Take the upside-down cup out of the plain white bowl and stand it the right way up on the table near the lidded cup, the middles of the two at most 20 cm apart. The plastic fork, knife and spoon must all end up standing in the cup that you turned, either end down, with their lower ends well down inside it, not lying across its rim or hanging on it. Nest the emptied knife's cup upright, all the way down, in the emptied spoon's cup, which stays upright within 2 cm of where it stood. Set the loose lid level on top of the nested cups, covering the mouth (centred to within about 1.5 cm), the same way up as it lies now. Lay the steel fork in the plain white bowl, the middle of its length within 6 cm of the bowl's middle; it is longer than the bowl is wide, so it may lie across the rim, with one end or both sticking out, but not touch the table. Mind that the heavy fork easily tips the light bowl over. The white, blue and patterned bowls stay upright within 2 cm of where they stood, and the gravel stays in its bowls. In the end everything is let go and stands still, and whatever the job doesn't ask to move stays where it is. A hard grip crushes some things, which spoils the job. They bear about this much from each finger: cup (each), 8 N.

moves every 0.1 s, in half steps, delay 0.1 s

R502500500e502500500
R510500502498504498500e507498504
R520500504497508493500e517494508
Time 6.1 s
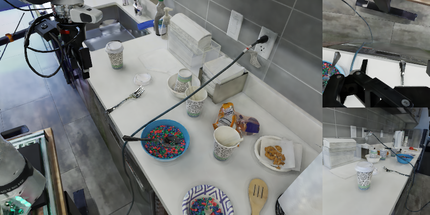C546 R433622404497597477438516577089e358532331

R535500509494512489500e530490514
R550500514491518484500e545486521
R565498522490522482500e559482529
R577500530490526478500e572480537
R588502537491528476500e583480544
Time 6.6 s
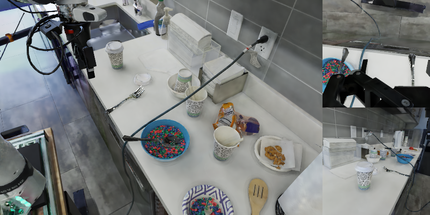C546 R441622405504596473448525582089e363530334

R597508543490532471500e591482552
R604512548490534467500e598484559
R613516554491536465500e602490568
R618522561494536462500e605494575
R623528566496536458500e608502581
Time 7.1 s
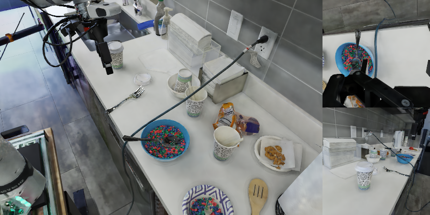C546 R457624411517593467469537588089e376528341

R626534571499536457500e607510585
R627540575501536453500e606516591
R626544581504534452500e603526597
R625550585506532450500e598534600
R621556588508530451500e594540601
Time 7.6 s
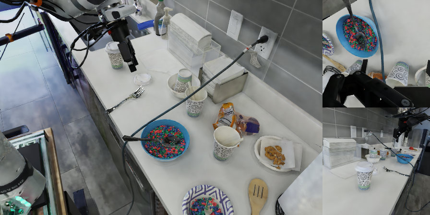C546 R481631423538584462503540592089e394530356

R616560589512526451500e587548602
R610564590514524452500e579554600
R604566591516520452500e572560598
R596566589518516455500e564562595
R586568587517512457500e557566589
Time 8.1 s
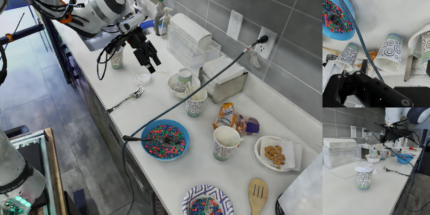C546 R498641436555574462525529592089e406537370

R577566583518510461500e550566584
R567564579518508463500e543566578
R560560576517504467500e534564570
R551554568516502471500e528560563
R545548560515500475500e524554554
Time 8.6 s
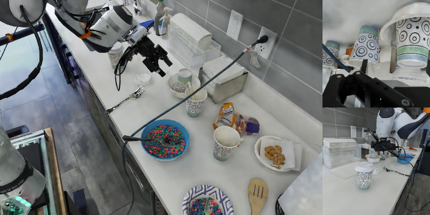C546 R510653449569564466534512593089e414547383

R537540550514500480500e517546544
R530530541511500484500e513538535
R524520532506500489500e509528526
R518510522504500493500e505518517
R513504515503498495500
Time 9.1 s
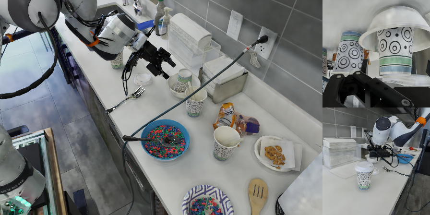C546 R514660456575559470536502593089e417553390

R512500511
R511500508
R509500506
R507500506
R505502505
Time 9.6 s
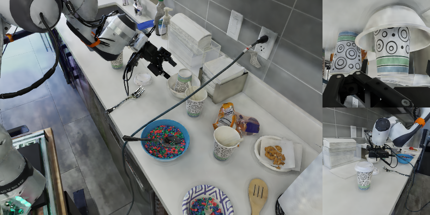C546 R515660457576558471535500594089e417554390

R503502505
R504502503
hold
hold
hold
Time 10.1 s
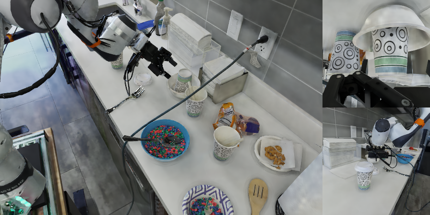C546 R515661458577557472535500594089e417555391

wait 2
R516512493
R534524485
R547534479
R552540478
R544534483
R537530487
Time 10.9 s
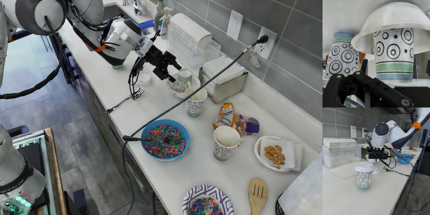C546 R521665455577557471535500594089e419557392

R530522494
R526518495
R521516496
R519514496
R520514494
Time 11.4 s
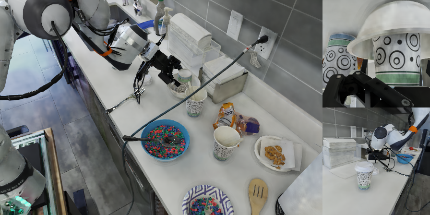C546 R526668453577557471535500594089e422560393

R520514494
R520514494
R515512495
R511508496
R507504497
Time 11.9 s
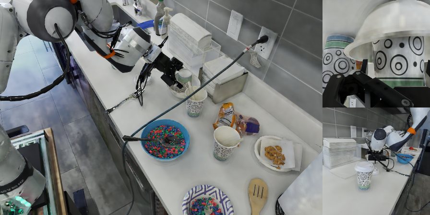C546 R529670452577557471535500594089e423562393

R504502499
hold
hold
hold
R498502502
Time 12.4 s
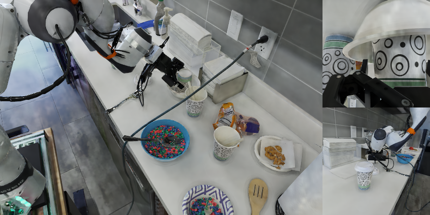C546 R530670452577557472535500594089e424562393

hold
hold
hold
hold
hold
R500500498498502500481
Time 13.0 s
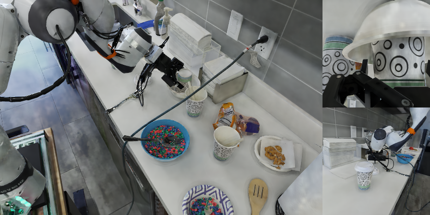C546 R529671452577558472535500594089e424562393

R500500498498502500481
R498500498498500500485
R498500498498502500494
hold
hold
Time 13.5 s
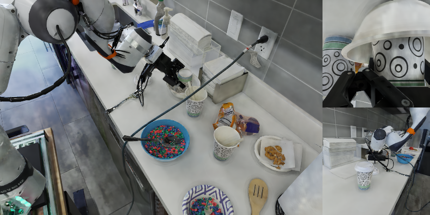C546 R530671452577558472535499594070e424562393

hold
hold
hold
hold
hold
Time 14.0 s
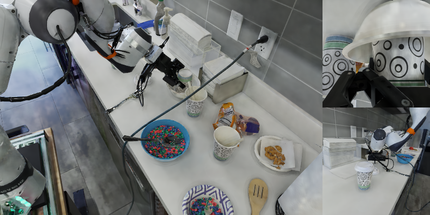C546 R530671452577557471535500594070e424562393

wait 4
R498482500
R498464500
R500432502
R498404500
R489380496498494510500
R478366489498490518500
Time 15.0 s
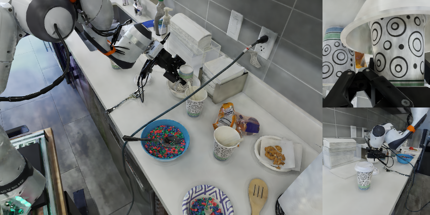C546 R530664453576557470536500593070e423560391

R464386478495484532500
R452412466493480542500
R445442460492476547500
R445460462494472548500
R446474464494472548500
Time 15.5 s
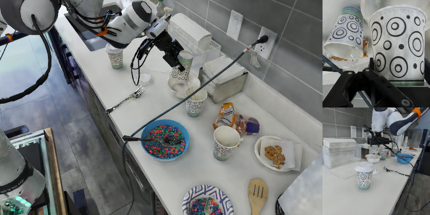C546 R525648451564572473528511595070e420550382

R446480466496472548500
R447488469496472548500
R449492469494472548500
R450500467495474546500
R450506465493474545500
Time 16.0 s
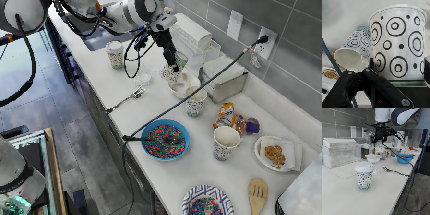C546 R516647447541589479507520598070e419545375

R452514466493476545500
R454518468493476545500
R457522471493476545500
R462526474493476545500
R466532477493476545500
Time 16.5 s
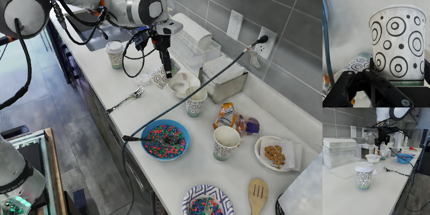C546 R505653441512597478483524596070e423546372

R470536479493478545500
R471536480494478548500
R473536480494478548500
R475536481494478548500
R477536483495480546500
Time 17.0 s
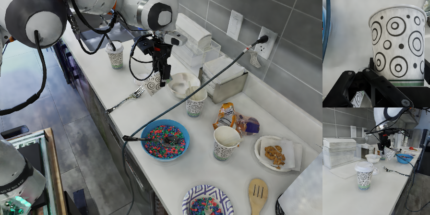C546 R496660437485595472462520590070e430552374

R475536483493480545500
R475536483493480545500
R479534485493482543500
R486530487494484538500
R492524490495488532500
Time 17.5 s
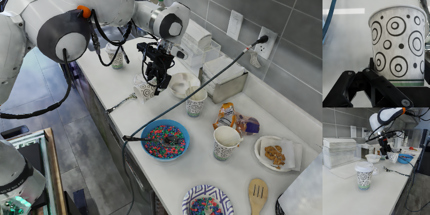C546 R488667433464586464446512583070e437561377

R501512494498494520500
R505508495499496516500
R505502495499496514500
R504502493497496514500
R504504493498496512500
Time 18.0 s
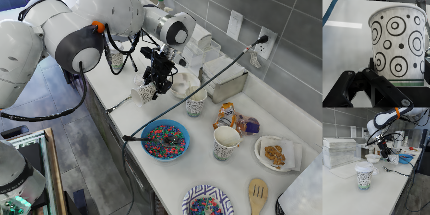C546 R484671432452578460439503579070e442570380

R504508493498496512500
R502510490498496512500
R506506493496498507500
R511500496
R513496497
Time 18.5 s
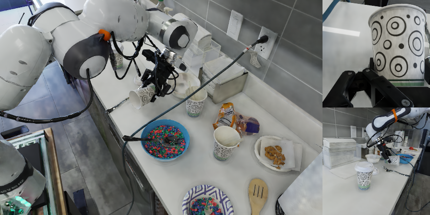C546 R482673431448574458436499577070e444574381

R515492497
R515492497
R515492497
R513496497
R509498496
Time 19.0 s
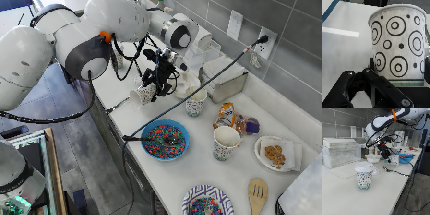C546 R483673431447574458436498577070e445576381

R507502493
R506502493
R503502495
R503502496
hold
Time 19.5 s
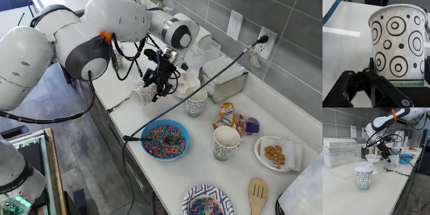C546 R484673430448574457437500577070e445576381

hold
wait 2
R498520502
R496540501
R497542504
R499544506502502498500
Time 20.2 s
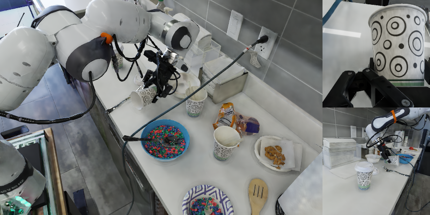C546 R484675430447573457437500578070e445577382

R501540506
R503528507
R503518505
R503510505
R503506505
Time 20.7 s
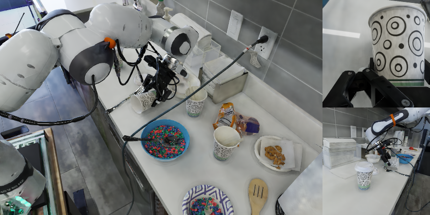C546 R483680430447573457437500578070e446579382

R503506505503500496519
R503506505503500496519
R502506502502500498516
R500504500500500498507
hold
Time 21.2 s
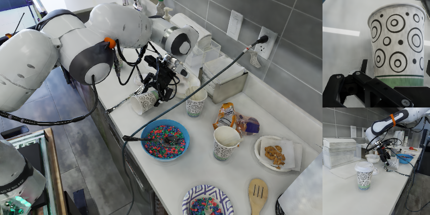C546 R484680431447574458438500578089e446579382

hold
hold
hold
R498496498
R500496500
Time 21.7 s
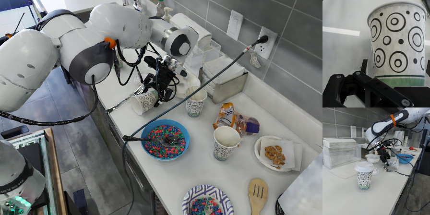C546 R484681431448574458438500578089e445577381

R500496500
R498494498511500488500
R498494498519500475500
R492490490527500467500
R483480482530498465500
R476478477530498463500
R473478474530498463500
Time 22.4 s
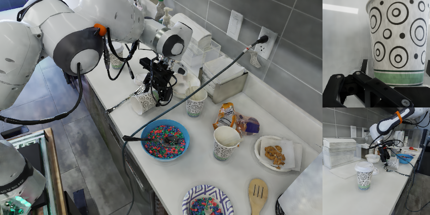C546 R487682433464589472438499578089e440564375

R471482474530498461500
R473484474528498461500
R474484476528500461500
R476484479531500459500
R477482481531500459500
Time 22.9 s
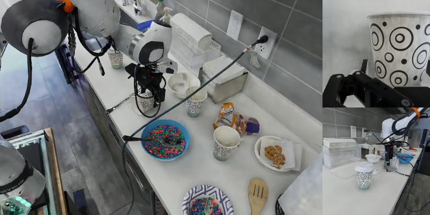C546 R485681432488599492438499578089e428547366

R479482481531498459500
R481480482528498461500
R483480484530498461500
R486480487530500461500
R490482488531500459500
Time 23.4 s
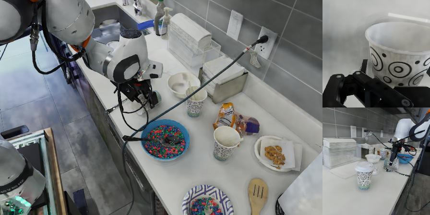C546 R483680430512599511437499577089e419539361

R494486489526500464500
R488486498522500474500
R489492504516502483500
R494492509511502486500
R503486513509500486500
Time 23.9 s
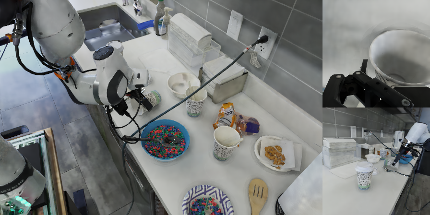C546 R481679427531591527437499578089e413537364

R507490514506498489500
R510498512502498492500
R514504509
R517506506
R519506506
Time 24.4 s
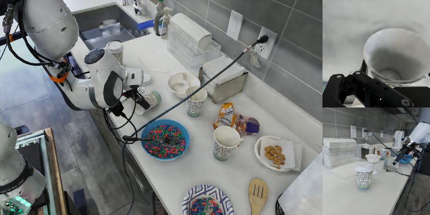C546 R480677428534589531437498577089e408537369

R517506506
R517504508
R516504510
R513502507
R507502504
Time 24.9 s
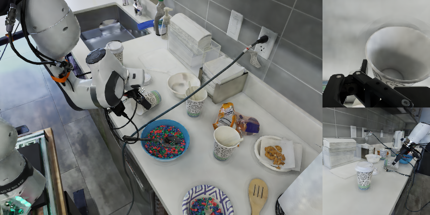C546 R482677428535589530437499577089e409538370

hold
hold
hold
hold
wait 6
R498498498500500500484
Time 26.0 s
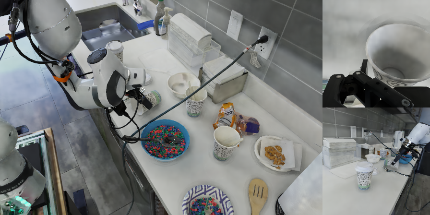C546 R482678429536589529437500577089e409538371

R498498498500500500484
R498498498500500500487
hold
hold
hold
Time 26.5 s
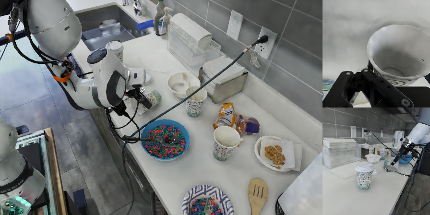C546 R482678429536589529437500577073e409538371

hold
hold
hold
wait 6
R500484500
R498468500
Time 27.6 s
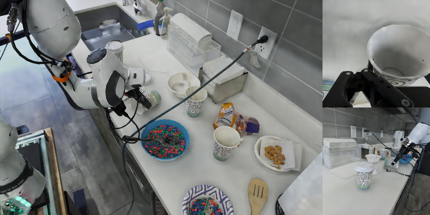C546 R482677428536589529437500577073e408537369

R493444496
R486426491
R471406474
R459392459
R445380448
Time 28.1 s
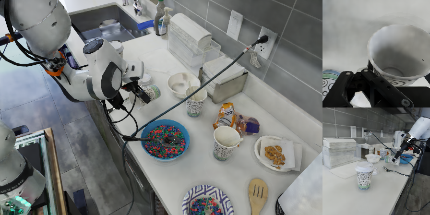C546 R481666427536589528437501578073e402533355

R432374443
R424370442
R422368443
R424368443e375536296
R425366446e377558303
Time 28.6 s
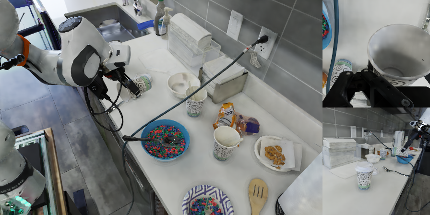C546 R471647418535589527437501578073e387529328

R447402460
R471438474
R489470485
R501490494
R511496498
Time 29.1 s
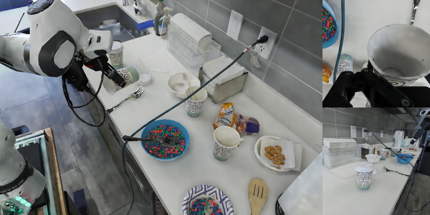C546 R462633412534589530436499577073e374536305

R515494499
R516494501
R514494501
R514496503
R511496504
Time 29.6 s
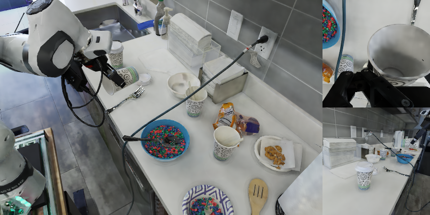C546 R462633412535589530436500577073e373536305

R507498504
R505500505
hold
hold
hold
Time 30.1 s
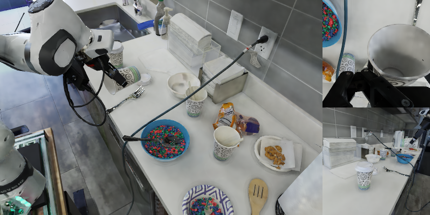C546 R464633412536589529437500577073e373536306

hold
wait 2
R500500498500502502500e502500500
R509504494497508505500e505494513
R525508489493518513500e514484533
R540514486488530520500e524474560
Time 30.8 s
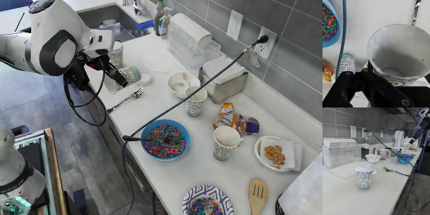C546 R464633412535589529438499578073e374535308

R550522486482540527500e537464589
R553530492479546534500e550460616
R548540506477552542500e565460640
R538550522475556550500e579466659
R526560544476558556500e595478673
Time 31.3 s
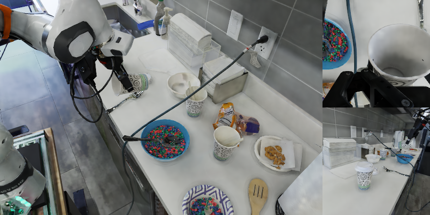C546 R471637410519597514464493593073e381530325

R508568569477558563500e607492683
R491578594480558569500e617512685
R472582617483554574500e626532683
R457584638488550579500e632552674
R444580652491546582500e632570662
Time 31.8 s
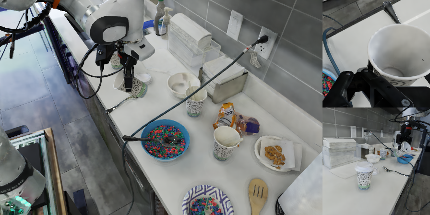C546 R466650427479597507501493600073e398531353

R436572660495542583500e629584647
R432558662498536581500e622596629
R435544656502532580500e612602611
R441528645503526574500e601602592
R451514629504522568500e589598575
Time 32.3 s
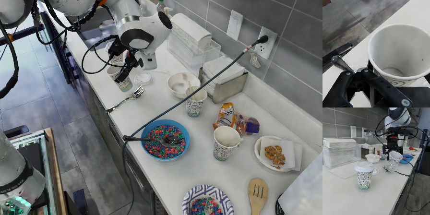C546 R451661457437575521527496596073e417544375

R462502606504516558500e574588558
R473494582502512547500e557572542
R485492554499508535500e541552527
R494490527498504522500e525532515
R498488510495502513500
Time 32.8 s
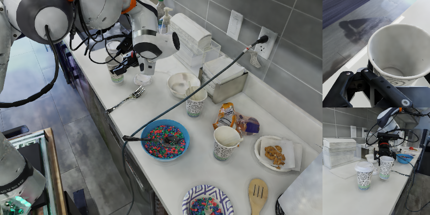C546 R445663472422554530535499594073e427556383

R498488502494500509500
R496488497493500507500
R495490497493500507500
R495492495493500507500
R497496495493500505500
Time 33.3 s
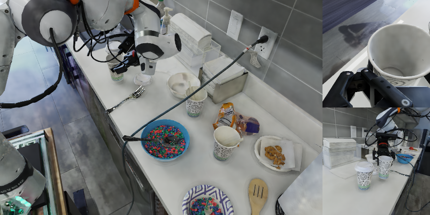C546 R445661473420552530536500593073e428557384

R499500496
R501502496
R501502496
R501502496
R501502496
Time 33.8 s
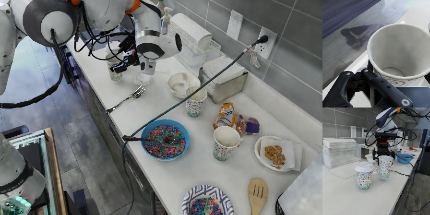C546 R445661473420552529536503593073e429558384

R501502496
hold
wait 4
R502510498499500496500
R505518497
R505524497499500494500
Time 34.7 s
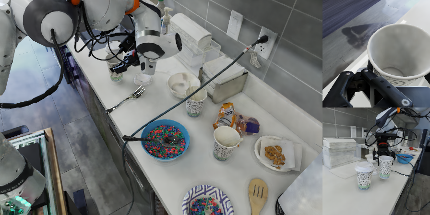C546 R445662472420553528535503594073e429558384

R507528497500500492500
R508530500500500492500
R508530502500500490500
R508530502500500490500
R508528502500500490500
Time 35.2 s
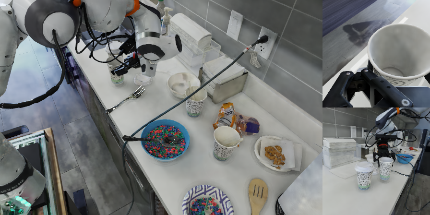C546 R446665471421554527535504594073e429559385

R504522503502500492500
R503518505502500492500
R501514504502500492500
R501514504502500492500
R501512504501500494500
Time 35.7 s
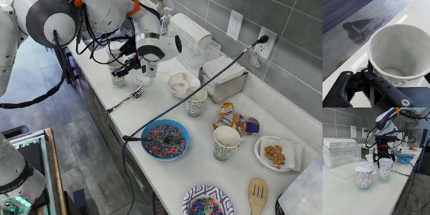C546 R447666471421555527535504594073e429559385

R501512504501500494500
R500510502
R498508500
R498504498
hold
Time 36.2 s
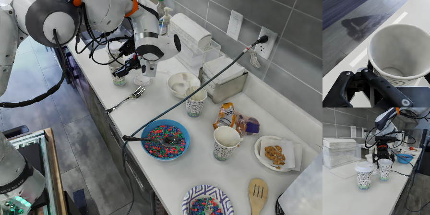C546 R447668472423558527535503594073e429559386

hold
hold
hold
R498498498502502500516
R498498498502502500516
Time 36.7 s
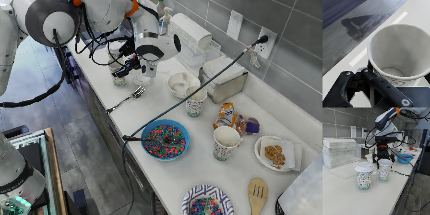C546 R447668472423558527535503594075e429559386

R498498500502502500513
R497494504
R499490506
R499490504
R499492504
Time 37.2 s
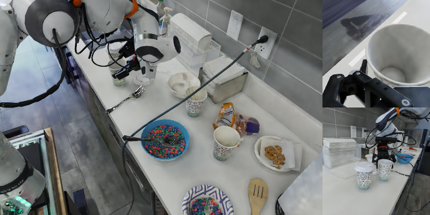C546 R447668471423558527535502594089e428559386

R500496502
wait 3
R509494498
R517488495
R520486494
R520486494
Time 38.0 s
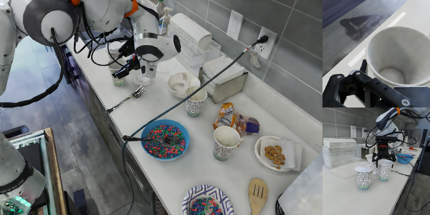C546 R447667471423558528536502593089e428558385

R524482491
R529478490
R544464483
R558452475498494502500
R557446463498484491500
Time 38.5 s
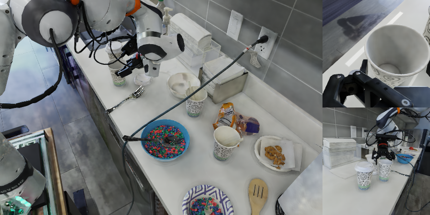C546 R453663470424558531537500593089e429557383

R550446453498474481500
R532452452500464471500
R516456454503458466500
R505462454503456464500
R499466453502456462500
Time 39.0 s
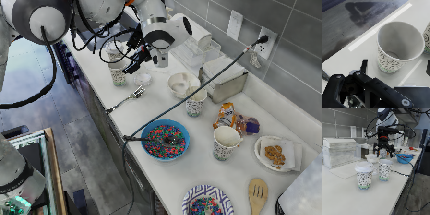C546 R460655464429568521523493597089e427553380

R498476451502456462500
R500484449504458460500
R502492449504458460500
R503498447505458458500
R503506445505458458500
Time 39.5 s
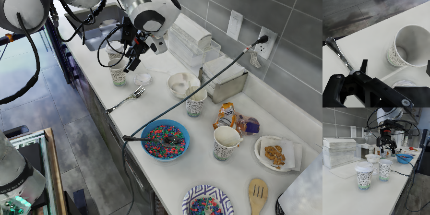C546 R460651458444582507494487599089e419546377

R501512445505458458500
R501518445506460460500
R503524445506458460500
R503532445506458460500
R503536447504458460500
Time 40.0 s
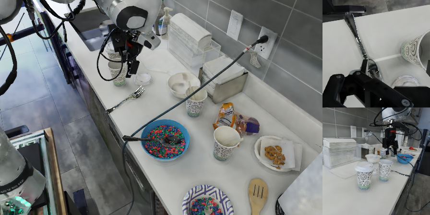C546 R460655450468595500464488593089e409538371

R502538451504460462500
R501532457505464466500
R501526464504470472500
R502512472502478480500
R502508478501482484500
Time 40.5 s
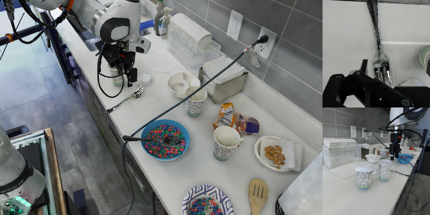C546 R460662444486599499446493584089e404535366

R506504483501482484500
R507506485501482484500
R507508485501482484500
R505508485501482484500
R505508487501484486500
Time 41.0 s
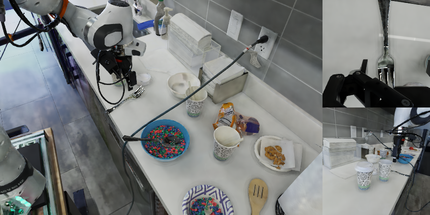C546 R460665441495600500438497579089e401533364

R504502491500488490500
R505496495499490494500
R507492497499492496500
R508490500499494496500
R508492500499494496500
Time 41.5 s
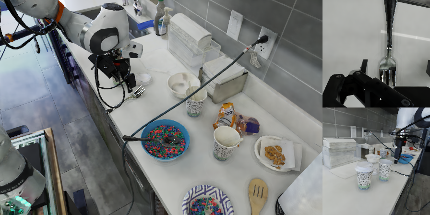C546 R460667439498600501435498576089e401533363

R508492500498496498500
R508494502
R506496501
R506498501
R504498501
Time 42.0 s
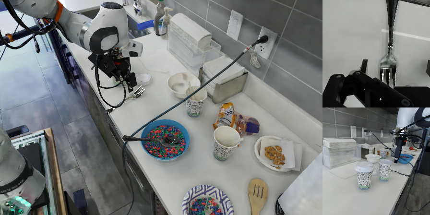C546 R461666439500600501434499575089e400533362

hold
hold
hold
hold
hold
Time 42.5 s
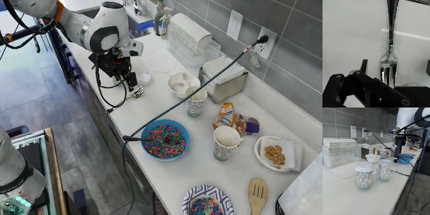C546 R461665439500600501434499575089e400533362

hold
hold
hold
hold
R498526500500500500460
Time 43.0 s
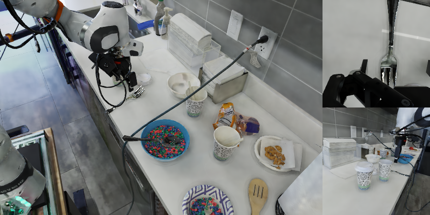C546 R461665439500600500434499575089e400533363

R494548499500502500460
R494568499500502498460
R496574501500502498460
R498566502502502498463
R500554502503502496473
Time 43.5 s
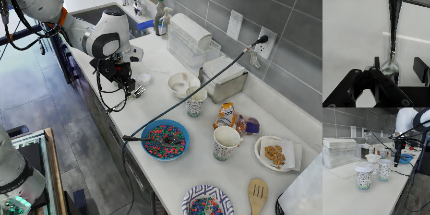C546 R460674438498600498434500575047e403535367

R499544504505502497482
R499536504505502497492
R500530502
R498526502
R498524502
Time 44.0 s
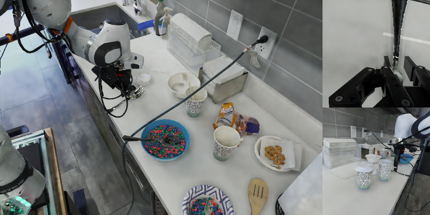C546 R460680438499600498434501575028e406537371

R497524504
R497526504
R497520504
R497514504
R497508504
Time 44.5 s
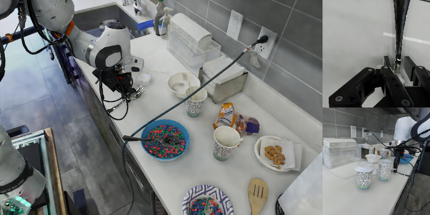C546 R460683438499600498434501575028e407538372

R497504504
R496504501
R496504499
R496502499
R496500501
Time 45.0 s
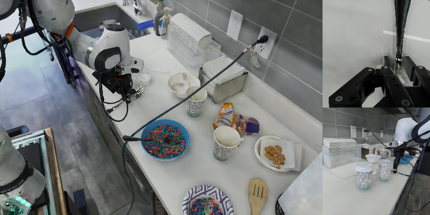C546 R460684439500600500434500575028e407538373

hold
hold
hold
hold
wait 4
R502498498500502500472
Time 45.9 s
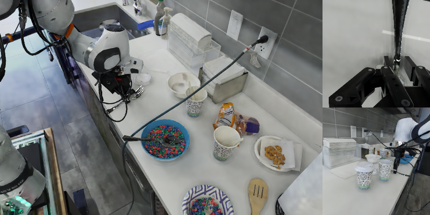C546 R460685439500600500434500575028e407538373

R500498498500502500472
R500498500500500500476
R500498500500500500486
R500498500500500500491
R500498500500500500491
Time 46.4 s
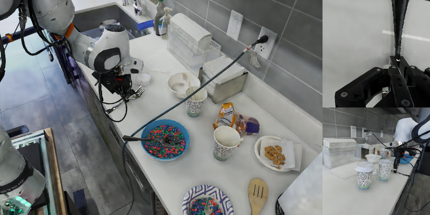C546 R460684439500600500435500576010e407538372

R500498500500500500491
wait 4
R500480500
R500462498
R508432500498498500491
R515410499498496502491
R547396508496486501491
R577392514496478501491
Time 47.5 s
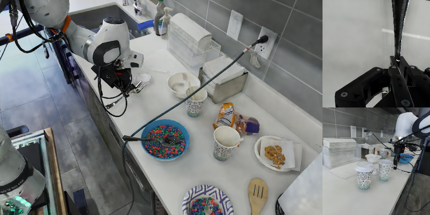C546 R462674440500600501434499575010e405536368

R606398522496470501491
R623408525496466501491
R618434524494466501491
R605458526494470501491
R594482528493472503491
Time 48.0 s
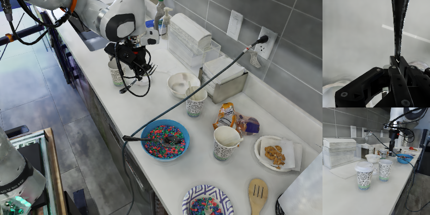C546 R478655443501600502424499565010e405535365

R590496529493472503491
R592506529493472503491
R594510530493474503491
R596516530493474503491
R596522530493474503491
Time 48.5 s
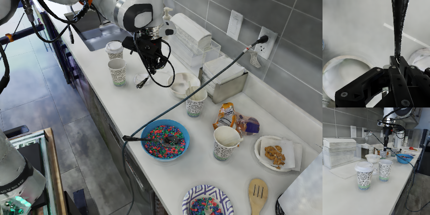C546 R493651447500600501416500554010e412539370

R594530530493474503491
R594538532493474503491
R592546531493474503491
R592550531493474503491
R586550530495474503491
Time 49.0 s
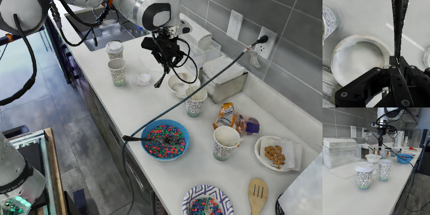C546 R509654451500600500409500542010e422548377

R578548528495476503491
R566544526495480503491
R546534524495484503491
R536530522495486503491
R533528519498486502491
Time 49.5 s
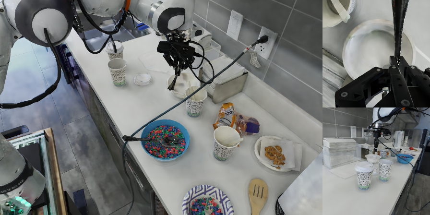C546 R519659453500600499406500535010e429556381

R531526517498488502491
R528528514498488502491
R526528512495488503491
R526528512495488503491
R526528513495488503491
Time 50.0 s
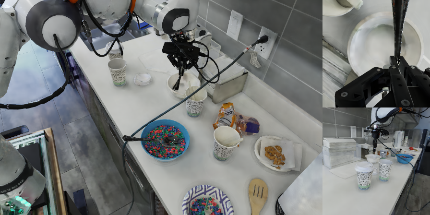C546 R522660455500600499405500531010e432560383

R522528513496490501491
R516526510498490502491
R511524508498492502491
R509520506496492501491
R507520506496492501491
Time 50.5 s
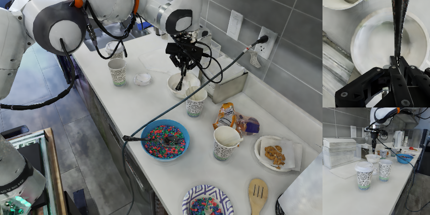C546 R524661455500600499405500530010e434563384

R507520506496492501491
R505518505496494501491
R505514503
R504508501
hold
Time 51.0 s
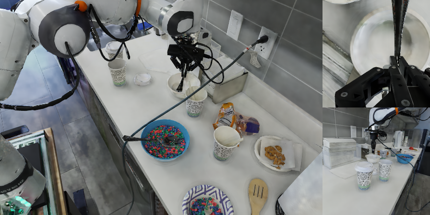C546 R525664456499600498404499527010e435565385

hold
R498494500
R496496499
R496498499
R496498497
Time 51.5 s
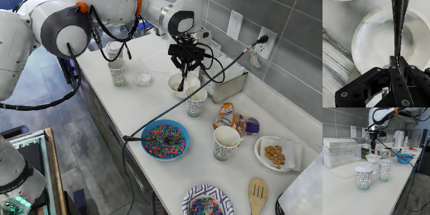C546 R526663457499600497404500527010e436566385

R497498495
R499498496
R499498496
R499498496
R499510496
R499520496
R497528495
R498530498
R502532500
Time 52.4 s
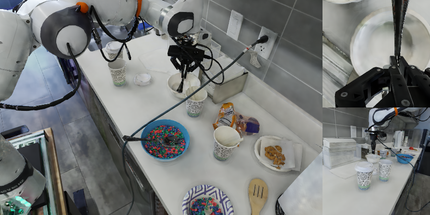C546 R525665456498600496404499527010e436566385

R507526504
R509526506
R509526506
R509528506
R509524506
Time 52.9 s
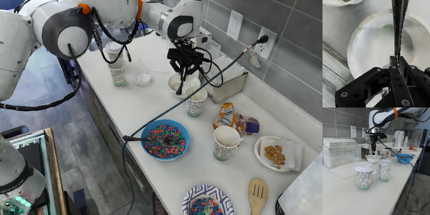C546 R524668455497600495404499527010e436567386

R509518508
R509514508
R509510508
R509510508
R509510508
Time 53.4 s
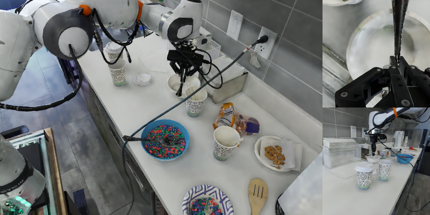C546 R524670455498600496404499527010e436568386

R507510506
R505508503
R502504502
hold
hold
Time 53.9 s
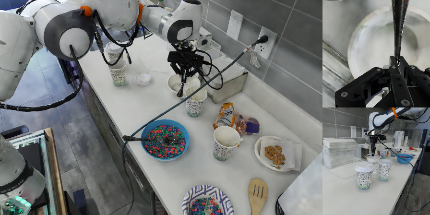C546 R525671456499600497404500527010e436568386

hold
R500498500502500500519
R500498500502500500519
R498498500502500500518
R498500500500500502508
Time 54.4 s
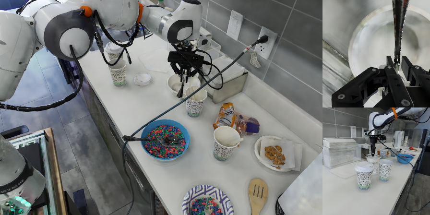C546 R526671456500600497404500527029e436568386

hold
hold
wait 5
R498482500
R500466500
R502438492502492500500
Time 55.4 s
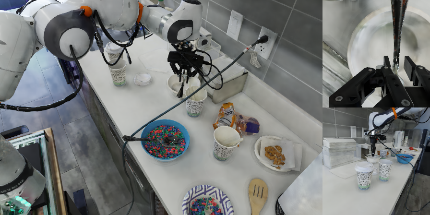C546 R525670456499600497404500527028e436567386

R503418486504486501500
R504412470506472501500
R503414456506460501500
R501430447508452502500
R496446442507450504500
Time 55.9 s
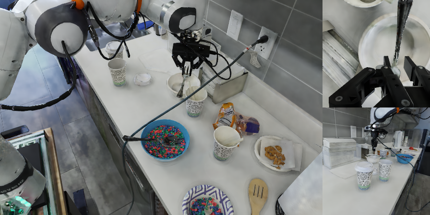C546 R528656451500600499401500511028e435562382

R489456443507448504500
R489458445507446504500
R487458446509446504500
R489456447510446502500
R489454447510446502500
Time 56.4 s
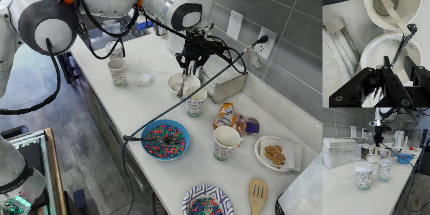C546 R529649442498600502402499482028e434556375

R489454447510446502500
R489454447508446502500
R489456447508446502500
R487468463506460501500
R486480481506476501500
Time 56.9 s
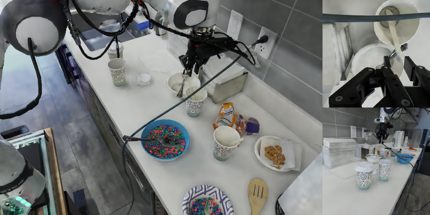C546 R530642432496600506412499452028e432551368

R485490493504488501500
R485496501502492500500
R487498501
R490496500
R495496497
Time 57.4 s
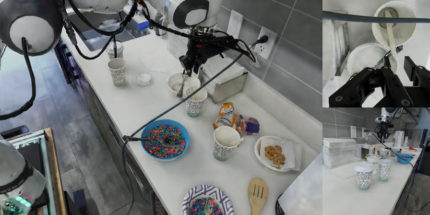C546 R529641431495600506416499446028e431549367

R499496496
R501496496
hold
hold
R504502503
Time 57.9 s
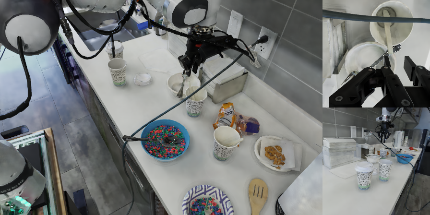C546 R528640430495600507417499445028e431548366

R504504503
R505502503
R505502503
R504502501
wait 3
R502522502500496500500
R500540502500490500500
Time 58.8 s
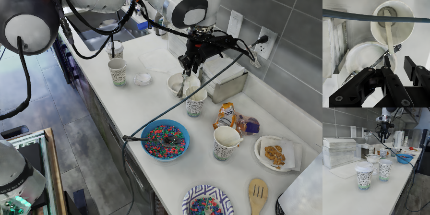C546 R528640431495600507417500445028e431549366

R497558504500488500500
R497568504500488500500
R499566504500492500500
R499558504
R502544502
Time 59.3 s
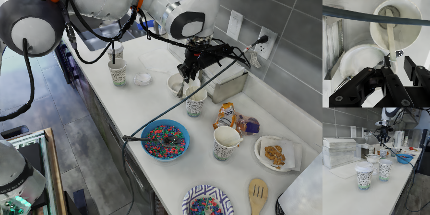C546 R528650431495600507420500440028e432550367

R502532502
R504518503
R504510503
R504504501
R504504501
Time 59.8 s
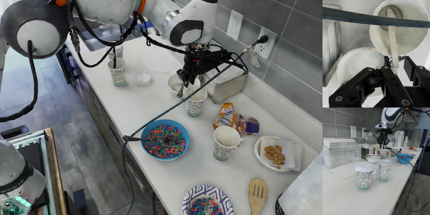C546 R527654431495600507420500440028e433551367

R504504501498498500472
R504504501498498500472
R504502501500498500476
R504502503500500500486
R504500503500500500491
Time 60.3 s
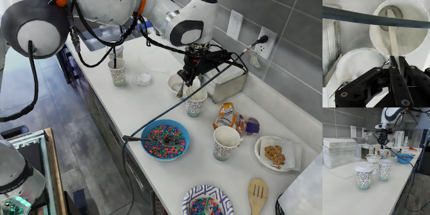C546 R527655431495600507420500439010e433551367

R504500503500500500491
R504500501500500500491
hold
hold
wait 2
R496484501
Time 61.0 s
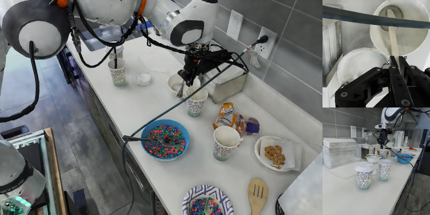C546 R528655432495600507420500439010e433551367

R491466502
R483436505502500502491
R473412503
R463396492509500504491
R457390481518498502491
R450394463533496501491
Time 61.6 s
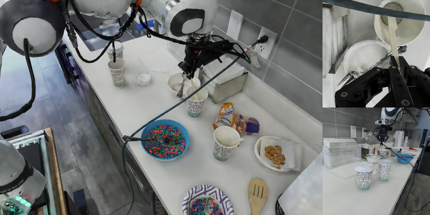C546 R528643434496599511421504439010e430548365

R444402446543494501491
R440408435549494498491
R437414430552494494491
R436422434549496492491
R437428440545496491491
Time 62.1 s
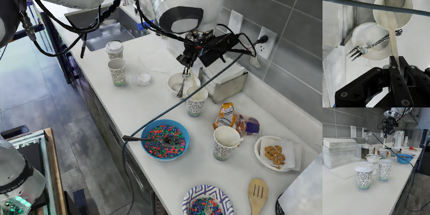C546 R524625425496592540424523439010e420538355

R445452460530498492491
R456474477517500495491
R465490491507502497491
R472498498
R478498499
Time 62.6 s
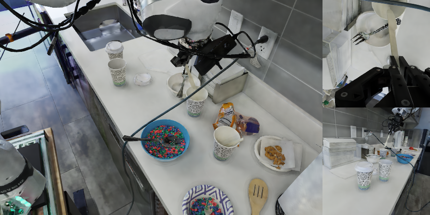C546 R519620420497587550426532440010e411533350

R480496498
R484494497
R488492498
R492494498
R498498500
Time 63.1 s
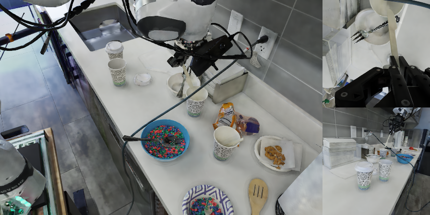C546 R517619420498586551426533442010e408532350

hold
R504502501
R504502501
R504502501
R504502501
R504502501
R504502503
R504502503
R504502503
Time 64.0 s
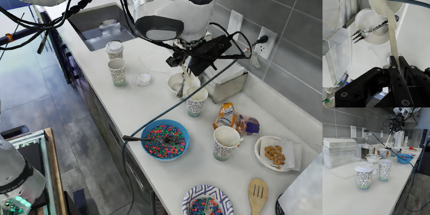C546 R516619420498586551426533442010e407532349

R504502503
R504500501
R504498501
R504498501
R504498503
R504498503
hold
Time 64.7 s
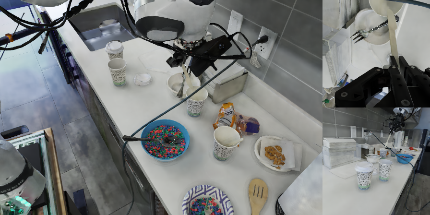C546 R517619420498586551426533442010e408532350

hold
hold
R489500512e498500502
R464498544499498506491e492498509
R426496591495498513491e485498515
R380494639492500521491e475496523
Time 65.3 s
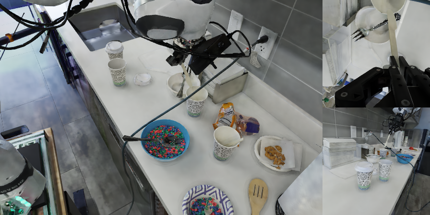C546 R515619423497586551426533441010e408532351

R334492670487500526491e465494530
R298490677482500529491e455492530
R274486666476500528491e448490524
R263484641474500525491e445490517
R269484612473502521491e445488509
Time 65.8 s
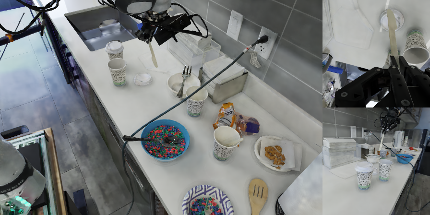C546 R482619460482587545424517437010e403532357

R292486578474504517491e449490500
R330490544477504514491e458490493
R383494515480506508491e468492489
R437498489485506503491e477492485
R475500472490506500491
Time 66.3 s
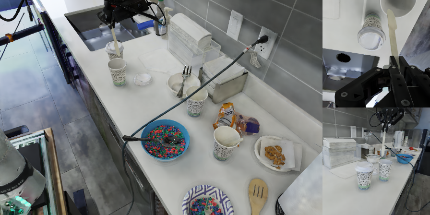C546 R447616479472589536424503435010e397531360

R493502466492504500491
R497502467492504500491
R496500469492504500491
R494500470492504498491
R495498474494502499491
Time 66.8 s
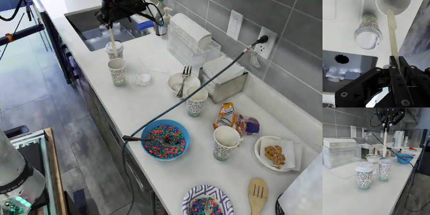C546 R446617478472590534423500436010e396531360

R496498481
R496498489
R498500498
hold
R499502504
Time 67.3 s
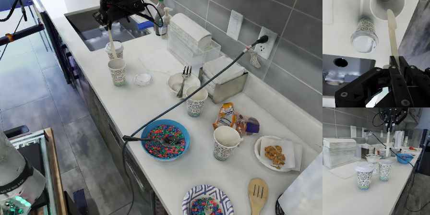C546 R445616475473591533423500437010e395530358

R501502504
R503502505
R503502505
R503502505
R503502505
R503502505
R503502505
R503526505
R504550503
R505570503
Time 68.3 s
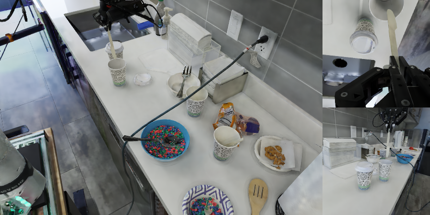C546 R445617475473591532423499437010e395531358

R505582503
R504586503
R501584504
R501580506
R501578506
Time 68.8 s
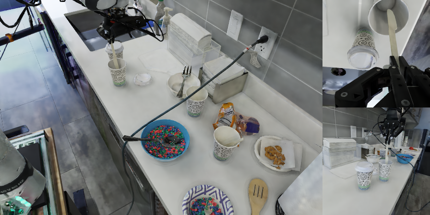C546 R446634474473591530422498437010e399532363

R501576506
R501576504
R499564504
R499550506
R499528506
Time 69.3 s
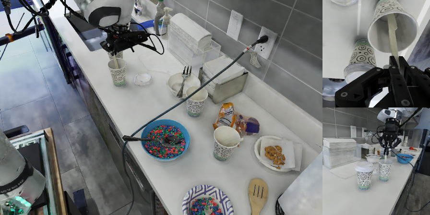C546 R447648474472591530422498437010e402534367

R499512506
R499502506
R499498506
R497498504504500499519
R498500500502500498519
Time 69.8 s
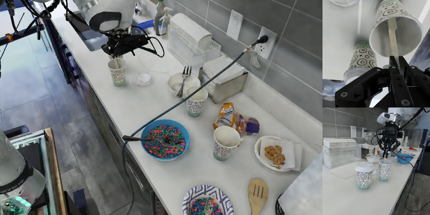C546 R447649475473591532423499437010e403535368

R496500499500500498518
R496498499500500500508
R496496499
R498496498
R501496496
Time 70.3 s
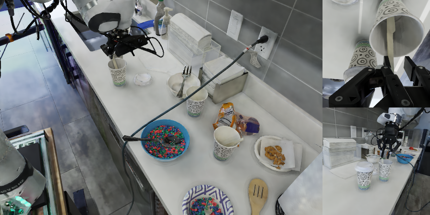C546 R446650475473591533423500437029e403535368

R501498496
R501498496
hold
hold
R503484495
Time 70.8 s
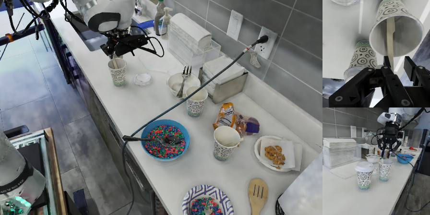C546 R447649475473591533423500437029e403535367

R506470491
R510444484
R513424478
R510438482
R509460487
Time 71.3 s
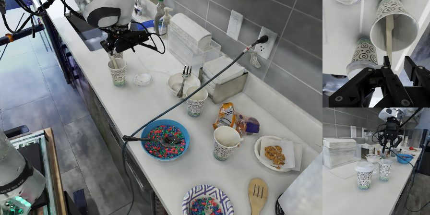C546 R448642473473590534422501437029e401533365

R506484493
R505500495
R505506497494500501500
R505506497
R507504497
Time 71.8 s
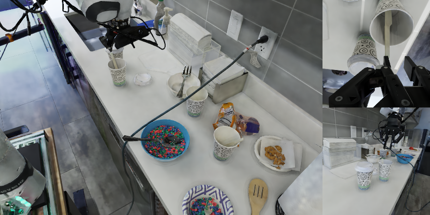C546 R448638472473590534423501436029e399532362

R506502501
R505502505
R503500507
R500500508
R501500506
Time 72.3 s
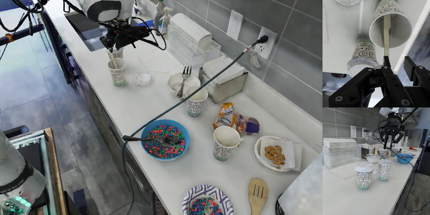C546 R449639472473591532423500437029e400532363

hold
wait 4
R500500498e498500498
R509500496500504502500e502500500
R519498496497510504500e506502501
R534498493495518505500e512504502
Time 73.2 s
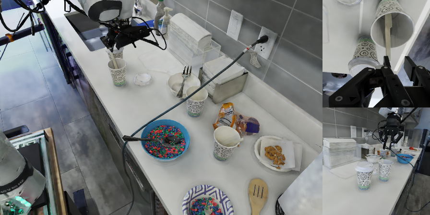C546 R449639472473591532422499437029e400533363

R551496492493526507500e517506506
R563498491490532508500e523508509
R576498489488538510500e529510510
R587498485488544510500e532512513
R598498479485550511500e536514512
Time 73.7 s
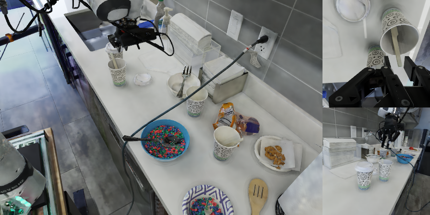C546 R461638469476592532411492456029e404534364

R608498473485556513500e540516512
R615498467483560515500e545520511
R623500460483566515500e549522512
R630502453482570517500e553524511
R634502446482572517500e555526509
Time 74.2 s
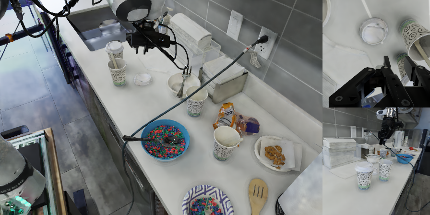C546 R480637462480593531402482491029e410536364

R638504436480576516500e558528508
R639504429480578516500e560530504
R641504421480582516500e561532502
R639504412480584516500e561534500
R638506404480586516500e562536496
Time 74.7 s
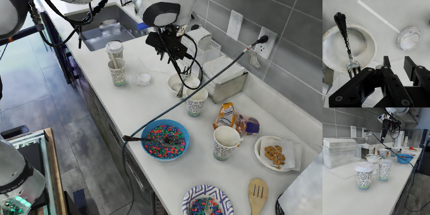C546 R507637446486595528413475542029e420540363

R634508397480586516500e562538494
R630508392480586516500e563540493
R626510385481586514500e562542488
R618510381481586512500e560542486
R611510378481584512500e557542483
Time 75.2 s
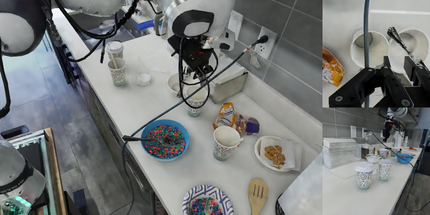C546 R531637422491597522453477585029e430546360

R603510378482584510500e555542483
R594510379482580510500e551542482
R586510379484578509500e549542481
R577510383484574507500e545540481
R568510387484570507500e541538480
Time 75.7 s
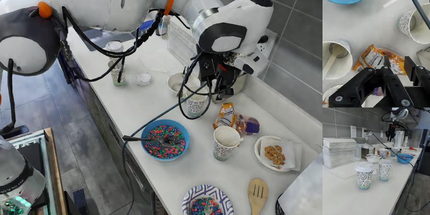C546 R551639392495599513510488599029e439552354

R561508394487566505500e539538481
R553508403487560505500e534536483
R545508411489554504500e532534484
R538508424489548502500e527530487
R531508437491542502500e524528491
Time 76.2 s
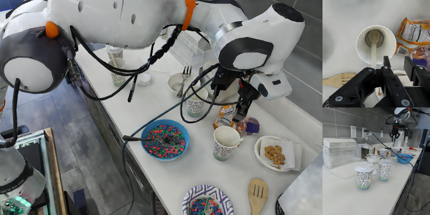C546 R560639370496600507548496588029e444557349

R524506452491534502500e520524494
R519506467493524503500e517522497
R514504482496516501500e512516500
R511504498498508500500e509512504
R507504507
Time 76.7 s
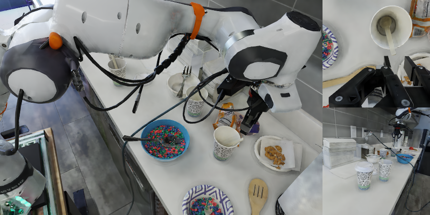C546 R563640362496600504562499579029e447559347

R504504511
R502504511
R502506511
R502506511
R502504511
R503502507
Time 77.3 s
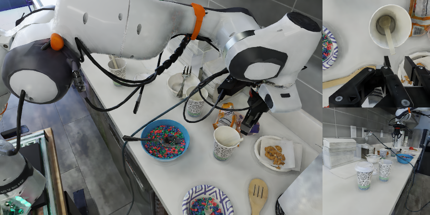C546 R563640362496600504563500578029e447560347

hold
hold
hold
hold
hold
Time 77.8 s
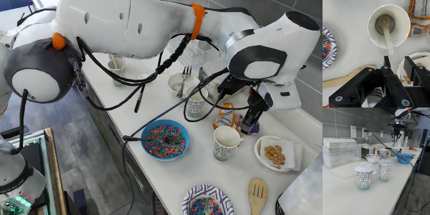C546 R564640362496600503562500578029e447561348

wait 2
R498520502502490500500
R498538502500478500500
R497556504500474500500
R499566504500472500500
R499566504500480498500
R498560502500484498500
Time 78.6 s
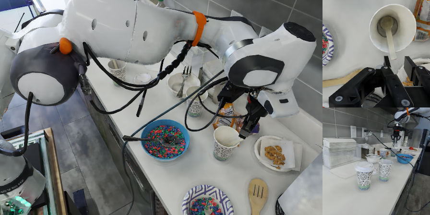C546 R563647363494600503555501583029e449562348

R498546500500488498500
R496534499500492498500
R498518500501492496500
R498510500501494496500
R498504500501494496500
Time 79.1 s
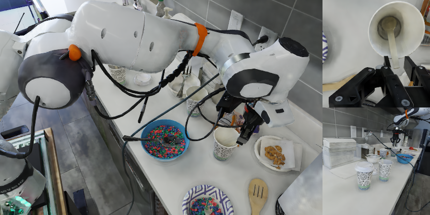C546 R564655363494600503553501585029e450564348

R496502499501494496500
R496502499501494496472
R496502499501494496472
R492500498500494498476
R493496496500496500486
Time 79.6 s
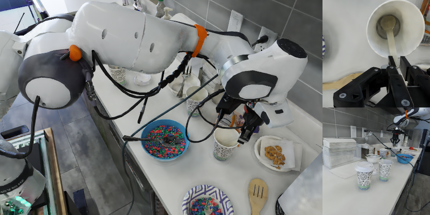C546 R564656363495600503552500586012e450564348

R493494496500498500491
R495494497500500500491
R496496497500500500491
hold
hold
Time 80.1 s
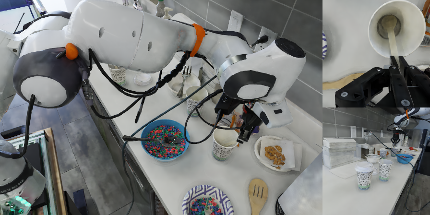C546 R563655363495600503550500586010e449563348

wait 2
R506486499
R509470498
R513444497498500498491
R515422495
R507410493497500495491
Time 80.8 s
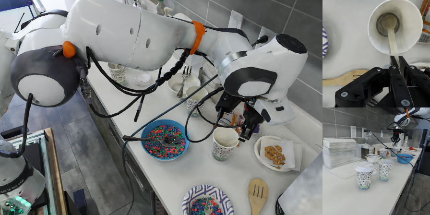C546 R564650363497600503550499587010e447560347

R499406494498502489491
R477414493499502477491
R456422495501504467491
R436430495500506461491
R417434495499506457491
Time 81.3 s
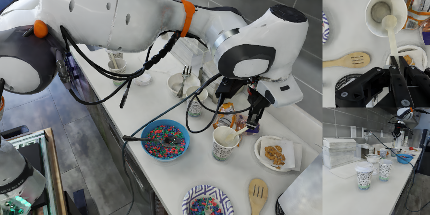C546 R566634362515599503549490587010e437550347

R407436495499508455491
R403436496501508455491
R405440495502510460491
R414444492501510464491
R420448492503508474491
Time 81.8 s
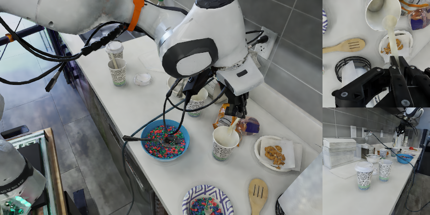C546 R554621362543590502545477586010e414534345

R426448491504508482491
R423440488504506491491
R421430486503508495491
R441444490503506496491
R461464492502506498491
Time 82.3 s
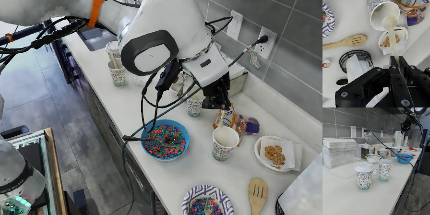C546 R541611361550586502543473586010e397529343

R479484494504506503491
R493496496503506505491
R500498498503506505491
R502498498504506503491
R504496499504506503491
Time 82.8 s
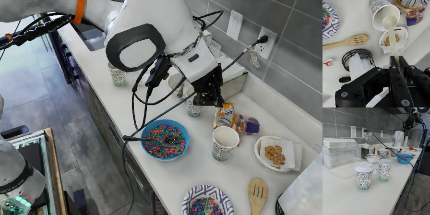C546 R538610360551586502544472586010e392528343

R504494499
R506494499
R506494501
R506496501
R504500501
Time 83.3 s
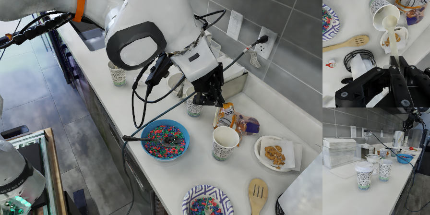C546 R538609360550587502546472584010e392528342

R504502501
R504504501
R504504501
R504502501
hold
hold
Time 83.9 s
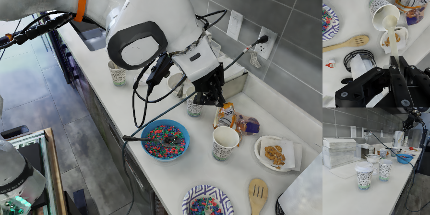C546 R539609360550587502546472584010e392528342

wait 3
R497502516498494500491e500500502
R488504557495482503491e499500504
R471508621491460504491e500500508
R447512689484436507491e500500512
R417516746480414510491e501500516
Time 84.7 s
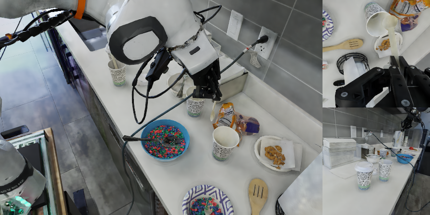C546 R537610370548587505537474589010e393528343

R380518784477398512491e500500520
R407512703484422509491e501500515
R381512708482414507491e499500516
R349514718478400506491e498500518
R378512667483422505491e499500514
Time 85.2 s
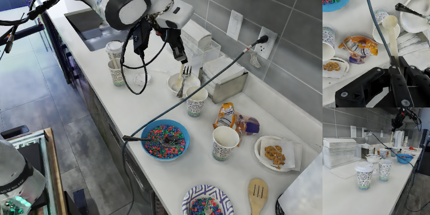C546 R516613417537591517485487598009e392528346

R339512685483412505491e496500518
R311512686483402503491e494500517
R272512694481388502491e490500520
R329508636487418501491e493500515
R331506614487422501491e493500513
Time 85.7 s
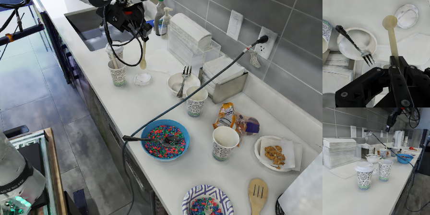C546 R476615458520595525428497569009e391529350

R347506589489426502491e494500511
R353506578489430502491e496500511
R386504556494446501491e496500509
R437502530496468501491e499500506
R480502508498484502491
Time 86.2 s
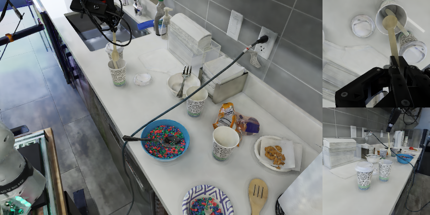C546 R450616472511596525408501539009e389529352

R502500498500492502491
R507500497500494502491
R502500498502494502491
hold
hold
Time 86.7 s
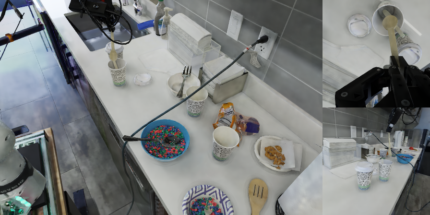C546 R450616472510596525407500537009e389529352

hold
hold
hold
hold
R500522500
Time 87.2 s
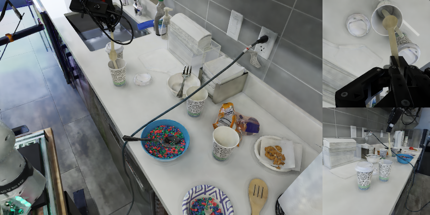C546 R450617472509596525406500535009e389529352

R500544498
R500564498
R500578500
R500580502
R500580502
R500576502
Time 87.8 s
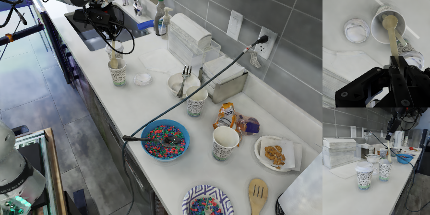C546 R450629472508597524406499535009e392530356

R500576500
R498572500
R498570500
R498556500
R498546500
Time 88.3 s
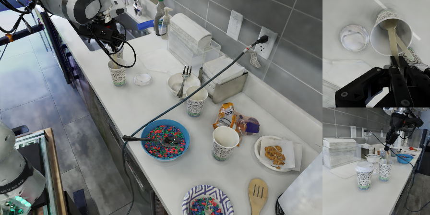C546 R450642472508597524406499535009e394531361

R498526500
R498512500
R498504500
hold
R498500500505500497519
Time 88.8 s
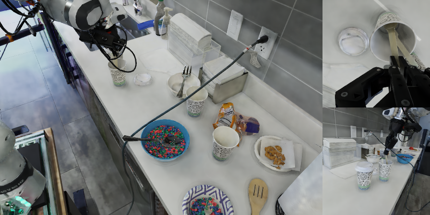C546 R451646472508597524406499535009e395532363

R496502497502500498519
R496500497500500498518
R496498497500500498509
R498496498
R499496496
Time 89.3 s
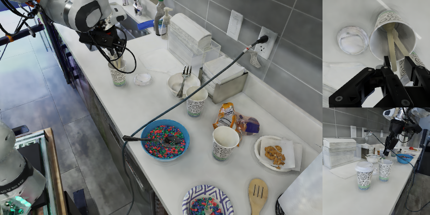C546 R450646472509596525406500535029e395532363

R499496496
R501496496
hold
hold
hold
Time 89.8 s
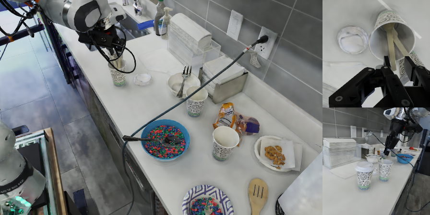C546 R450646472509596526406500535029e394531362

R499486496500502500540
R499468494500502502540
R497442487500502502540
R494422480498502502540
R493436482498502502539
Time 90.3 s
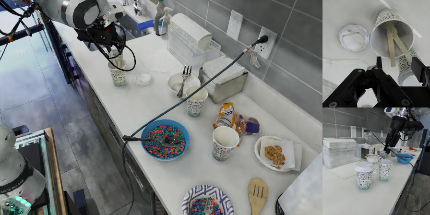C546 R450640471510596526406500535059e393530359

R496458489498502502529
R499482494498502502521
R501500496495502503511
R501506496
R500506498
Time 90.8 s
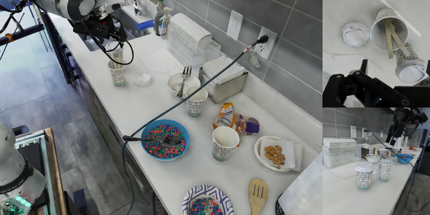C546 R449634470510596527406500535089e391529355

hold
R504500503
R505500505
R505500507
R505500505
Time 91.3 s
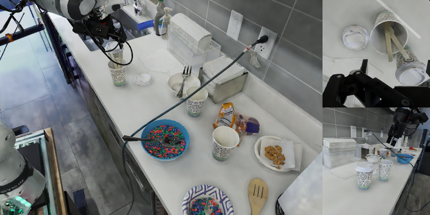C546 R449635469509596525407500535089e391529355

R503500505
hold
hold
hold
hold
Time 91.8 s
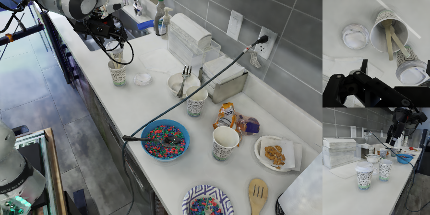C546 R449635470509596525407500536089e392530356

hold
R509502494500506502500e502500500
R536508483498522510500e512504511
R579518465493546523500e530508524
R622526443490572537500e551516539
R658534426490598551500e575526550
R680540410489616561500e601538554
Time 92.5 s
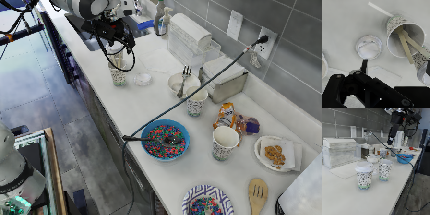C546 R464637460502598518423490563089e398531358

R687542396489630571500e625548548
R685538387492636578500e642560535
R677530383495638583500e654572517
R667518381499634586500e656580497
R657506381503626586500e654586477
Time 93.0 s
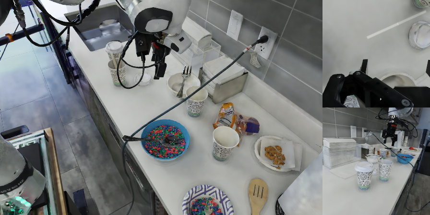C546 R499643431471593523509479597089e418540361

R642494384506612581500e643588458
R627486389509598573500e625588448
R607482406511580564500e603580446
R584482430512562551500e581568453
R559486463509540535500e557552469
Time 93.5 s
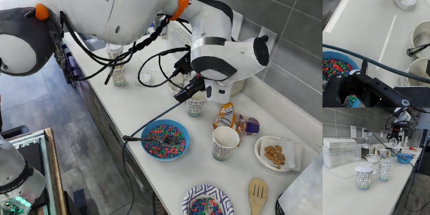C546 R520641404454573550571495571089e438551353

R536490495506522520500e533534486
R519494518504510511500
R510494529503506505500
R507494528
R505496524
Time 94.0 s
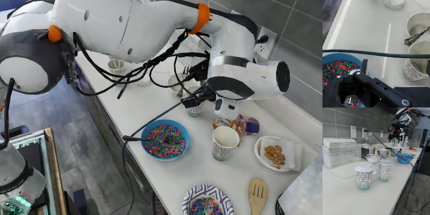C546 R524641401453569555576501565089e444556349

R506496520
R505500515
R506502511
R505502505
R504502501
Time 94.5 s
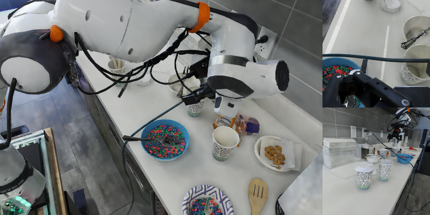C546 R524640403453568557577500564089e444557349

hold
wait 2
R521516506
R538532516
R554546523
R564556527
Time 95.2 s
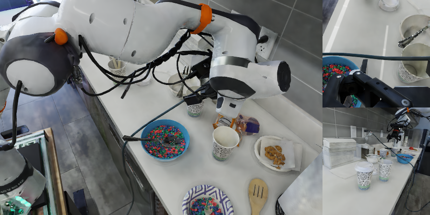C546 R528642405454568557578500563089e447560350

R550544523
R549540520
R545530519
R541524517
R530516512
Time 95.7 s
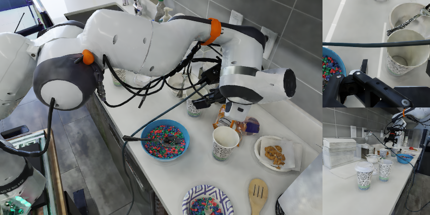C546 R536650408455569557578500562089e453570352

R524514511
R521510508
R519508508
R515508507
R515508507
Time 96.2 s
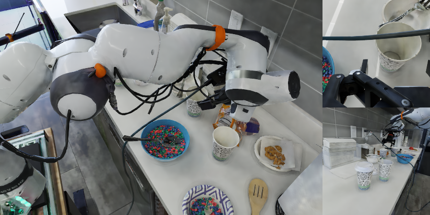C546 R541654410455569557578500562089e457578352

R513508507
R513508505
R509506504
R506502501
hold
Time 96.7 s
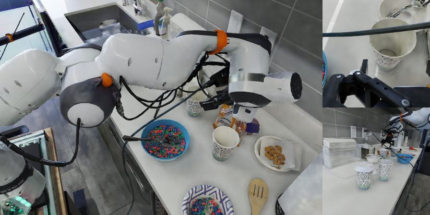C546 R543656412455569557578500563089e459584353

R500494498
R498492498
R496494497
R497496495
R499498496
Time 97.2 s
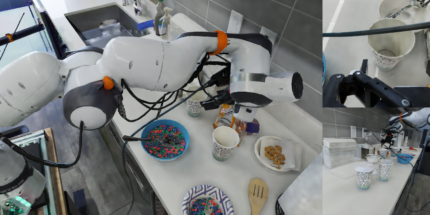C546 R543655412454568557578500563089e460586353

R499500494
R499500496
hold
hold
hold
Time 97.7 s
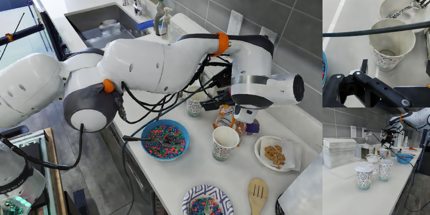C546 R543655411454567557578500563089e460587352

hold
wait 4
R487514514
R476530526
R468542536
R465546540
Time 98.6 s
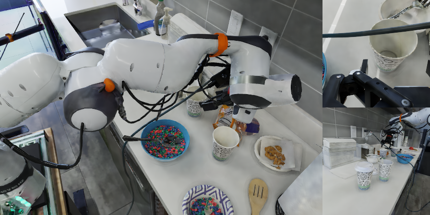C546 R542658413453567557577501563089e460586353

R469536532
R473526523
R476518516
R481514512
R483512511
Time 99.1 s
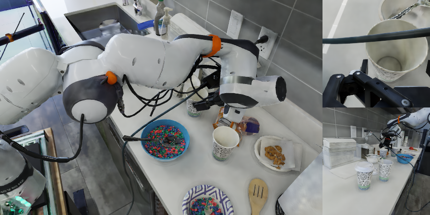C546 R537665419452568556577503563089e458584356

R486510509
R485510511
R485510511
R487510512
R490506508
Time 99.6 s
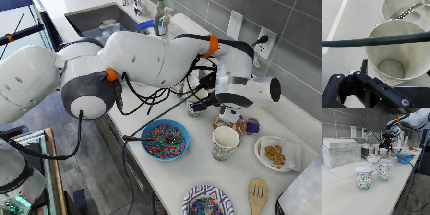C546 R535667421452568555577503564089e458583357

R493502505
R495498503503502495500
R498496502503502495500
R498496502503500495500
R498496502503500495500
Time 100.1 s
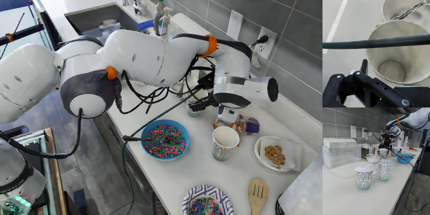C546 R535668421452568555577502564089e457581357

R496498501
R496500501
R496502499
R498504498
R500504498
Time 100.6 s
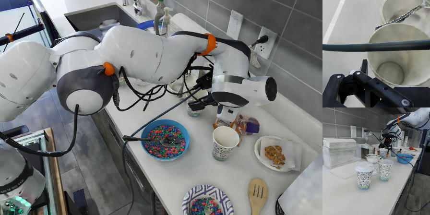C546 R534667422454568556577500564089e456579357

hold
hold
hold
hold
R502500500500500500486
R502500500500500500486
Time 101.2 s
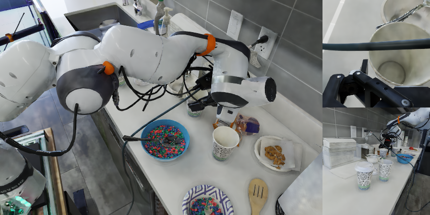C546 R534668422454568556577500564087e456579358

R502500500500500500489
hold
hold
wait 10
R509500494500518500500
R517498487502534500500
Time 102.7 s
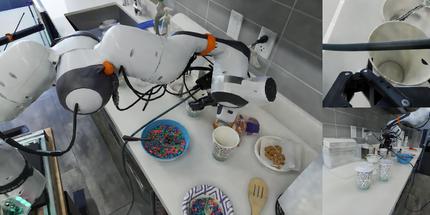C546 R535668422455569557578500563074e456578357

R520496482502548502500
R514492472501556504500
R507488467501558504500
R501486464501560506500
R492484462503560507500
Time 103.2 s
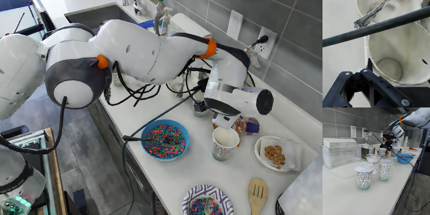C546 R543668419475568569593497536074e453571355

R486482460507560507500
R478480459507558507500
R476482458504558509500
R472484459500558508500
R471484463496558507500
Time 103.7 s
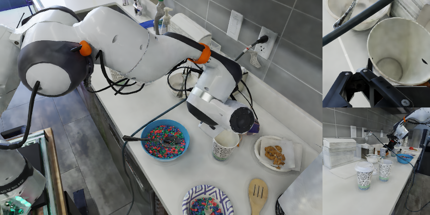C546 R546668414498565576600498504074e447561353

R468486465494558507500
R466488468493558507500
R466466466493546507500
R468446465494534507500
R473424462497522505500
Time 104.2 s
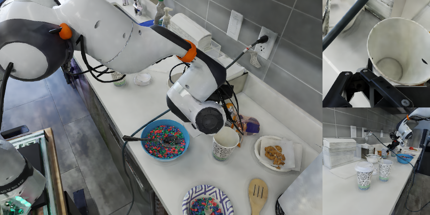C546 R547666407523568570596498471074e438551353

R477414461499514506500
R479402453499508506500
R480394449499504506500
R480380439501502506500
R482370429503500507500
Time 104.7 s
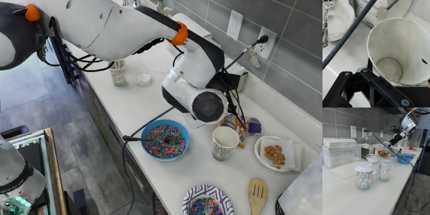C546 R549650401527568568594497465074e431545351

R484396419503500507500
R487426416503500507500
R490464418501500506500
R494490421500500508500
R498500430500498508500
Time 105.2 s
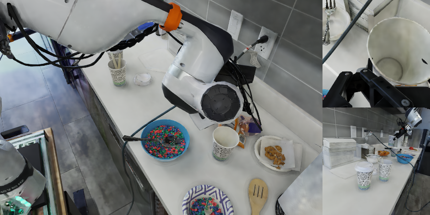C546 R551634385528568568593497464074e425540346

R500502441501498506500
R502504451501498506500
R500506469
R499506475
R498506479
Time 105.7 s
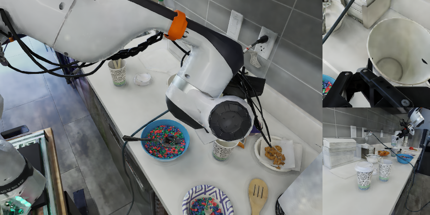C546 R552634375528568567593499463074e426540343

R496504479
R497504477
R497504477
R496504479
R496504479
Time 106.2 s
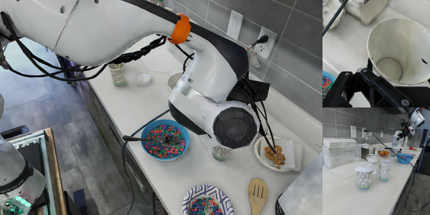C546 R554634371528569567593499463074e427541342

R495504485
R494504491
R491504494
R491504496
R493502496
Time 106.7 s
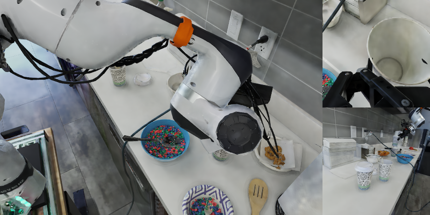C546 R554634369527569568593500463074e428541342

R494500499
hold
hold
hold
hold
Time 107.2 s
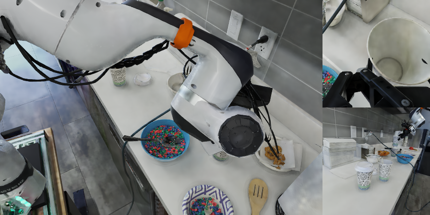C546 R553634369525569568594500465074e428542341

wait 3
R500520498
R502540500
R502560500
R504572501
R506572501
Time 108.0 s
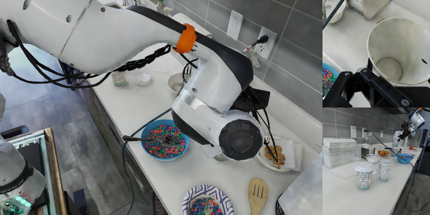C546 R552640369523569568594501466074e430543341

R508564500
R508552500501504496500
R508540500501504496500
R508532500501506496500
R510526500501506496500
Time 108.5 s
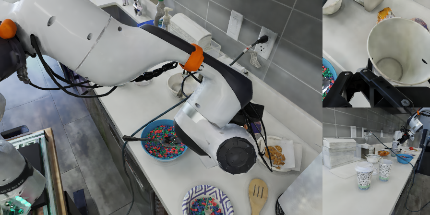C546 R552650369523569569594502467074e434546341

R510524500501506496500
R508522500501506496500
R508522500501506496500
R508522500501506496500
R508520500
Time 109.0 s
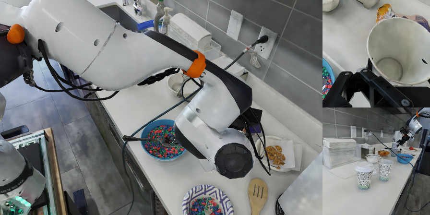C546 R552653369523569569594501467074e436548341

R506514499
R506510499
R506506499
R506504499
R506504499
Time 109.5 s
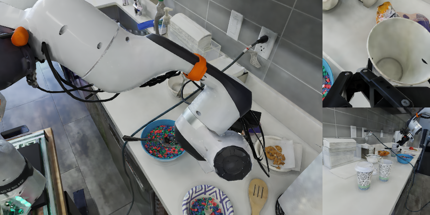C546 R553655369524568569594501466074e436548341

R504504501
R500504500
R498504500
hold
hold
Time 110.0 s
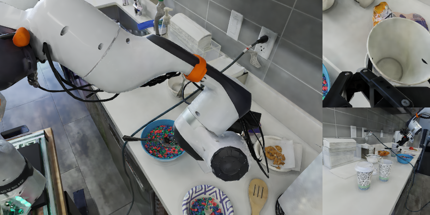C546 R554656369526568568593500464074e437548341

hold
hold
hold
R500498502500498500515
R500498502500498500515
R500498502500500500511
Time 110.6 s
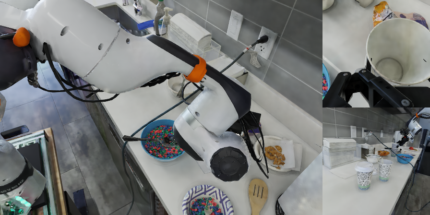C546 R554656369526568568593500464082e437548341

hold
hold
hold
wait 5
R495496487
R489492473
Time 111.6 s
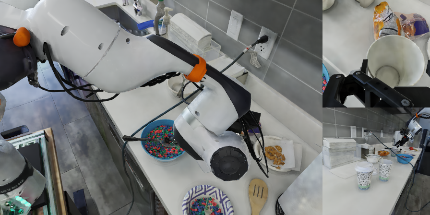C546 R554656369526568568593500464089e436548341

R486488469
R482486468
R475474462
R470464457
R463446443502494502500
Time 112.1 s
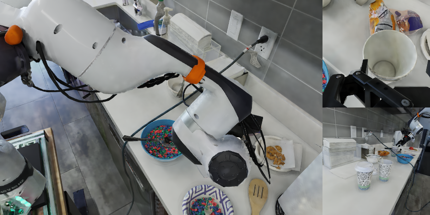C546 R553653363528568567592499462089e434546340

R456432434499494504500
R453448429493494507460
R452470427488494510460
R451496431483496513460
R453514433481496514460
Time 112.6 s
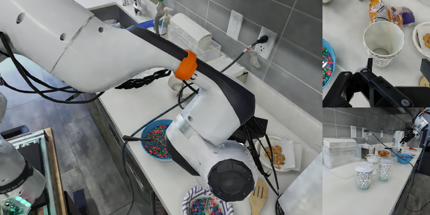C546 R549645350527571565593497464070e429543338

R455524431481496514463
R457526430479496514473
R460524426479498514482
R462524427479498514492
R462522425477498514500
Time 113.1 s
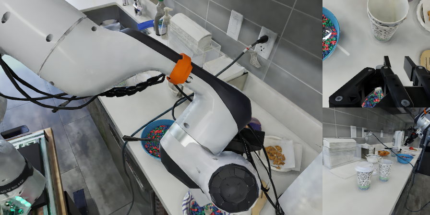C546 R543649336521581554594498466028e428542336

R462522425477500512500
R464522425475500511500
R464522425475500511500
R464522425475500511500
R464522425475500511500
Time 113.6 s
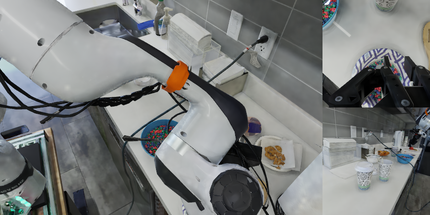C546 R538653322516589543595498468029e427541335

R464522425475500511500
R466522426475500511500
R466524428475498511500
R468524428475498511500
R469524430475500511500
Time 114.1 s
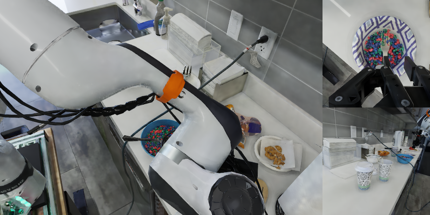C546 R532656308511595530595499469029e427541335

R474524437478500510500
R478522447480500510500
R485518464486500507500
R490516469488500508500
R492516472489500506500
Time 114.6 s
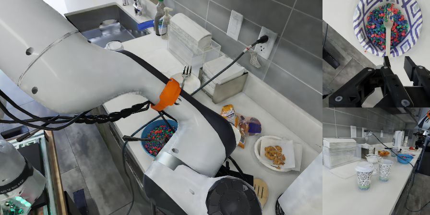C546 R528658300508597522595499469029e427541334

R492516470489500506500
R492518470489500506500
R492516472488500508500
R492516472488500508500
R491516474489500506500
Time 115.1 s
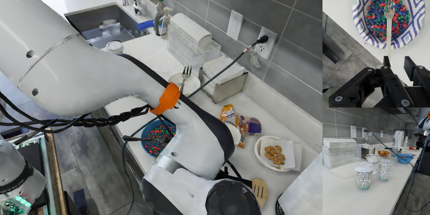C546 R527660296506598517595499470029e428542334

R494514478491500506500
R495512483493500505500
R497510487493500505500
R498510489493500505500
R498510491495500505500
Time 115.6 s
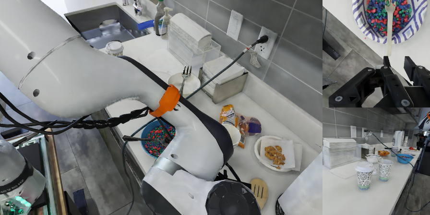C546 R526660294506599516595499470029e428542334

R498510491495500505500
R500508492
R501506494
R503502495
R505498497
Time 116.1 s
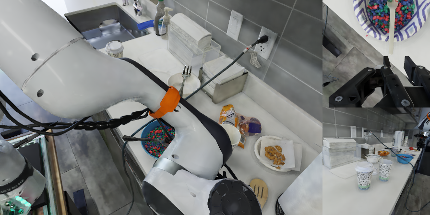C546 R526662293504599513595501470029e429542334

R505496497
R504498499
hold
hold
hold
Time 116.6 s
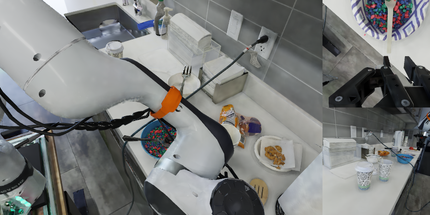C546 R527662293504599513595500470029e429543334

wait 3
R495518503500504500512
R495536505500506500512
R494554509500508500509
R496566509500508498500
R500566512501506496500
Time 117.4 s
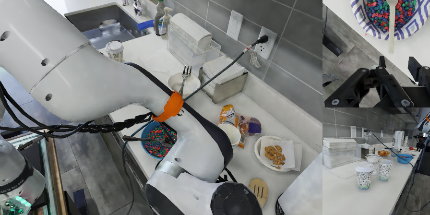C546 R526666293503599512595502468041e431544335

R501562513501504496500
R501548513501504494500
R504536511503502495500
R502520509503500495500
R501510506503500495500
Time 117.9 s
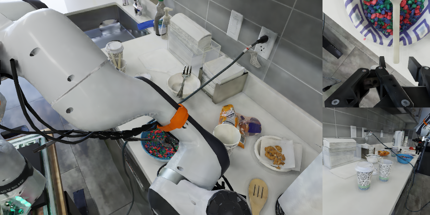C546 R526675294502599512594502465041e435547335

R503504505502500492500
R503502505502500492500
R501502504501498494460
R499502506503498495460
R499502506503498495463
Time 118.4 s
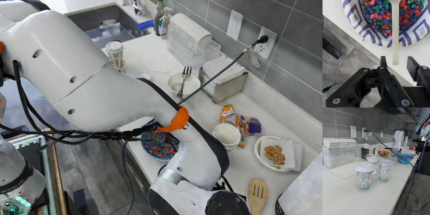C546 R526676294503599512594502465033e436548335

R497500504503498496473
R496498501500498498483
R496494499500500498492
R496494501500500500492
R496494501502500500492
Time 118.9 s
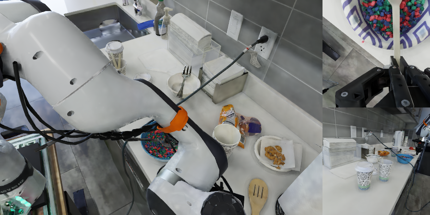C546 R526677295505599513594500465009e435548335

R498496502
hold
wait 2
R498482500495500503492
R498464498491500504492
R496436497482500507492
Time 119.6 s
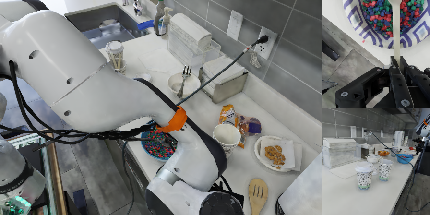C546 R526675294505599512594499466009e434546335

R494416499478502510492
R493406503473504513492
R493406505473504513492
R494398507469506514492
R499390506462506517492
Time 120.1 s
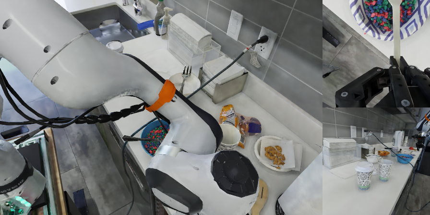C546 R526661295501600499595499468009e428541338

R490374510460506516492
R483364515458506516492
R448372522467506512492
R417384526476506507492
R390400528487506503492
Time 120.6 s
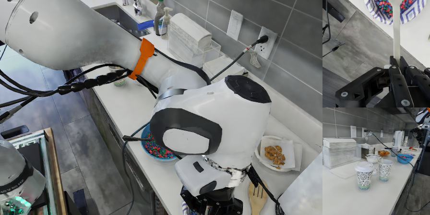C546 R521637299491597477595501468009e414535340

R373410531494506499492
R364416535
R361420541
R360420545
R362422547
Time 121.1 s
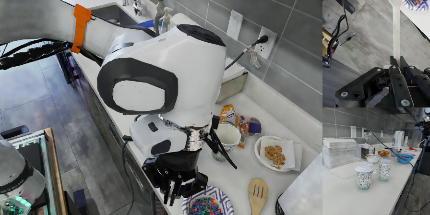C546 R498621304489596475594502466009e390529332

R403444533
R443470517
R475490501496504497492
R493502494494504501492
R502506492494506501492
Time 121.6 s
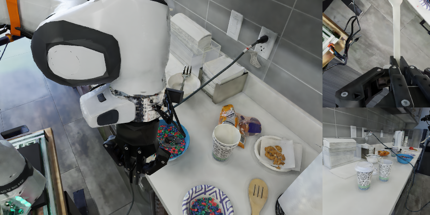C546 R485614309492597477595500468009e372530326

R506502493494506501492
R507500493496504501492
R507500495
R507498497
R507496497
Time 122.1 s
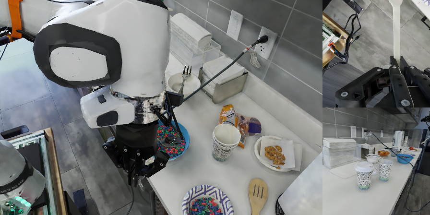C546 R485615309491596475594500466009e373530326

R506494499
R506494501
R502496500
hold
hold
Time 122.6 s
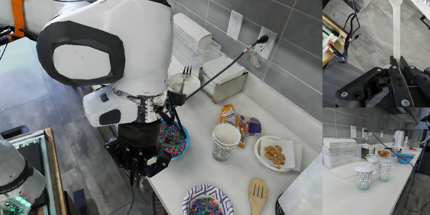C546 R486614308491596474594500465009e374529327

hold
hold
R512502513496492497492e504500501
R542498552487472493492e513498505
R587494614472438486492e528496512
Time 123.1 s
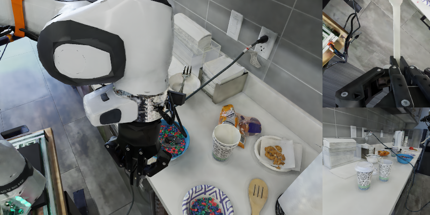C546 R487614310491596472595499468009e375529327

R627490704460400477492e544494523
R601498674467418483492e536494522
R596500747463394480492e543494531
R582496827459366471492e541494541
R555498767468392477492e526496532
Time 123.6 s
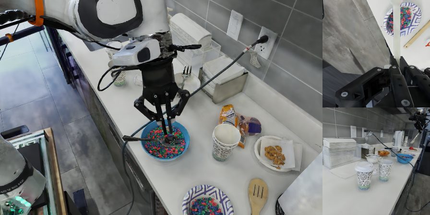C546 R505610344523587456597486521009e381528330

R499502851466370475492e524496540
R488506738477408485492e513498527
R431510825471378480492e511498535
R439510728480410486492e505500524
R363520809475382481492e503500533
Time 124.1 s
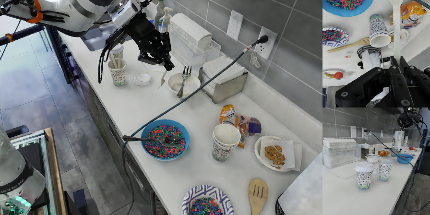C546 R504609409567570475549484586009e386528338

R390520714482414488492e499500522
R317530763477392485492e498500530
R364528676482422490492e498500520
R308536697480406488492e495500524
R291540680480406488492e491500523
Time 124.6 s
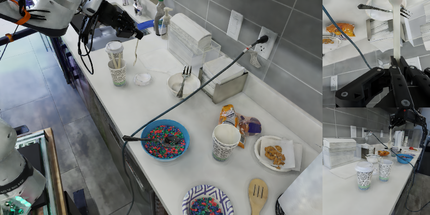C546 R479610451578562508498491600009e386528343

R339536626485428493492e493500515
R376532578487448495492e494500509
R438524532490470498492e496500501
R471518512492480500492
R485518501494486501492
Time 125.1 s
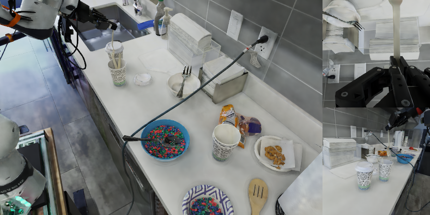C546 R454613472575559530464498593009e386528346

R488516498496488501492
R488516498496490501492
R489518496497490504492
R493516494497494504492
R497510493
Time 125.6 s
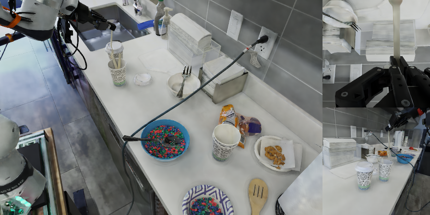C546 R453615473573560533459499591009e386528347

R499502496
R496498497
R496496497
R498496498
R498496498
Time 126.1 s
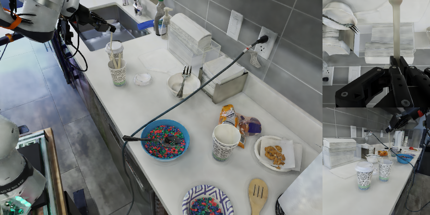C546 R453616472573560533459500591009e385528346

R500496498
hold
hold
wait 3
R500524498
R502544498
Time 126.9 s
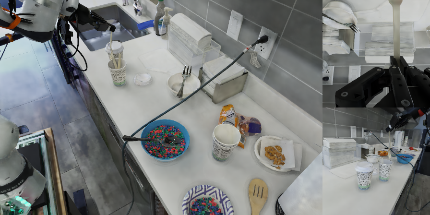C546 R453615472573560533459500591009e385528346

R502564500
R505576507
R504582511
R505584515
R505584517
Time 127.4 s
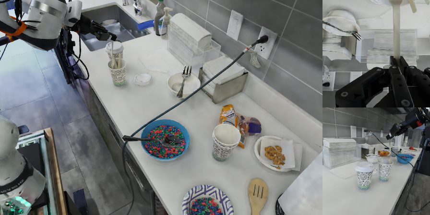C546 R453626470573560532459502591009e387528350

R505582517
R503580517
R503576517
R503564517
R502552519
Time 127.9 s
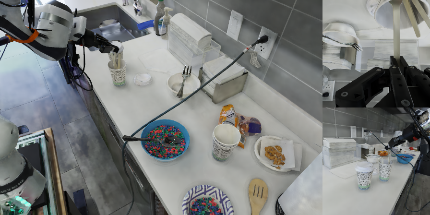C546 R453640470573560531459502591009e390530358

R504532519
R504518521
R504508521
R504504521
R504506521504498499520
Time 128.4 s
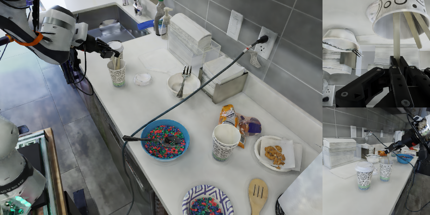C546 R453644470573561532459501591009e391531362

R502506519504498501520
R501508513502500500519
R502506509502500500509
R501502504
hold
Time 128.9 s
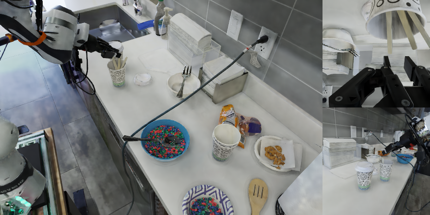C546 R454645472573560533459500591029e392531363

hold
R498496498
R499496496
R499496496
R499496496
R491486492500500500540
R482476488500500500540
R471456482500500500540
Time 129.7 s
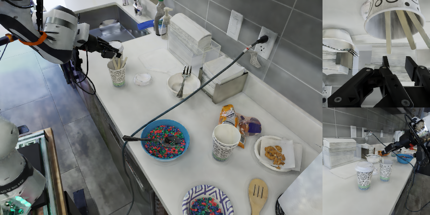C546 R453644473573560534458499591041e391531362

R464444474498500500540
R463422470496500499539
R468404467494500499529
R476386468494502499520
R484376468494502499511
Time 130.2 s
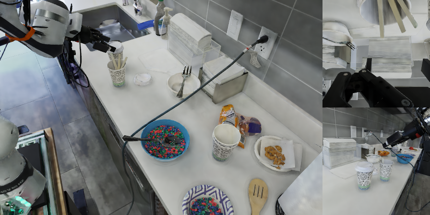C546 R449633473572560535458497591082e388529355

R490410469495502497500
R492450472495502497500
R493488472492502498500
R493508476490504500500
R494510478490504500500
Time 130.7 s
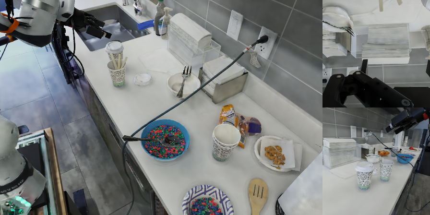C546 R448618472572559537457496590089e384528345

R493508482492504500500
R495504487494502499500
R498500489
R502498492
R503496495
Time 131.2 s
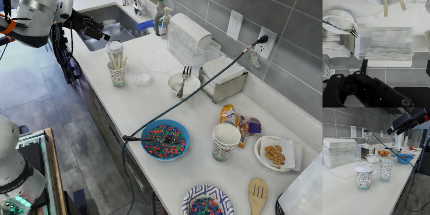C546 R447620470573560533459500591089e384528345

R502498498
hold
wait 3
R502502502500502502500e501500504
R510508502499506506500e504500511
R524516505498512510500e509502524
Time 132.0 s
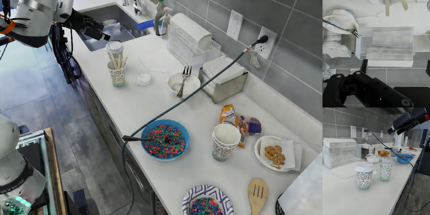C546 R447619469573560533459500591089e384528345

R539526508497518516500e516504542
R554538513496526522500e524506562
R565550520494532527500e532510582
R575564524494536531500e541516598
R580576529493540535500e549522610
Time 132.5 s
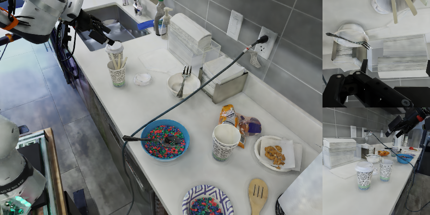C546 R454625467567572519476497597089e387529351

R579586531492542539500e555530618
R579594533493544543500e561538619
R575600534497544546500e568546618
R570606535498544549500e575552613
R564608538500542549500e578560608
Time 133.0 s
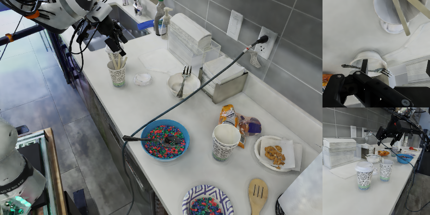C546 R465639467548587502501497600089e395532365

R557606540502540547500e579564600
R550602543505538546500e577568591
R544596544507536544500e575570581
R540586543508532542500e571568570
R537576540507528536500e565566560
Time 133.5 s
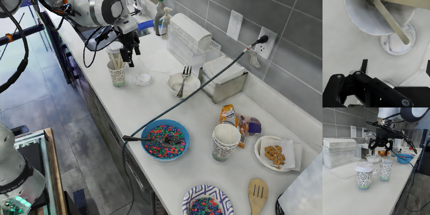C546 R472657471519598497527498596089e406541379

R534564535508524530500e559560549
R528552532505520524500e549550539
R521538525505514517500e539540528
R516524520502508511500e529530520
R513514515500506508500
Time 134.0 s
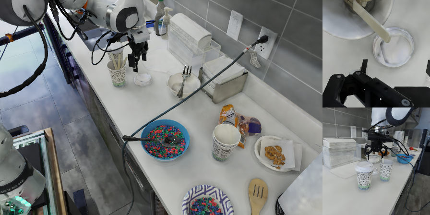C546 R475666475503600500538499592089e413548386

R510510510499504506500
R511508508
R511510506
R511510504
R510510502
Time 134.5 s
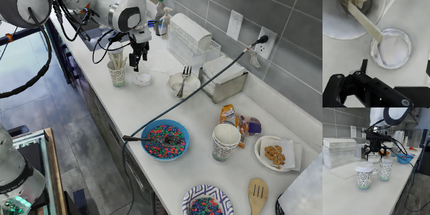C546 R476667476500600500539500592089e414550387

R504506503
hold
R498498502
R496496499
R498496498
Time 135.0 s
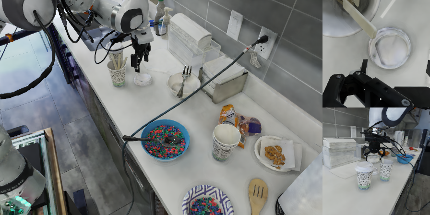C546 R477668477499600500540501592089e416551387

R499498496
R499498496
R499498496
R499498496
R499498496
R499498496
R499498496500486498500
R499498496500470498500
R499498496500454498500
R499498496500446498500
R501498494500442498500
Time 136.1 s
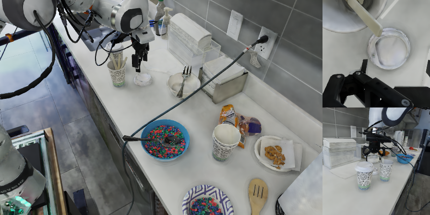C546 R477668477499600500528500596089e416551387

R504498493500440498500
R504498491500440498500
R504498491500440498500
R504498491500440498500
R502498492498440498500
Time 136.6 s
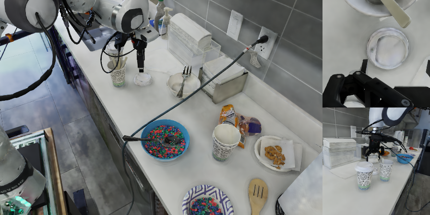C546 R477668477499600500494500600089e417551386

R502498492498440498500
R502500492498440498500
R504500493500440498500
R504500493500440498500
R504500491498440498500
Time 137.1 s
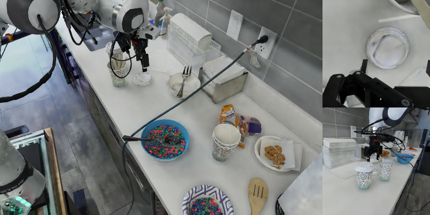C546 R477668477499600500461499592089e419551385

R504500493498440498500
R504502493498438498500
R503502495500438498500
R505502495500456498500
R505502495500472498500
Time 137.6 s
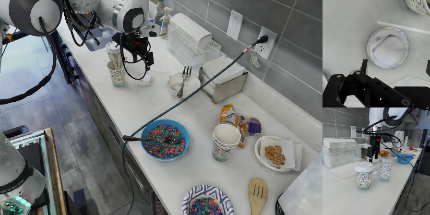C546 R476667477498600500432499573089e420551384

R505504495499484496500
R505504495499488496500
R503504496499490496500
R503504496498492498500
R503502496500494498500
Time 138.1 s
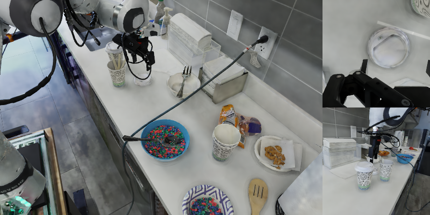C546 R477668476499600500427500568089e420551384

R504502499
R504502499
hold
hold
R501500504
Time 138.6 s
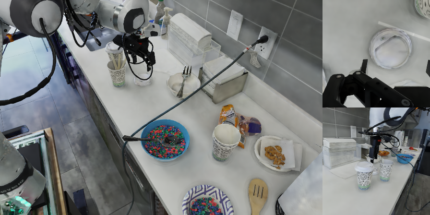C546 R477668476499600499425500566089e421551383

hold
hold
hold
hold
hold
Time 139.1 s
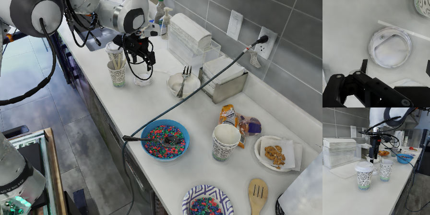C546 R477668476500600500425500566089e421551384

R500522500
R500544500
R500564500
R504576501
R506578501
R508574502
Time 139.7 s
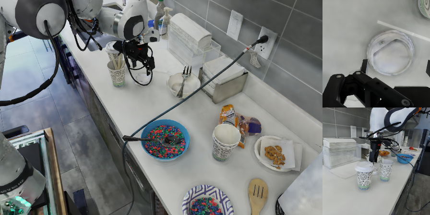C546 R476677476499600500424499565089e423554385

R507558504
R507546504
R507526506
R507514506
R509506506
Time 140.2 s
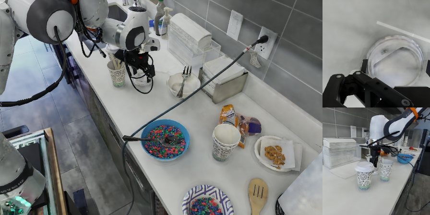C546 R476685475499600501424499565089e425557387

R509504504
R509504504
R507504506
R505504507498504498472
R503504507498502500472
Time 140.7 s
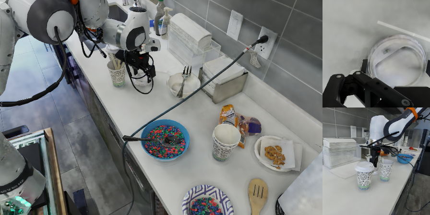C546 R477685475500600500425499566087e425557387

R501504504498500500476
R500504502500500500485
R498504498498500502485
R499504496498500502485
R499504496
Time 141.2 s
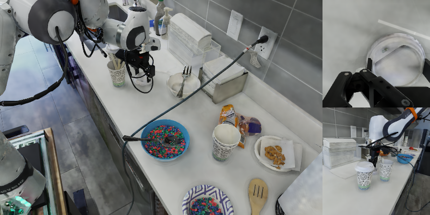C546 R477685476500600501425500566076e425558388

R499504496
R497504495
R497504495
R495488497
R495472497
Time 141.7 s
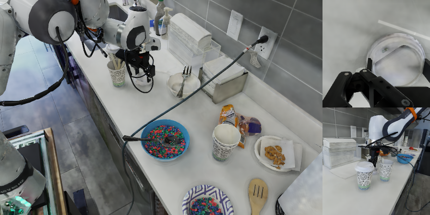C546 R477685476500600500425500566076e425558388

R490446500
R487420503
R482386507
R478362508
R480346498
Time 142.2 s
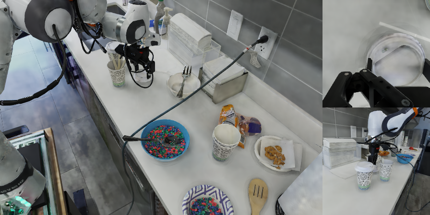C546 R477676477500600498425502566076e422555386

R482340490
R502350462
R520362441
R537374422505498503490
R545382411505496503490
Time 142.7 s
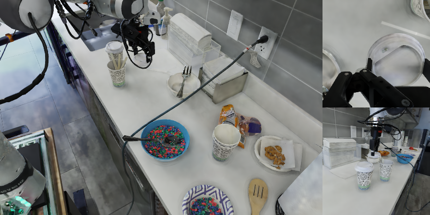C546 R481651472501600497427503568076e417546379

R526416432505496503490
R503446458505496503490
R484474480505494503490
R477488491505494503490
R477490493505494503490
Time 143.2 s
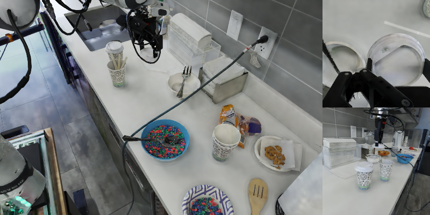C546 R486642464501600497427503568076e415542373

R480486496505494503490
R484484497506496501490
R490484498
R496490497
hold
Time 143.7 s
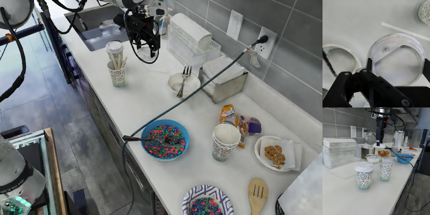C546 R483640464500600499425500567076e414541372

R506504501
R505506503
R503506505
R503504505
R503502507
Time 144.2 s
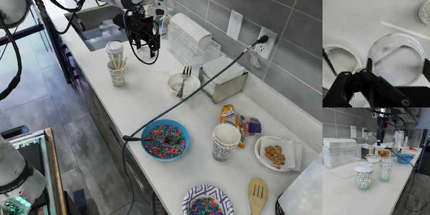C546 R483640463500600500425500567076e413540371

R503502505
R503502505
R503502505
R503502505
R503500505
R503500505
R503498505
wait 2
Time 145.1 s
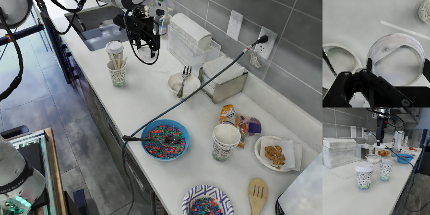C546 R484640464500600500425500567076e414540372

hold
hold
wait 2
R523500476498504502490e505500495
R584500419498514502490e519500479
R665502332498530502490e537502459
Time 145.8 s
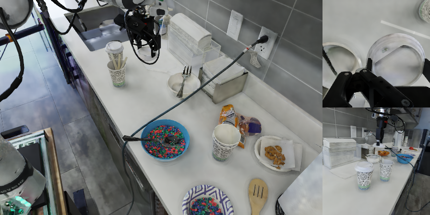C546 R486640462500600500427500568076e415541370

R648502347500526502490e532500462
R685500277500536502490e542502445
R696498214500544502490e543502429
R643498274500534502490e532500445
R640496225502538502490e532502433
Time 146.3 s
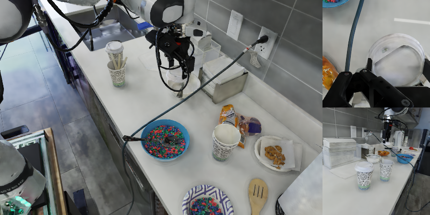C546 R523640417501600499447501585076e422541361

R615496207502540502490e527502430
R575496285502530502490e517500448
R558496289502528502490e514500450
R531496351502520502490e507500465
R514496413502512502490e504500480
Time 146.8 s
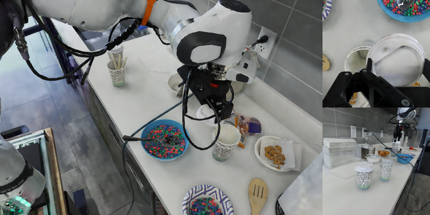C546 R540640371501600500467500594076e426541350

R503498464
R497498495
R494498507
R495498505
R495498503
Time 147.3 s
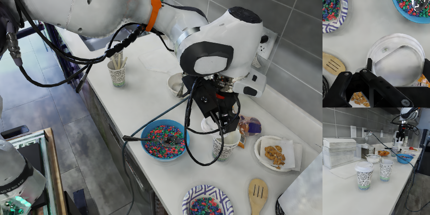C546 R541640366500600500469500595076e426541348

hold
hold
hold
hold
hold
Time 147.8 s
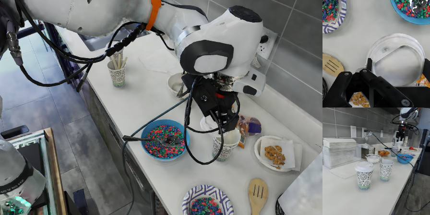C546 R541640367500600501469499595076e426541348

hold
hold
hold
R520512504
R537524508
R553534511
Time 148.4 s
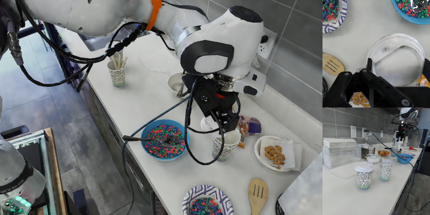C546 R542640367500600500469499595076e428542348

R561542511
R549532508
R543528507
R537522508
R529522506
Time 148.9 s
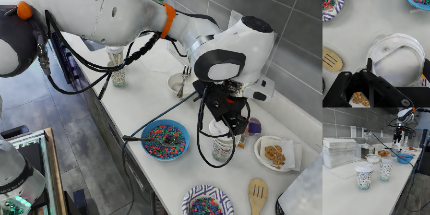C546 R549646368500600500469499595076e435547349

R524524505
R516522503
R512520500
R508518500
R508516500
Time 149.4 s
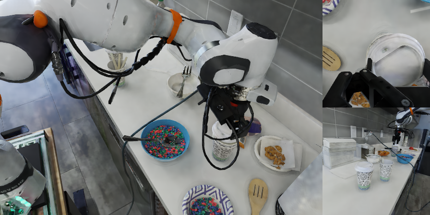C546 R552650369499600500468499595076e438551350

R508516500
R508518500
R510516500
R510512500
R510508500
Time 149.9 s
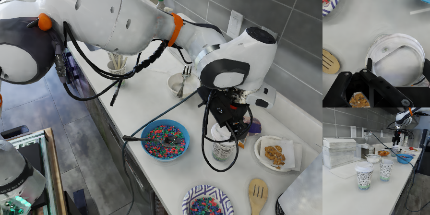C546 R552653369498600500468499595076e439552350

R510506500
R510506500
R510506500
R506506499
R504506501
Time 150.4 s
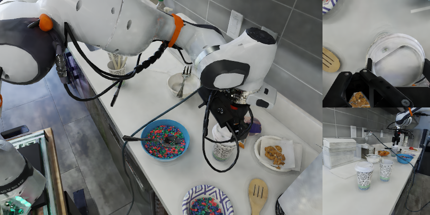C546 R553653369499600500469499595076e439552350

R500504502
R498504502
R498504502
R498504502
R496504501
R496504501
R496504501
R496504501
R496504501
R496504501500500500514
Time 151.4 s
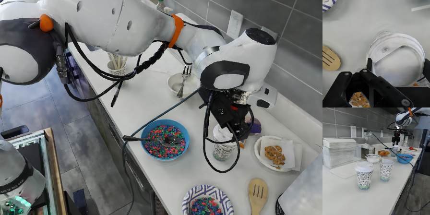C546 R553653369500600500469500595076e440552350

R496504501500500500513
R496504501500500500513
R498498502500500500505
R502490500
R502486500
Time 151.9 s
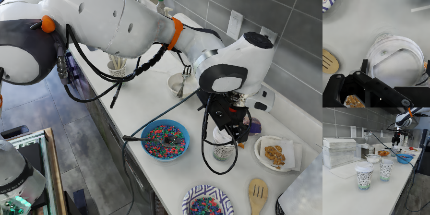C546 R552656369499600500468499595089e440552350

R502486498
R502486498
R502488498
R500492498
R498496498
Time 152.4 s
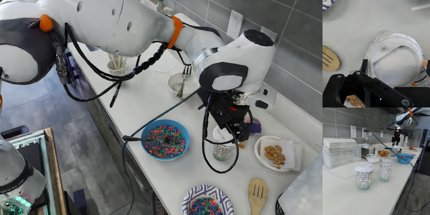C546 R553654369501600501468500595089e439552350

R496486499
R494472499
R484452497
R473436494
R455436491
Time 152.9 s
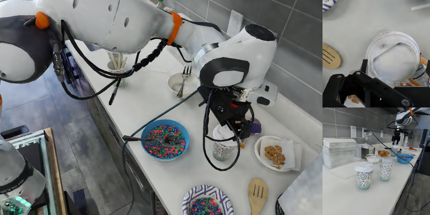C546 R553649369501600501468500595089e437550350

R437444489
R427462487
R427476487
R433486488
R449494490
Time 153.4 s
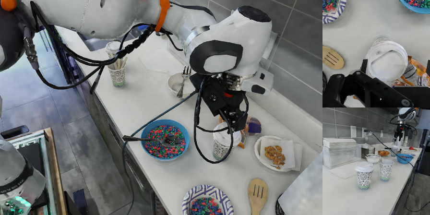C546 R545640368500600501468500595089e430543349

R457496491
R465498493
R469498494
R471496494
R473496494
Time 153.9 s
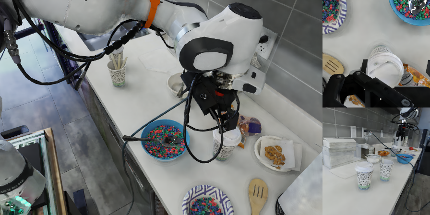C546 R539638367499600500468499595089e425540348

R473496494
R476496495
R483500494
R489502496
R493504496
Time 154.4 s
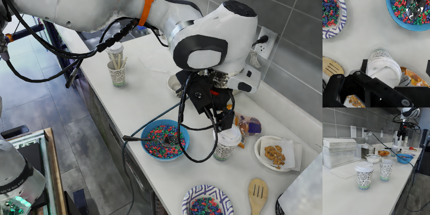C546 R536637367499600500468499595089e422538348

R495504497
R496504497
R496504497
hold
hold
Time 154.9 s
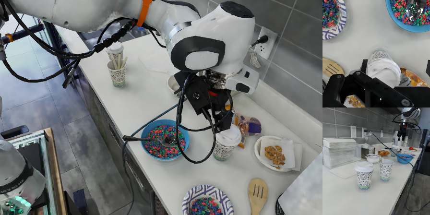C546 R536637366500600501468499595089e422538347

hold
hold
hold
hold
hold
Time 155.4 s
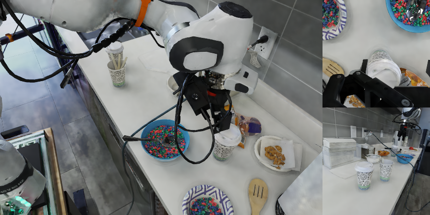C546 R535637366500600501469499595089e421538347

hold
hold
hold
hold
hold
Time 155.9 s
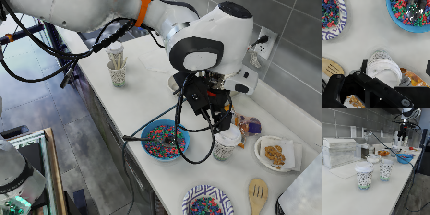C546 R535637366500600501469499595089e421538347

hold
hold
hold
hold
hold
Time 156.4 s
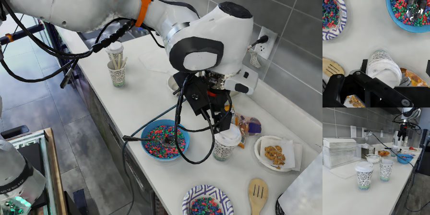C546 R535637366500600501469499595089e421538347

done
